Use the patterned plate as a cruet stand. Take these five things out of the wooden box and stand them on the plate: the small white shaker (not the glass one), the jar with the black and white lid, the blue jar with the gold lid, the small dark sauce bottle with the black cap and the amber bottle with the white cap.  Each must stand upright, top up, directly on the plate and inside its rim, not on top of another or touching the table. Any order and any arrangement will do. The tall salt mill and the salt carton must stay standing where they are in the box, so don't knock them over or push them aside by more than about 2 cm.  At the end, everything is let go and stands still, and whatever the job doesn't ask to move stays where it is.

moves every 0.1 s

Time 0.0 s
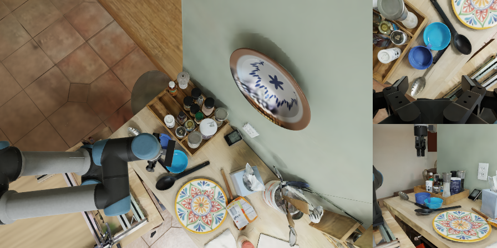C580 R469755264498600499483498401085

R504504505
R514515519
R525532539
R530550558500500500500
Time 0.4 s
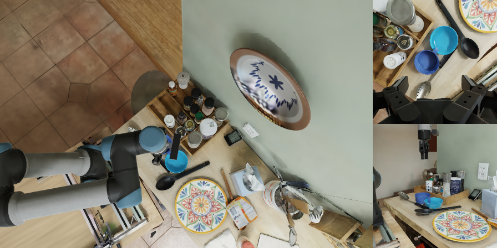C580 R474759270499600499483498402085

R525564573501500500500
R514572580
R501572577
R493562563500500500500
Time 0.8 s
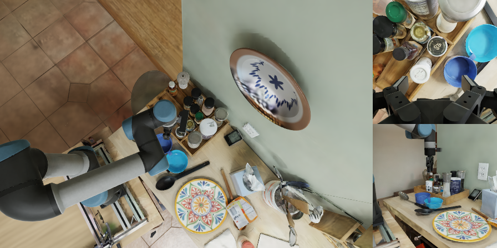C580 R482783297500600500483500402085

R490543540
R493521517
R495508503
R497504499
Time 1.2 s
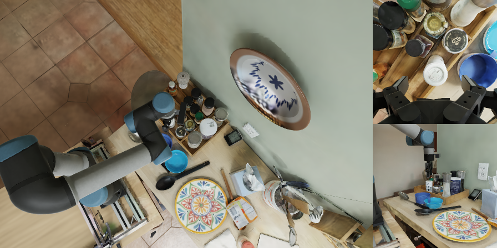C580 R480792308501600500482500402085

R497503499
R497503499
R497503499
R498502500
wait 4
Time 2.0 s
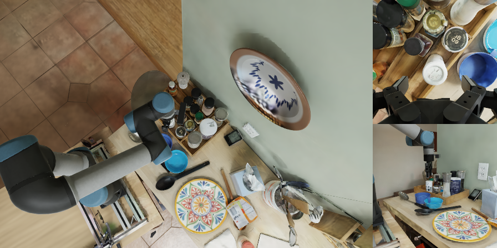C580 R479793308500600500483500402085

R499507500500500500487
R500513500500500500487
R500517500500500500488
R500516500
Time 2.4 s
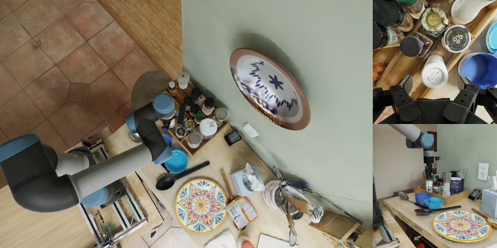C580 R479797308500600500483500402072

R500516500
R500516501
R500516501
R500516501
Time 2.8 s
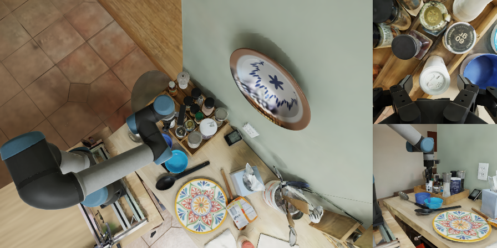C580 R479803308500600500483500402072

R501514500
R501512500
R501509500
R500508500
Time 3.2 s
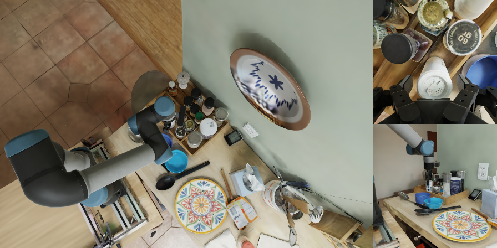C580 R479807308500600500483500402072

R501505500
R501504500
R501501500500500500460
R501500500500500500460
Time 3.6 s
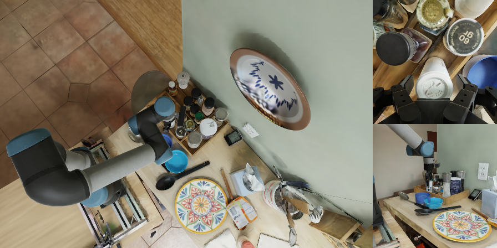C580 R479809308500600499483499402062

R501498500500500500460
R502497500501500500460
R501497500501500500460
R501497500501500499460
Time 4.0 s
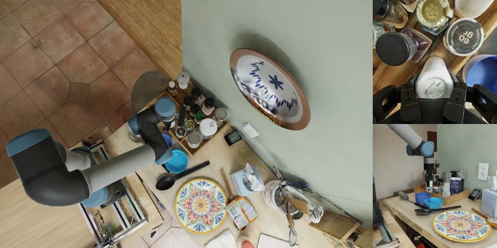C580 R479809308499600500483500402047

R501495501500500499460
R502493501
R502487501
R502483500
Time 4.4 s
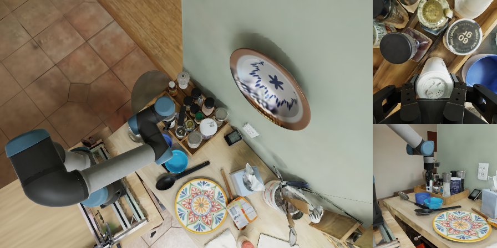C580 R479807308499600500483499402047

R502479500
R502479501
R502479501
R502480501
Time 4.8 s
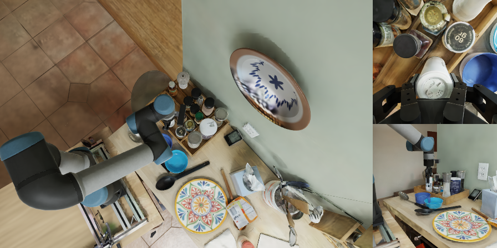C580 R479801308499600500483499401047

R502479500
R502480501
R502480501
R502480501
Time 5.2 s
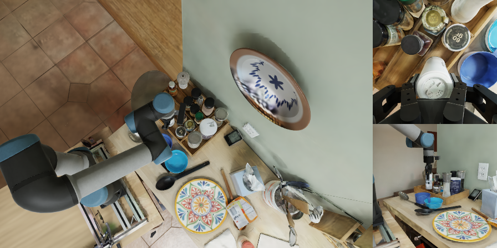C580 R479795308499600500483499401047

R502484500
R502490500
R502495500
R502495501
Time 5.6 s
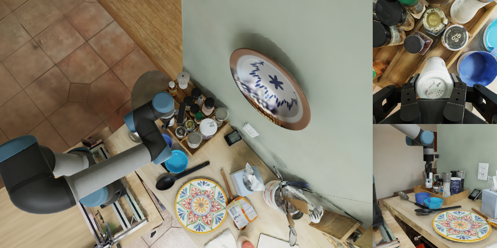C580 R479793308499600500483499401047

R502495501
R502497500
hold
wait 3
R499496491
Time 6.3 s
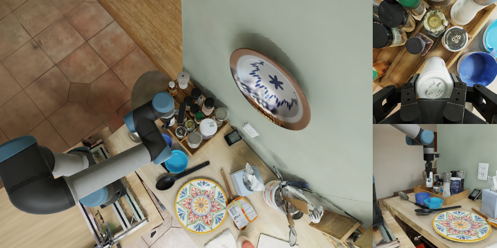C580 R479792308500600500483500401047

R494487469
R486478444
R477477430
R474483435
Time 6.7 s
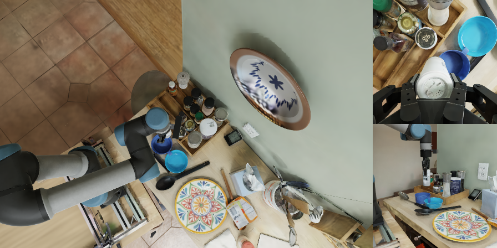C580 R474784289501600500483500402047

R478492455
R488498480
R496502495
R499503500
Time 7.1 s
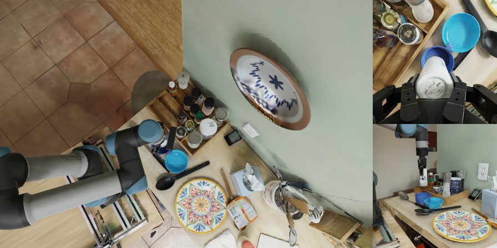C580 R470782280501600500483500402047

R499503499
R499503500
R499503500
R499502500
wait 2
R505501496499500500490
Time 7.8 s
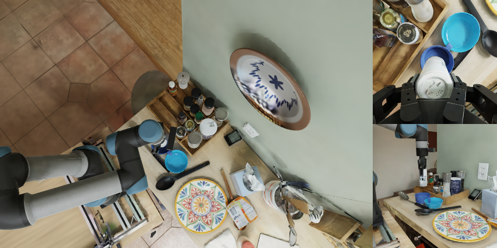C580 R470783280500600500483500402047

R520503486
R541506470
R561510451499500499490
R573513431498500499490
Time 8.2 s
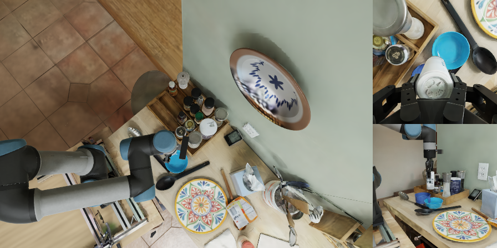C580 R482785271500600499483499401047

R576516412497500499490
R572518396
R562521384497501500490
R549522379
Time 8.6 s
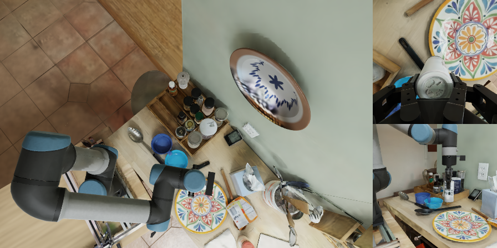C580 R510793230500600495482496402047

R534522382497501501490
R520520395
R510516417498500501490
R504510447
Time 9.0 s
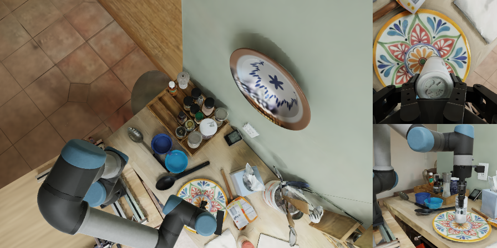C580 R516801195499600493482493402047

R503503476
R502500493
R502498498
R502499498
R502499499
R502499499
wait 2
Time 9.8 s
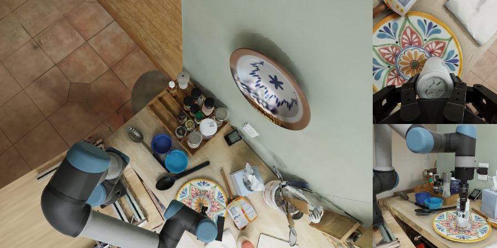C580 R517801191499600493482493402047

hold
R500505500
R499511500
R499514501
R499513501
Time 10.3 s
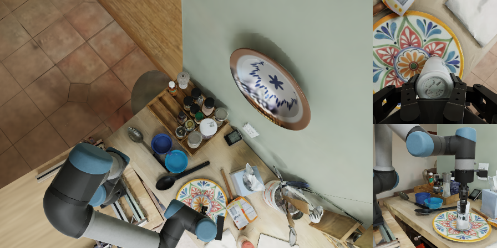C580 R517804191499600493482493402047

R499511501
R498510501
R498508501
R498507501
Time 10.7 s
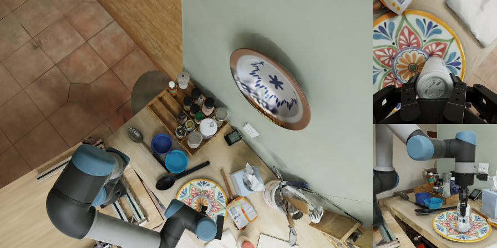C580 R517807191499600493482493402047

R498505501
R497505501
R497503501501500501517
R498503501501500501517
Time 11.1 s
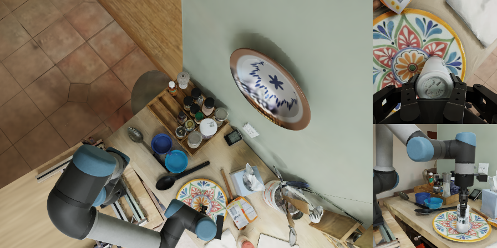C580 R517808191499600493482493402050

R498502501500500501517
R499502501500500500512
hold
hold
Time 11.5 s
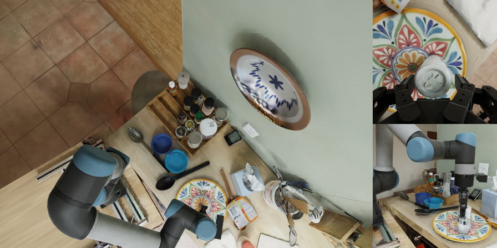C580 R517808191499600493482493402064

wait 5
R499497500
R499493500
R500487500
R501483500
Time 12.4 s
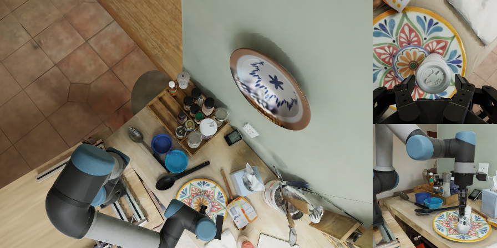C580 R516806191498600493482493402064

R502481499
R502481499
R502484499
R502484499
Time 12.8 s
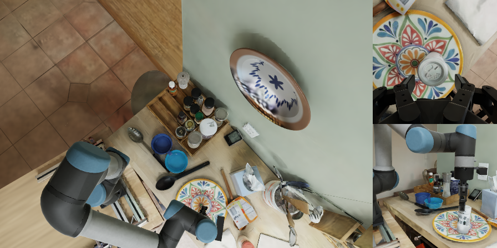C580 R516801191498600493482493402064

R502483499
R502486499
R502492499
R502496499
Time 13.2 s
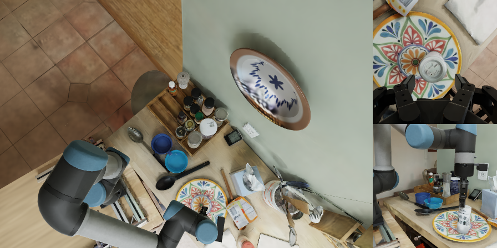C580 R516798191498600493482493402064

R502496499
R502496499
R502496499
R501497499
R501499500
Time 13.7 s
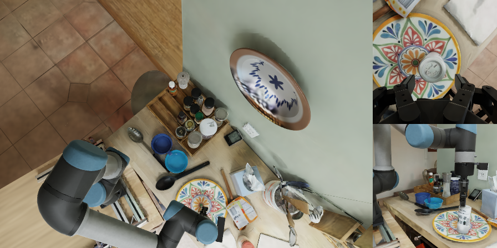C580 R516797191499600493482493402064

hold
hold
R501497509
R501491536
R498482572501500499500
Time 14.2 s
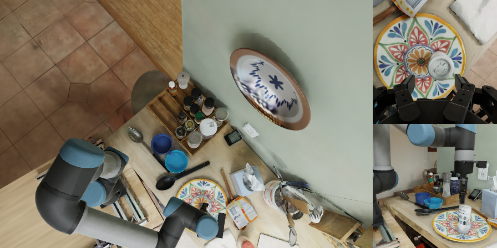C580 R517795199499600493482493402064

R490475603502500498500
R477471621503499498500
R462470626
R449472618502500500500
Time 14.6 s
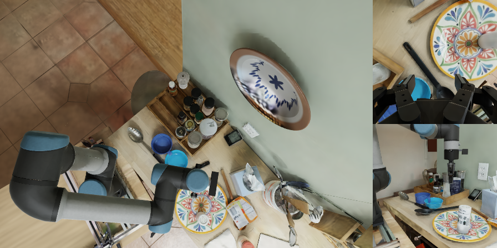C580 R508784241501600496483496402064

R443477600502500500500
R448483575
R463490547
R482497520
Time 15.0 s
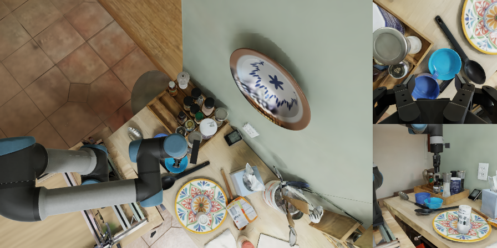C580 R492777267502600497483498402064

R493502505
R498503500
R498503500
R498503500
R498503500
R499502500
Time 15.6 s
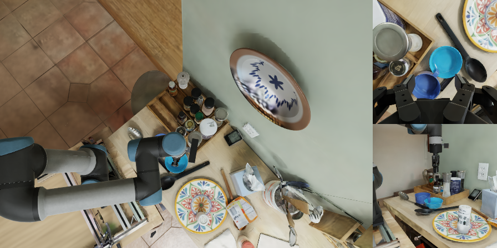C580 R491778267502600497483498402064

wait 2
R503501512501500501500
R511503543
R516507583502500501500
R512513611
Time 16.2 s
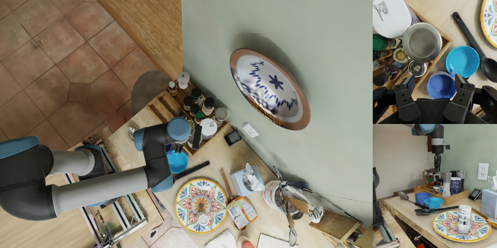C580 R495779286500600499483499402064

R502517613
R495514585
R496507542
R500501511
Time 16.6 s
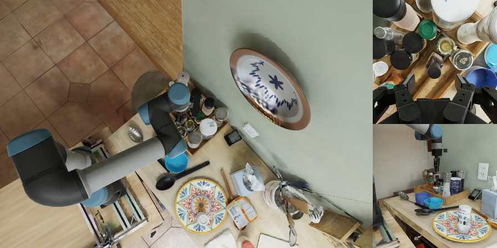C580 R494784312500600499483499402064

R502500500
hold
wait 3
R501506500501500501488
R501512500501500501488
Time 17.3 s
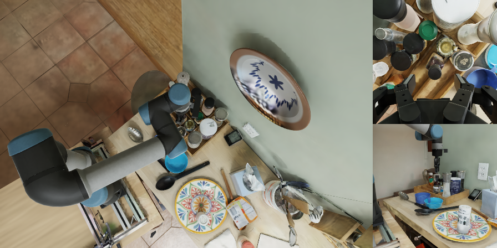C580 R494785313500600500483500401058

R500516500500500500489
R499517500
R499518500
R499519500
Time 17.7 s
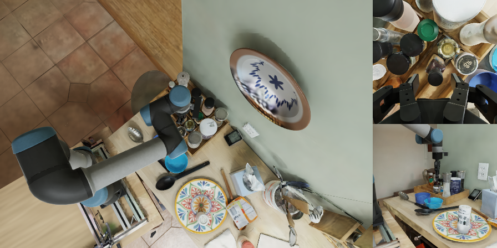C580 R495790313501600500483500402052

R499518499
R498514499
R498512499
R498512499
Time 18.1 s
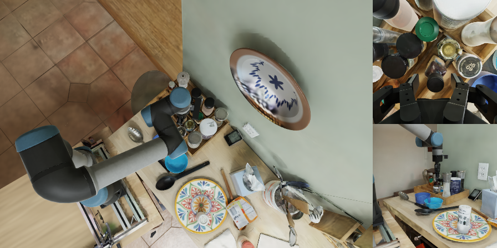C580 R495795313501600500483500402052

R498512499
R498510499
R498507499
R498506499
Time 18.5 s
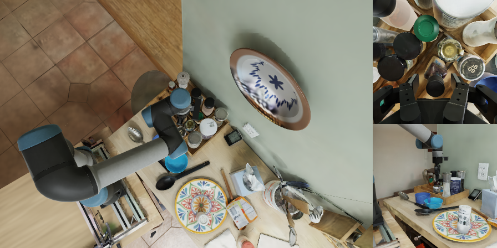C580 R495797313501600500483500402052

R498504499500500501460
R498502499500500501460
R498501499500500501460
R498500499500500500466
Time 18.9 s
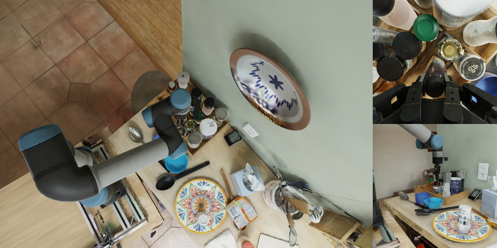C580 R495798313500600500483500402025

R498500499500500500475
R498499500500500500475
R499497500500500500475
R500494501
R500488501
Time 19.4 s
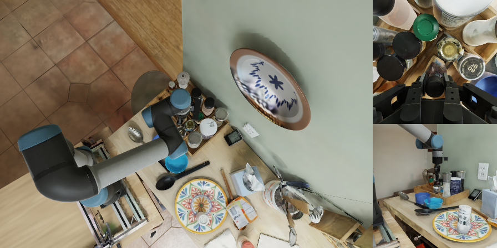C580 R495797313500600500483500402025

R500483501
R500480500
R500480500
R500480501
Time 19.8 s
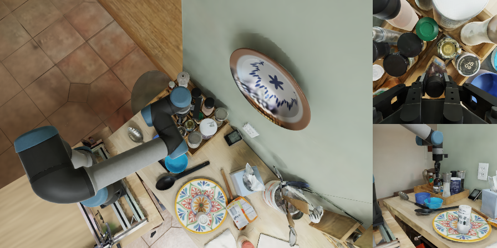C580 R495792313500600500483500402025

R500480501
R500479501
R500480500
R500480500
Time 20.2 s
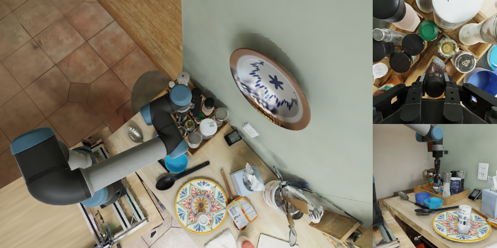C580 R495786313500600500483500402025

R500480500
R500479501
R500479501
R500479500
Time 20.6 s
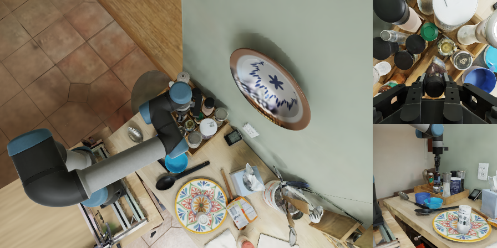C580 R495780313500600500483500402025

R499479500
R499479500
R500479500
R500485500
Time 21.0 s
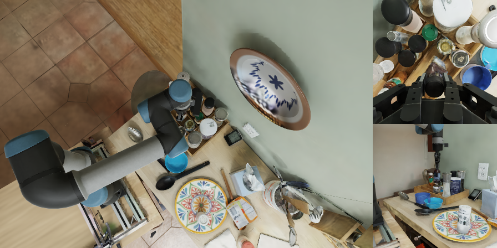C580 R495774313500600500483500402025

R500491500
R500495500
R500495500
R500497500
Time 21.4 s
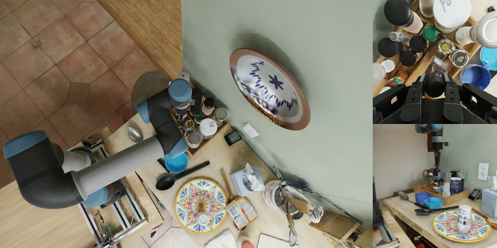C580 R495773313500600500483500402025

hold
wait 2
R498496491
R492487466
R482479436
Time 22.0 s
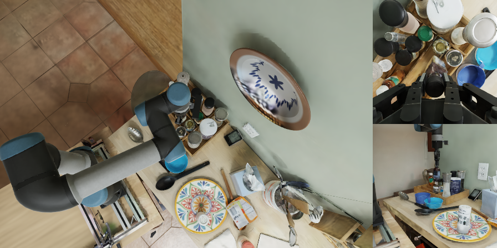C580 R493769306501600500483500401025

R470477417
R462483417500500499490
R462491431
R472498455
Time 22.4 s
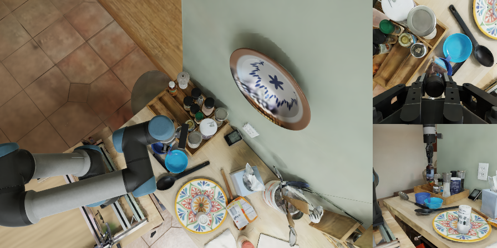C580 R481763278502600500483501401025

R486501480
R496502495
R499503500
R499503500
R499503500
R499503500
R500502500
hold
R509503495
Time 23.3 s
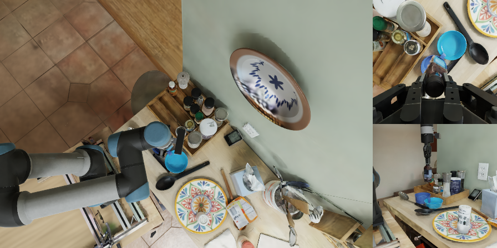C580 R479763275502600500483501401025

R533509481501500499490
R565517457500500498490
R591526430500500496490
R601533402499501496490
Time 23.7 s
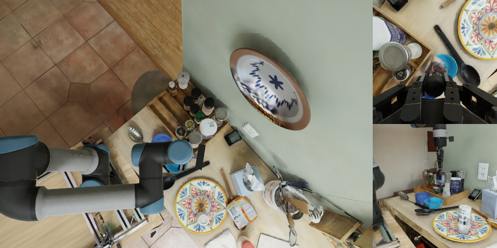C580 R503771257504600500483501401025

R596540380499501496490
R558526417
R546528413498500498490
R539529406498500497490
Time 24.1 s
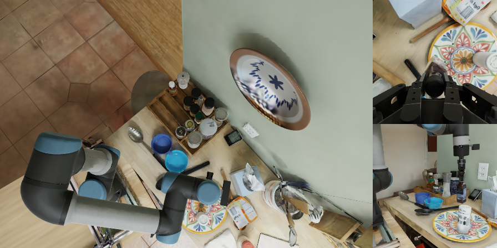C580 R526782223507600499482500402025

R540537387497500497490
R521523425
R509510466
R503501490
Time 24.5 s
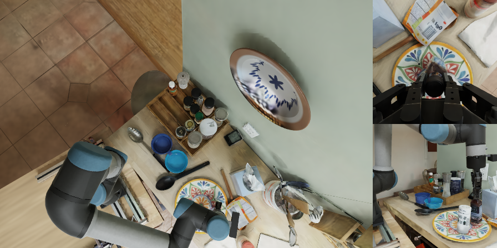C580 R533791198509600497482498402025

R502499498
R502499499
R502499499
R502499499
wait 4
R496503502
R491506503
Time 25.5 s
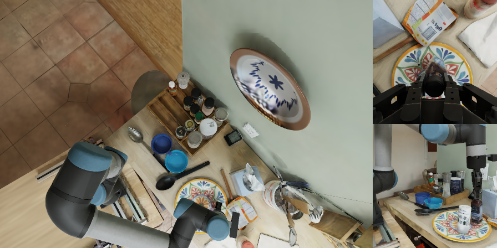C580 R533791198509600497482498402025

R490507504
R492506503
R495507502
R496509502
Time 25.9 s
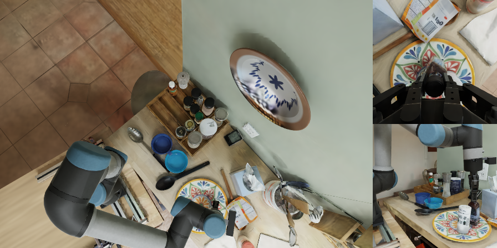C580 R531794199509600497482498402025

R497509501
R498509501
R498507501
R498506501
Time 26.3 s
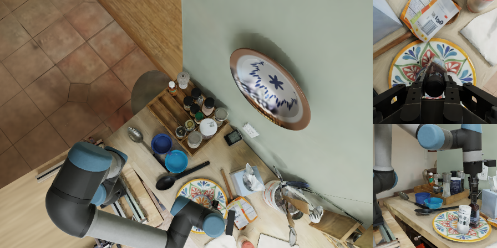C580 R531796199510599496482498402025

R497505501
R498505501
R498503501500500501521
R498503501500500501521
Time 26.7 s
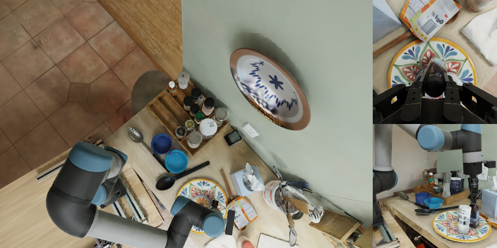C580 R530797199510599496482498402030

R498502501500500501521
R498502501500500500512
R499501501
hold
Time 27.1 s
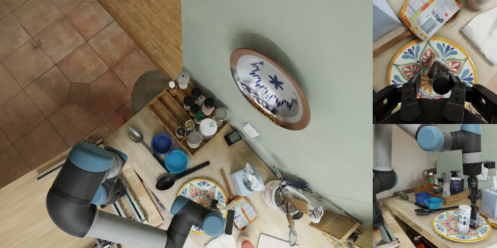C580 R530798199509599496482498402046

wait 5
R500496500
R500493500
R500487500
R500484500
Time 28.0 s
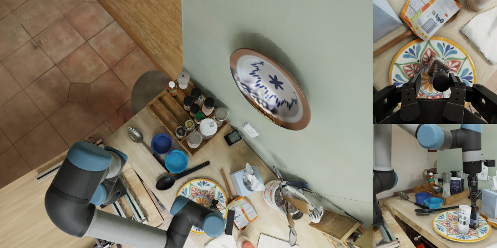C580 R530795199509600497482498402046

R500481500
R501483499
R501482499500500500524
R501482499500500500524
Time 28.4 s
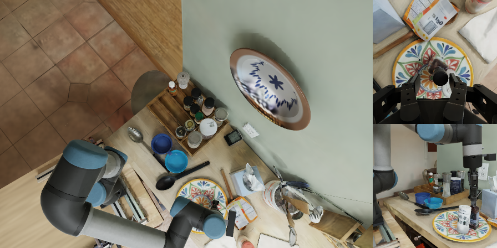C580 R530790199509600497482498402054

R501487500500500500522
R501493499500500499509
R501498499
R501498499
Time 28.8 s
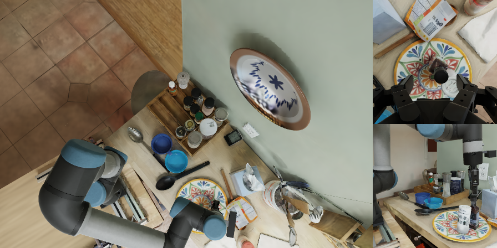C580 R530787199509600497482498402070

hold
hold
R494496514500499500500
R477491550500495499500
R451487592500491499500
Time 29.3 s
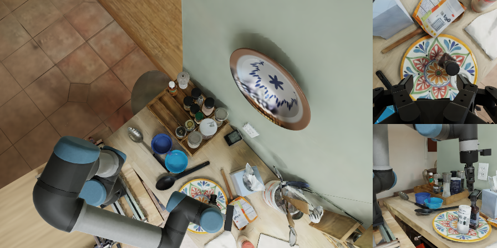C580 R525786210510599497486499401070

R427488616500487498500
R413493612500486498500
R415500590500487498500
R438503556500492499500
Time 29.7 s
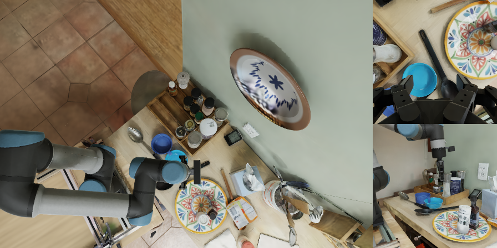C580 R496783247513599499502499400070

R470504524500496500500
R492502506
R499502500
R499502500
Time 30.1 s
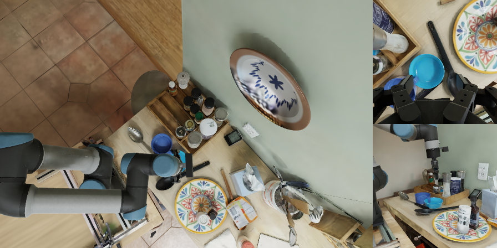C580 R492784251513599499504499400070

R499502500
R499502500
hold
R501504509
R504512533500496500500
R504522564500492499500
R499530590501489498500
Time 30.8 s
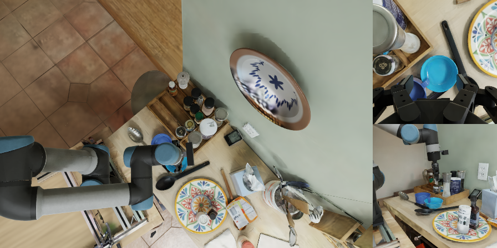C580 R492789266513599500510499401070

R490533599501489498500
R483531590501490499500
R485522562501493499500
R493509529501497499500
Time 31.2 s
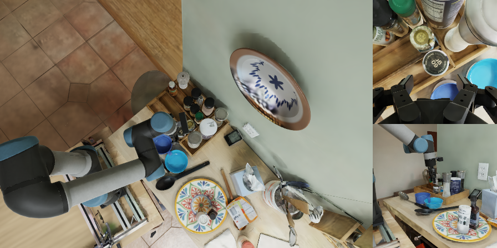C580 R487799294514599503521500402070

R500501508
R501499501
R501499501
R501499501
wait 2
R506502500
R511505499
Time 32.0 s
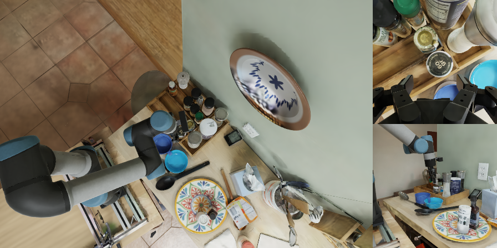C580 R487800295515599503521500402070

R515507498
R514508498
R514509498
R510512498
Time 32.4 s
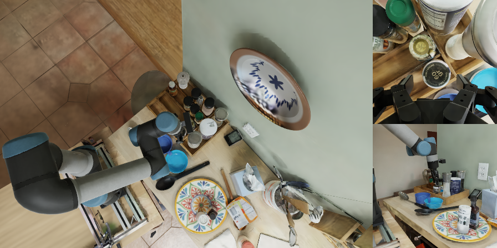C580 R492803294515599503522500402070

R507514499
R503516499
R501517499
R500513499
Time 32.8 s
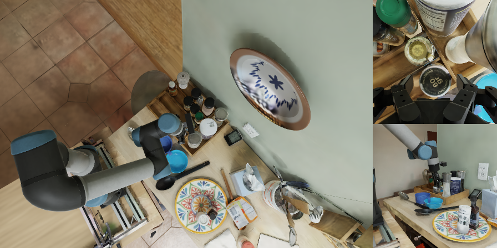C580 R494808294515599503522500402070

R499511499
R499510499
R499511499
R499510499
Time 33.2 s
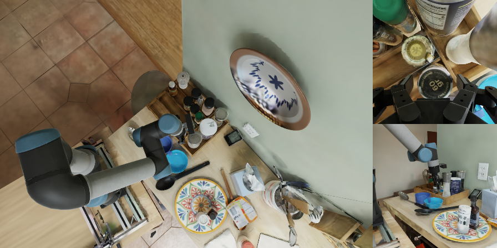C580 R494811294515599503522500402070

R499508499
R499506499
R499503499500500501460
R499502499500500501460
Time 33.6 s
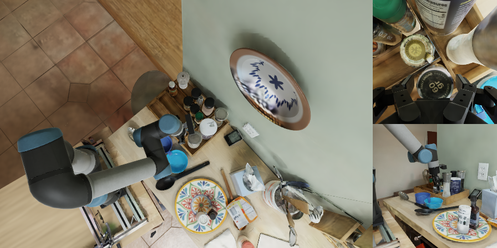C580 R494813294515599503522500402059

R499501499500500501460
R499500499500500500460
R499497499500500500460
R500497499500500500460
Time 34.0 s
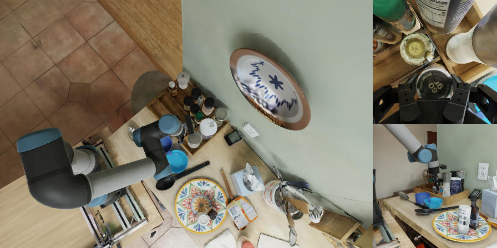C580 R494813294515599503522500402050

R500494499500500500460
R500494499
R500488499
R501485500
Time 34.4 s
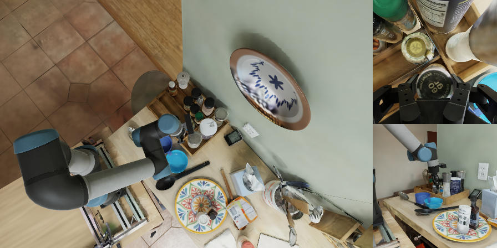C580 R493810294514599503522500402050

R502481500
R501481500
R501481499
R501481500
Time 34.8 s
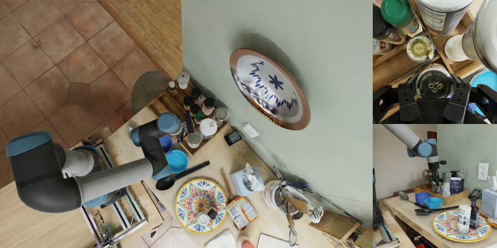C580 R493804294514599503522500402050

R501481500
R501481500
R501482500
R501482500
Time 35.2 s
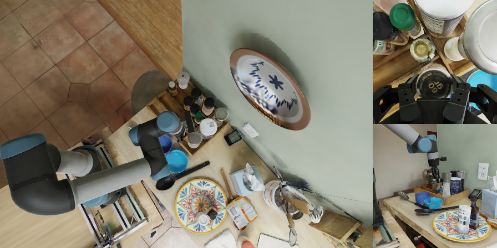C580 R493799294514599503522500402050

R499482500
R496482500
R494482500
R492483500
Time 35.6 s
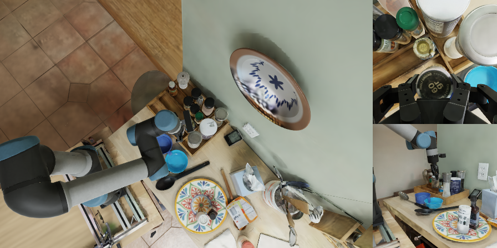C580 R491793294514599503522500402050

R491484500
R494490500
R498494500
R501497500
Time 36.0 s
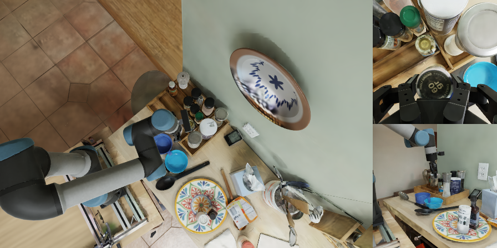C580 R490790294514599503522500402050

R501497500
R501498500
R500498500
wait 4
R500498478500507500490
R494496433500521500490
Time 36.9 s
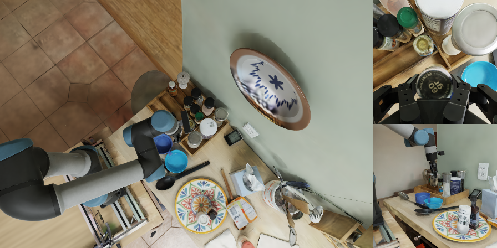C580 R489789289515599503516500401050

R484498397500534501490
R480502408500532501490
R487504453500518501490
R495503488500505500490
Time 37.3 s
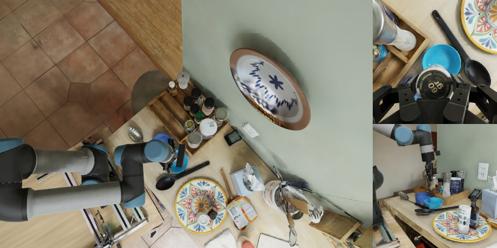C580 R485789263514599498485500401050

R498502500
R498502500
R499502500
R499502500
R499502500
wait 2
R507501495500503500490
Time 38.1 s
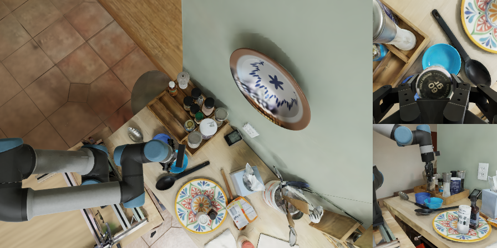C580 R484789263514599498485500401050

R527504482500512500490
R554508462500525500490
R576514440500536500490
R584521421500542500490
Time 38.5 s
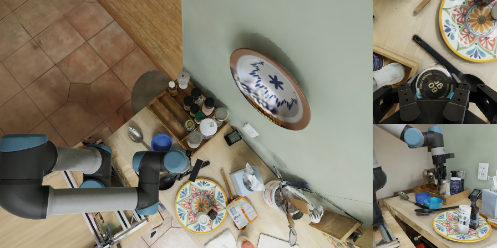C580 R504793247513599494454500411050

R581529409500543500490
R569533407500541500490
R552531418499534499490
R531521444499522499490
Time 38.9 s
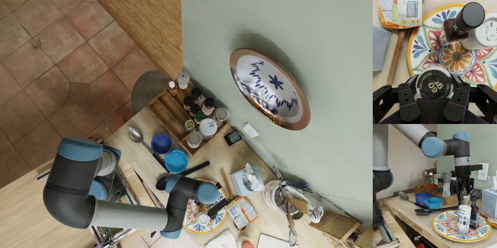C580 R527804217508599488418500443050

R514509474499510500490
R505502492
R502499498
R502500499
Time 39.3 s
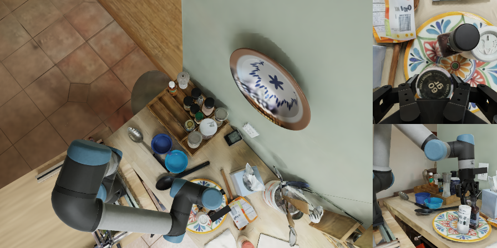C580 R529806213507599487415499447050

R502499499
R502499499
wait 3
R499506499
R499511499
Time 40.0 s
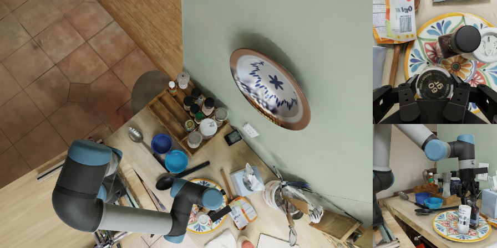C580 R529807212508599487415500448050

R499514500
R499513500
R498511500
R498510500
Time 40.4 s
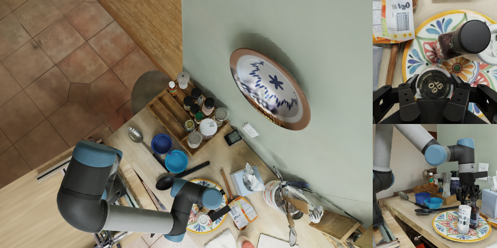C580 R529810212508599487415500448050

R498508501
R498507501
R498505501
R498504501
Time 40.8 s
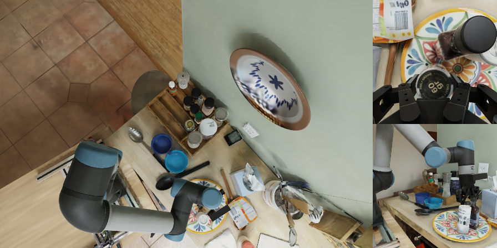C580 R529812212508599487415500448050

R498503501500500500517
R498502501500500500517
R498502501500500500517
R499501500500500500511
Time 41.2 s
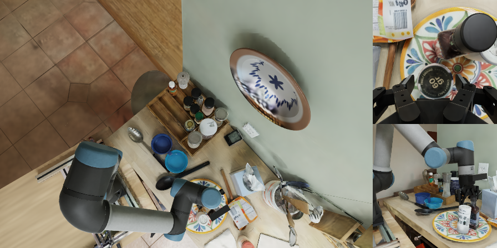C580 R529813212508599487415500448066

hold
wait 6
R500497500
R500493500
R500487500
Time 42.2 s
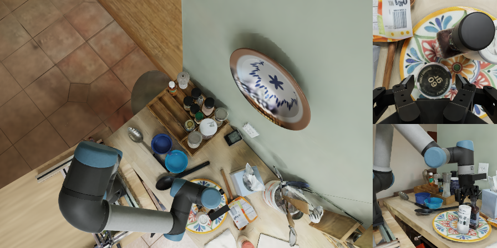C580 R528812212507599487415499448066

R501483500
R502481500
R502485500
R502484500
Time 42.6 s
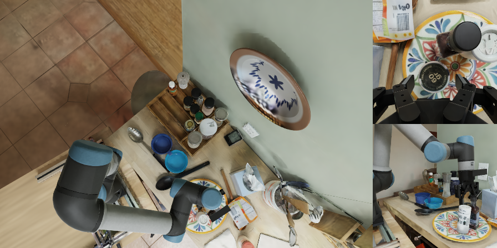C580 R528807213507599487415499448066

R502482500
R502485500
R502491500
R502496500
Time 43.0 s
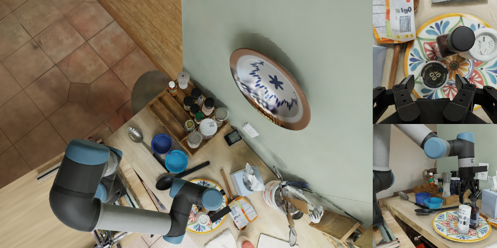C580 R528804213507599487415499448066

R502496500
R502496500
R502496500
R501497500
hold
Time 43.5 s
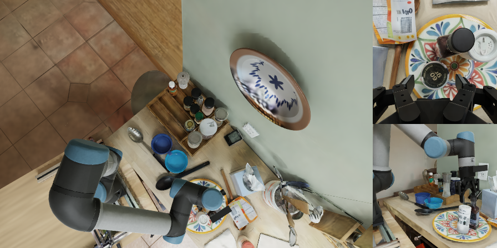C580 R529803212508599487415500448066

hold
R498496509500497499500
R489487532497491497500
R476476563493483495500
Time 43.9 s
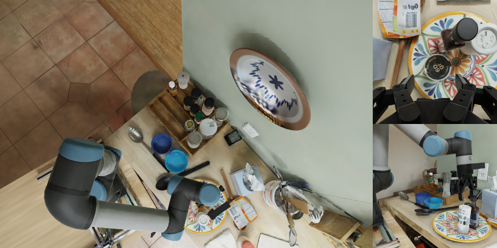C580 R527800219511598485419500442066

R459468587490476492500
R443465597489471489500
R430466595490469487500
R424470583491469487500
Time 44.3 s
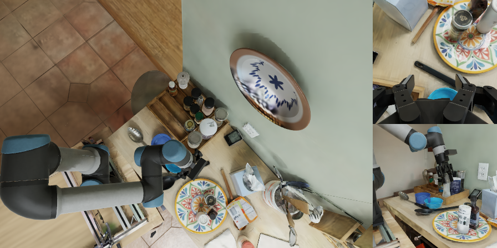C580 R506788253531593480444501417066

R426476566492473488500
R438484546494478490500
R459492526497486493500
R482498510499494497500
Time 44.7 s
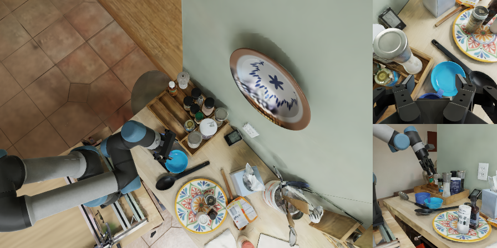C580 R486781269546587484467500406066

R495501502
R499502500
R499503500
R499503500
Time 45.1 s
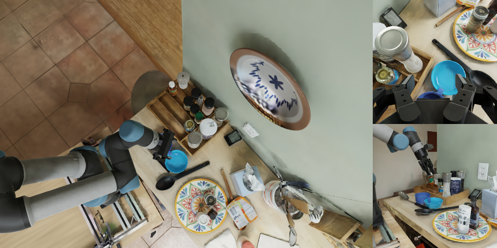C580 R485781270547587484467500406066

hold
R504503506500499500500
R515510524499496499500
R526521548499493497500
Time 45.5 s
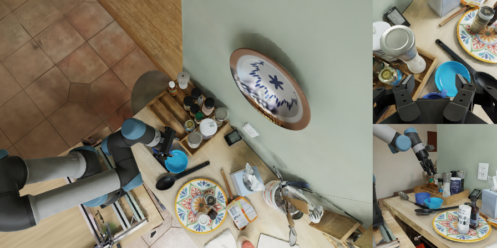C580 R488784275548587485470500405066

R531533569498490495500
R526541577499490494500
R518542571499491495500
R509532550500494497500
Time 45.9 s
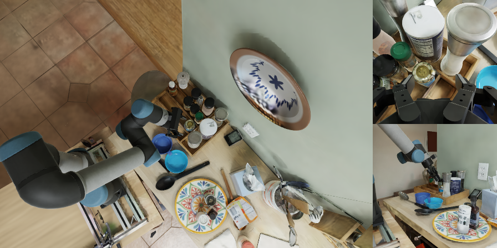C580 R497798300555583489481500402066

R503516524500497498500
R501504507
hold
hold
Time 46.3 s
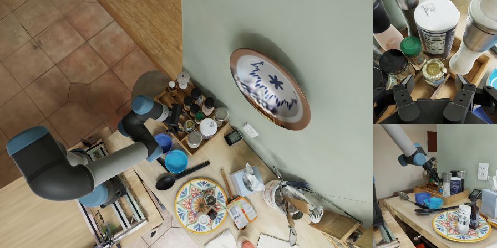C580 R497800304556582490483500401066

hold
R506503500
R511505499
R515507499
R515506499
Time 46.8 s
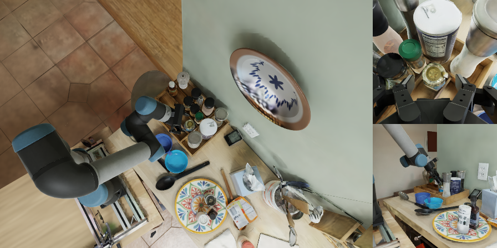C580 R501802303556582490483500401066

R515508499
R514510499
R509513499
R505515500
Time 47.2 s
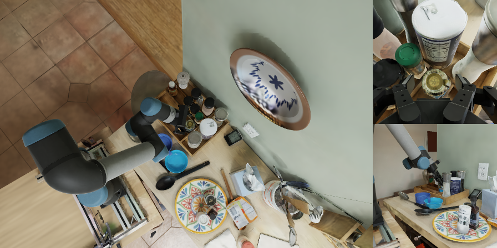C580 R505805303556582490483500401066

R502515500
R501514499
R500512499
R499511499
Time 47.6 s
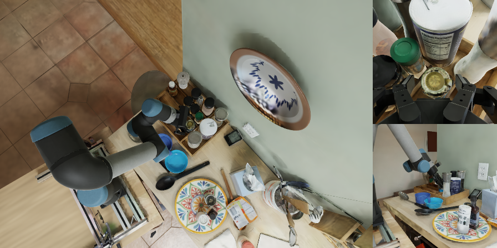C580 R505810303556582491483500401066

R499510499
R499507498
R499505499
R499503499500500501460
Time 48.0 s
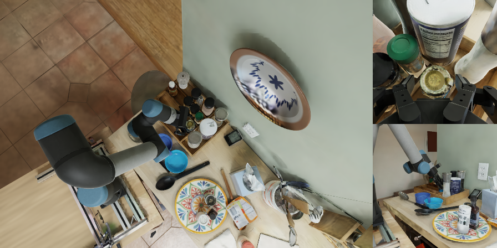C580 R505812303556582491483500401065

R499502499500500501460
R499500499500500501460
R500499499500500500460
R500498499500500500460
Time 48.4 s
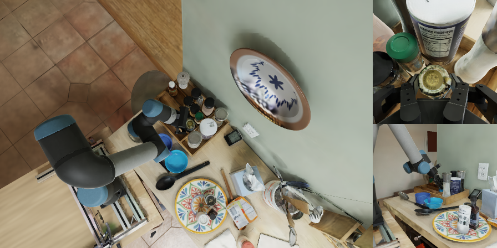C580 R505812303556583491483500401049

R500498499500500500460
R500496499
R500494499
R500488499
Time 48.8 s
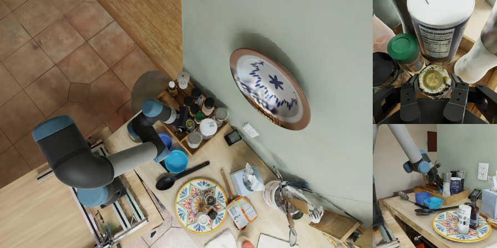C580 R505811303555583491483500401049

R501484499
R501481499
R501481499
R501481499
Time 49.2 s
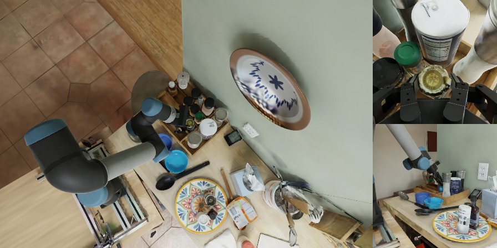C580 R505807303555583491483500401049

R501480499
R501480499
R502481499
R502481500
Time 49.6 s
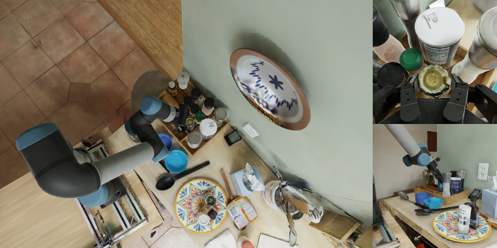C580 R505801303555583491483500401049

R501481500
R499480500
R497481500
R494481500
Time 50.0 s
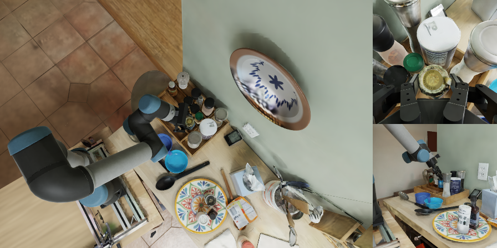C580 R504795303555583490483500401049

R492482501
R491483501
R495488501
R498493500
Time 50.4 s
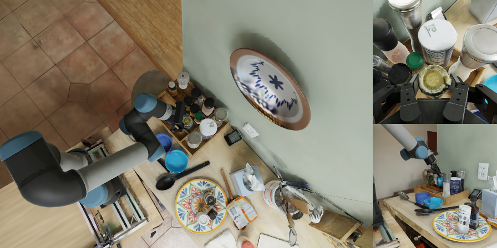C580 R501790303555583490483500401049

R500496500
R500497500
R500497500
R501497501
R500498500
R500498500
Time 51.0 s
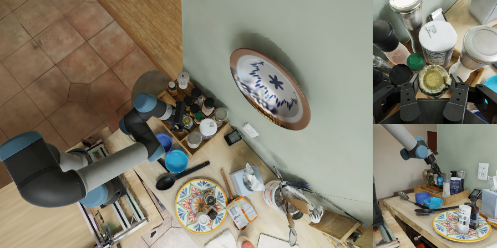C580 R501790303555583491483500401049

hold
hold
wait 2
R497496495
R488485482
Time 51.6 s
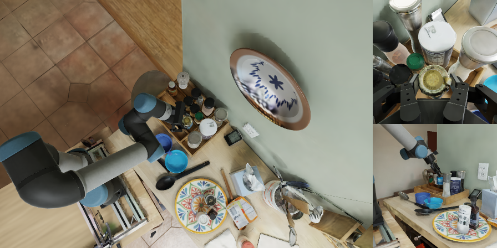C580 R500789302556583491483500401049

R476473465500501501490
R465468453
R460472451
R462481457500500501490
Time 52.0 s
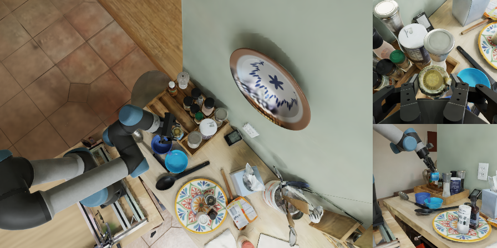C580 R488778287555583490482500402049

R473490471
R487497486
R496501496
R499503499
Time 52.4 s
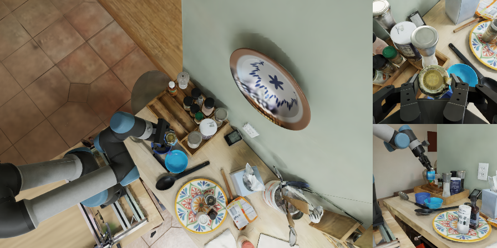C580 R484776281555583490482500402049

R499503499
R499503499
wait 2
R502502498
R508506492500501501490
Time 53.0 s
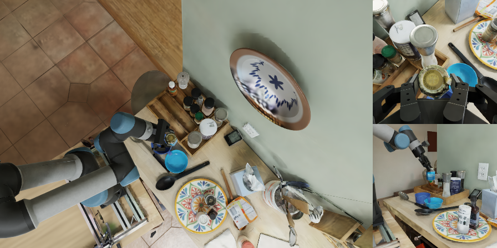C580 R484776281554583490482500402049

R517512482500502502490
R525519471500502503490
R530524460500502503490
R533527451500502503490
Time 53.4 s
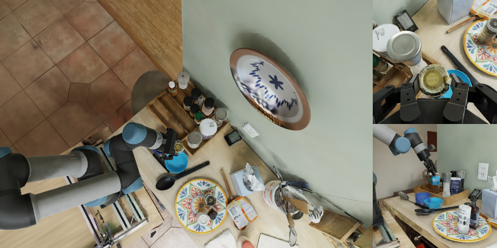C580 R493783269551585489480499402049

R534529442501503503490
R533529435501503502490
R528529429502502501490
R523527426501502500490
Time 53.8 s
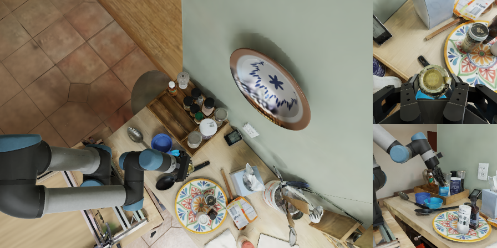C580 R504793245549586489477501403049

R517525425501502499490
R511522426500503498490
R505519429499502497490
R500516435499502497490
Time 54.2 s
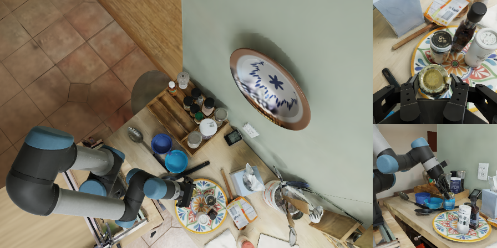C580 R508801219551585487474501404049

R497513444498501497490
R495510454499501497490
R495507466498501497490
R496504479
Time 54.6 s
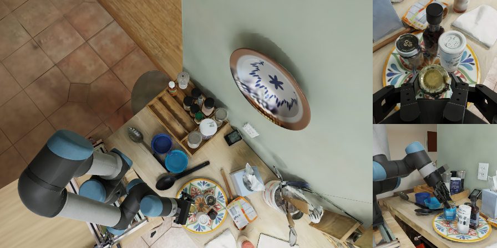C580 R506804203554583485473500404049

R498502491
R500501498
hold
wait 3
R501506500
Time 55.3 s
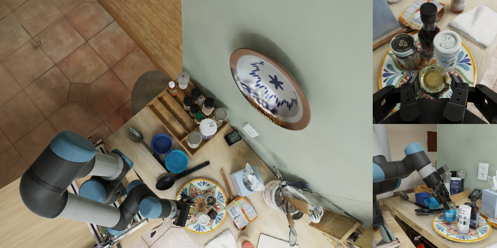C580 R506805201554583484472500404049

R501511500
R501514500
R500512501
R500510501
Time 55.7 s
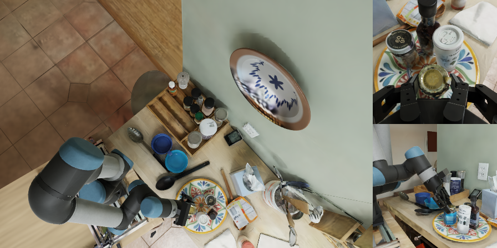C580 R506809201554582484472500404049

R500508501
R500506500
R500505501
R499504501
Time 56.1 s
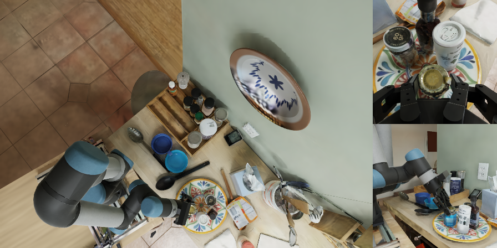C580 R506811201554582484472500404049

R499503501
R499502500500500500515
R500501500500500500515
R500501500500500500515
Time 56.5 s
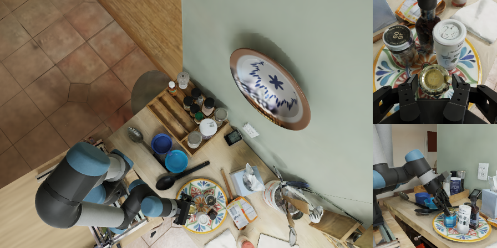C580 R506811201554582484472500404059

R500500500500500500509
hold
hold
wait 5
R500497500
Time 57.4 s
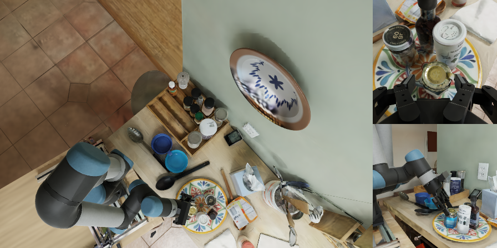C580 R506811201554582484472500404064

R500493500
R500488500
R501484500
R501486499
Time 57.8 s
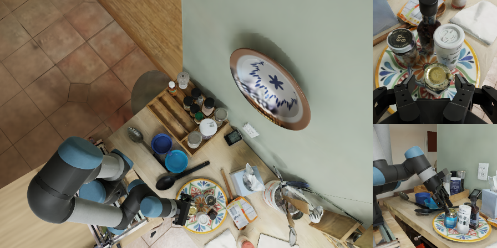C580 R506808202554583484472500404064

R501485499
R501485499
R502487499
R502494499
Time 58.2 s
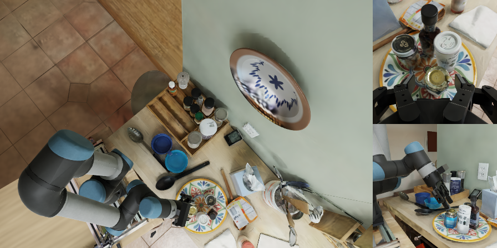C580 R506804201554583484472500404064

R501498499
R501498499
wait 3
R503498503
R509495510502499501500
R517491522504497503500
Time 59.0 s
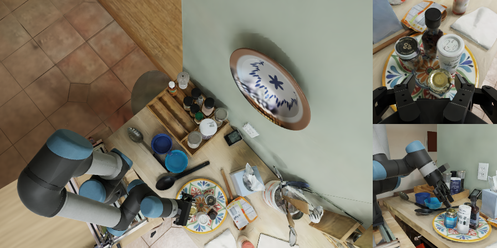C580 R508802204554583486473501404064

R525485534506495504500
R529479548506494505500
R530472560506493506500
R526467571506492508500
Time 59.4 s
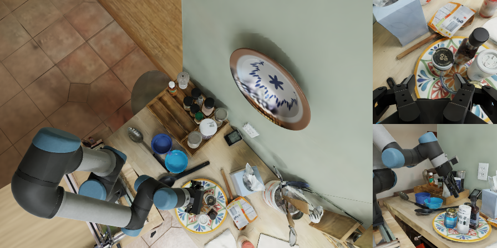C580 R517796218549587495479506402064

R520461579505492508500
R511458584504492508500
R502455586503492508500
R493456582502493508500
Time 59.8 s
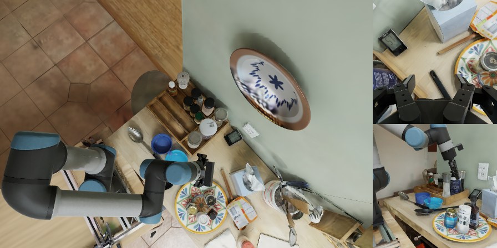C580 R522782248540592505488510401064

R487458574501494507500
R483464562500495506500
R484471547500495504500
R488481529500497502500
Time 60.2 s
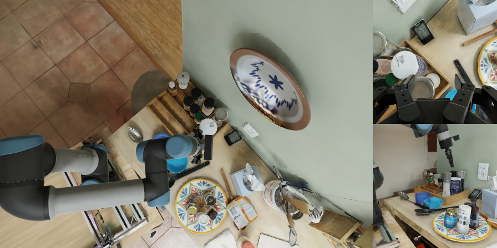C580 R516767273531595509495511401064

R495491512
R499497503
hold
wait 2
R499501508500499501500
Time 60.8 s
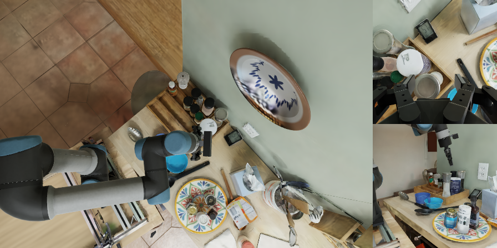C580 R515766276531595509496511401064

R496505531500498503500
R490511562499495505500
R481519592498493507500
R468526611496491508500
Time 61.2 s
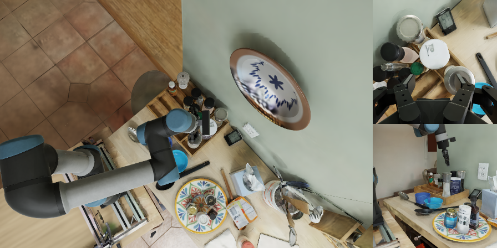C580 R511770300524597509502509400064

R453531621495491508500
R441534618494491507500
R435533605494492505500
R441529582494493503500
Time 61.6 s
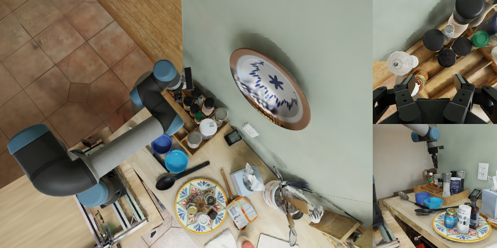C580 R490781341516599505512503401064

R458520551496495502500
R481511522498498501500
R495505505
R500503500
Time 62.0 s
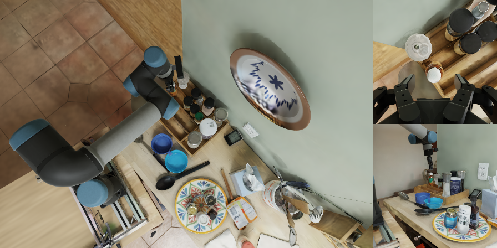C580 R483784350515599503515501401064

R500503500
R500503500
R500502500
hold
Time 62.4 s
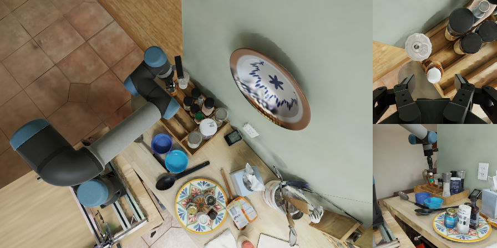C580 R483785350515599503515500401064

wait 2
R500507501
R500513501
R499517501
R499516501
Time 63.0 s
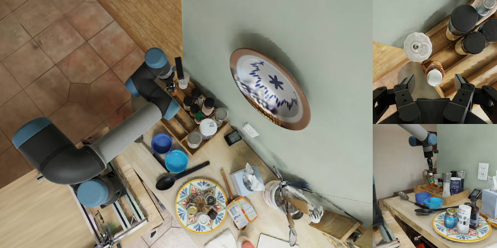C580 R483789350515599503515500401064

R499517501
R499518500
R498518499
R498518499
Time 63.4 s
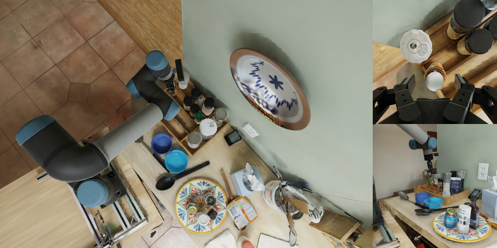C580 R483794351515599503515500401064

R499518499
R499518500
R499513499
R498511499
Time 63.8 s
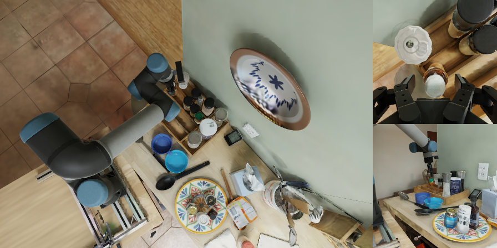C580 R483800351515599503515500401064

R498511499
R499511499
R499510499
R499507499
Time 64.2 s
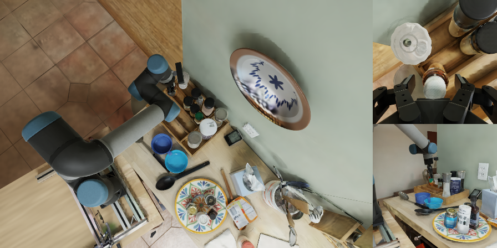C580 R483803351515599503515500401064

R499506499
R499503499499500501460
R499501499499500501460
R499500499500500500460
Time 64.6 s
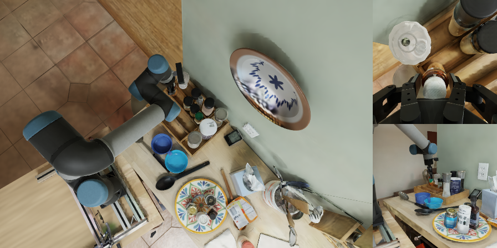C580 R483803351515599502515500401042

R499499499500500500460
R499499499500500500462
R499499499500500500462
R500496500500500500462
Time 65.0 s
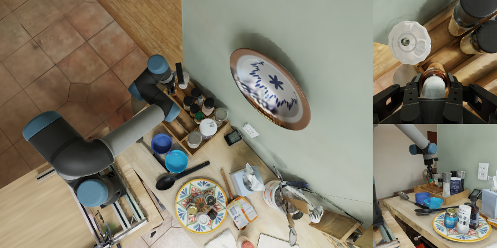C580 R483803350515599502515500401038

R501494501
R501488501
R501484500
R500480500
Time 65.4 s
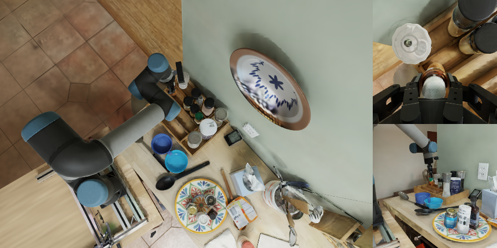C580 R483800351514599502515499401038

R500480500
R501479500
R501479500
R501478501
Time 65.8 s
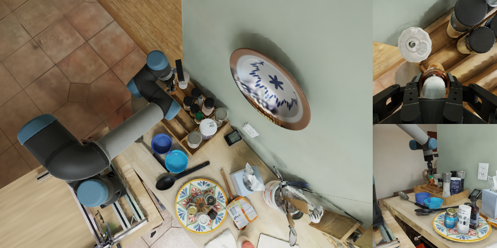C580 R482795350514599502515499401038

R501479501
R501479501
R500479500
R498479500
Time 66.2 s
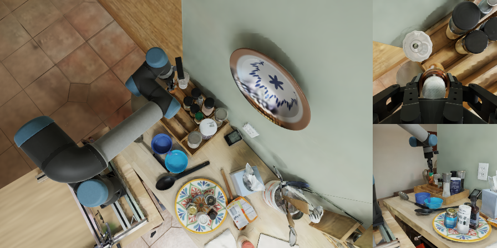C580 R482789351514599502515499401038

R496479500
R493480501
R491481501
R491482501
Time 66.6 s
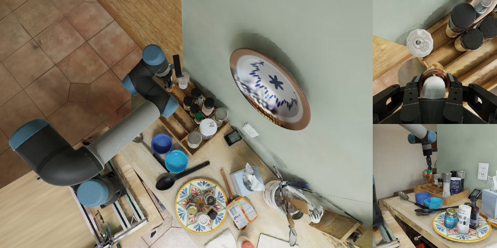C580 R480784351514599502515499401038

R495487500
R498491500
R500494500
R500495500
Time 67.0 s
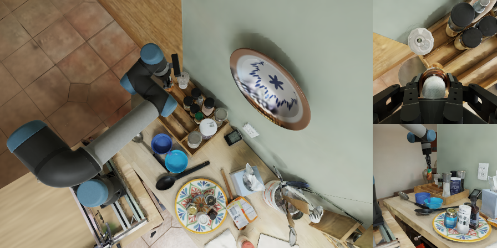C580 R479782351514599502515500401038

R500495500
R500497500
R500498500
hold
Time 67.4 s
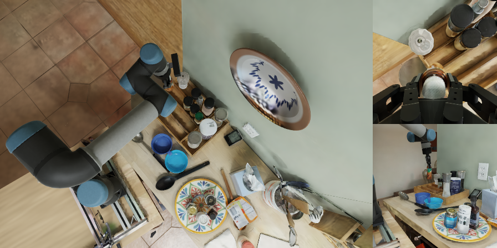C580 R479781351514599502515500401038

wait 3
R504497491
R515492466
R527487431499500502490
R532485400499500503490
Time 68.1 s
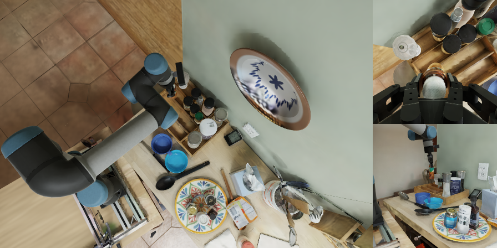C580 R485777335514599502515500401038

R527486382500500504490
R515491377500501504490
R502496383501501503490
R492502401501501503490
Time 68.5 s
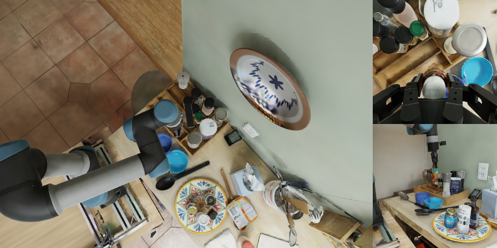C580 R491773297510599502514500401038

R487505425
R489506454
R493505479
R497504495
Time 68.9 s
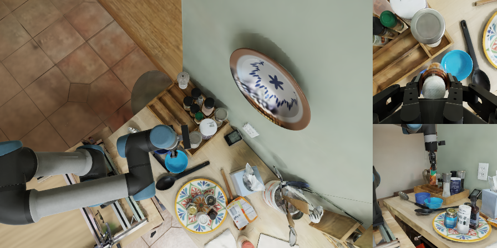C580 R487774276509600503514501401038

R499504499
R499503499
R499503499
R499503500
R500503500
R500502500
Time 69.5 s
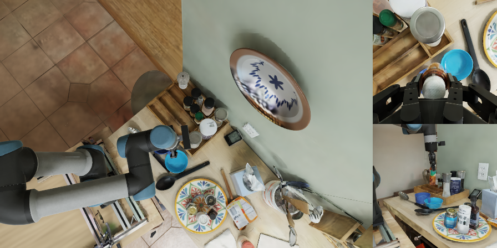C580 R487775276509600503514501401038

hold
hold
R505503495
R519509479501500501490
R537518456502500501490
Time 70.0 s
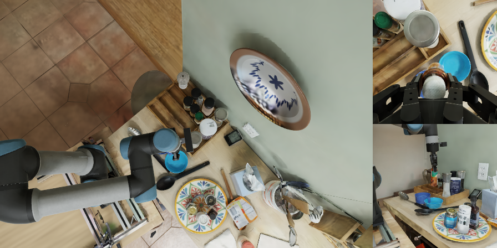C580 R491777272508600503514502401038

R550526433503500501490
R553531414504500500490
R549534400504501500490
R539534395504501499490
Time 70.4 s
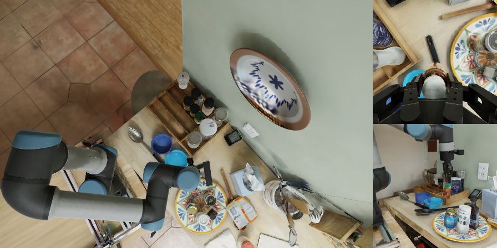C580 R509788240508599508514507401038

R526531402503501498490
R514525419503500497490
R506516447
R502508476
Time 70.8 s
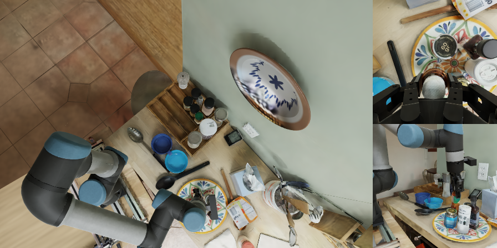C580 R515796213510599511514510401038

R501502495
hold
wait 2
R500506500
R500511500
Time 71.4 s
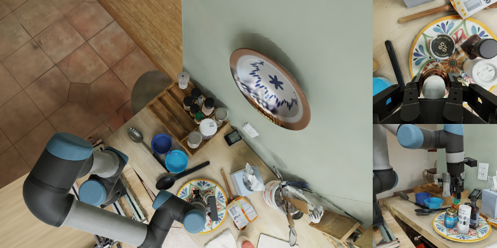C580 R515797213511599511514510401038

R500514500
R500512500
R500510500
R499508500
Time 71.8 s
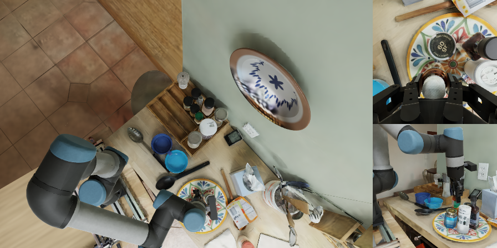C580 R515801213511599511514510401038

R499507500
R499506500
R500504500
R500503500
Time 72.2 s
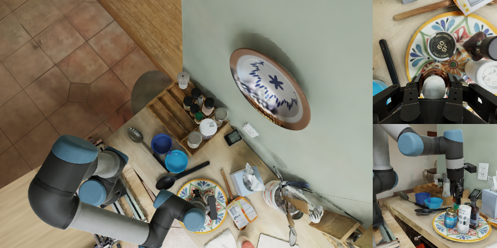C580 R515803213511599511514510401038

R499502500500500500521
R499501500500500500521
R499500500500500500521
R500500500500500500513
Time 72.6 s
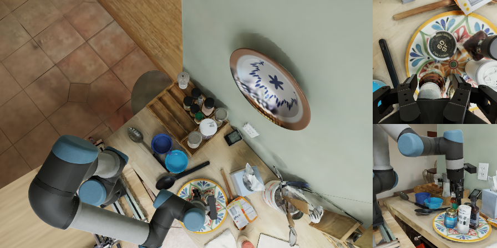C580 R515803213510599511514510401058

hold
hold
hold
hold
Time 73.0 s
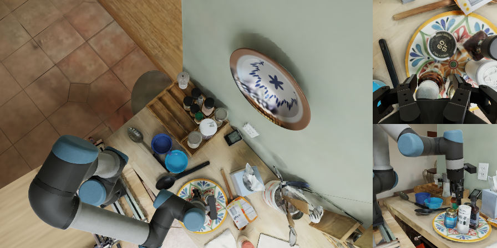C580 R515803213510599511514510401058

hold
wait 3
R500496500
R500493500
R500487500
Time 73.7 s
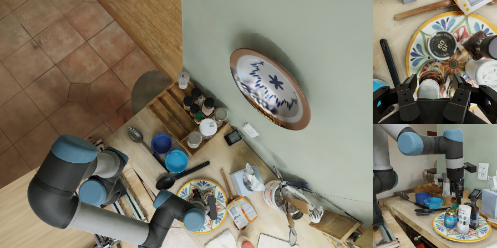C580 R514802213510599511514510401058

R501484500
R501482500
R501482499
R501482500
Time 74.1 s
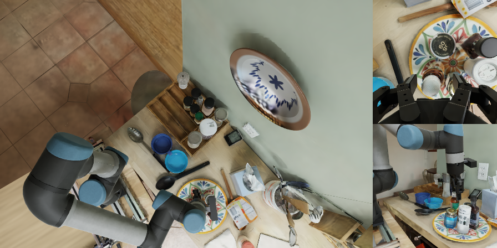C580 R514796213510599511514510401058

R501481500
R501481500
R501482500
R501482500
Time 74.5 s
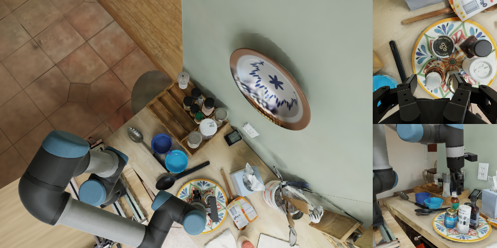C580 R514790213510599511514510401058

R501482500
R501481500500500500527
R501482500500500500527
R501488500500500500525
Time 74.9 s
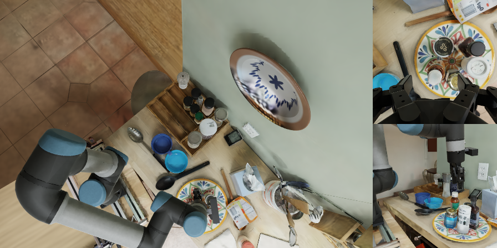C580 R514785213510599512513510401079

R501493500499500499512
R501497500
R501498500
hold
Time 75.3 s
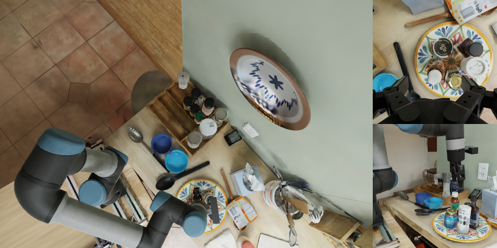C580 R515784213511599511513509401085

hold
hold
hold
hold
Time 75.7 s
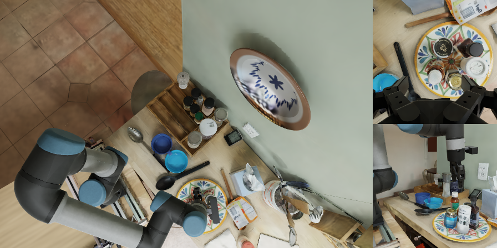C580 R515784213511599511513509401085

hold
hold
hold
hold
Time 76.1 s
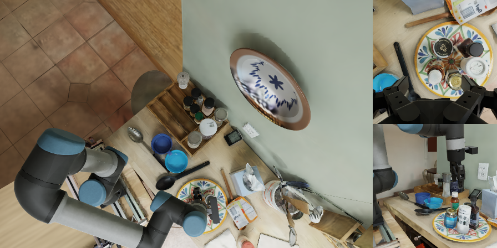C580 R515784213511599511514509401085

hold
hold
hold
hold
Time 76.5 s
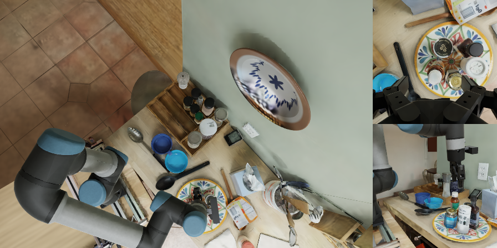C580 R515784213511599511514509401085

done
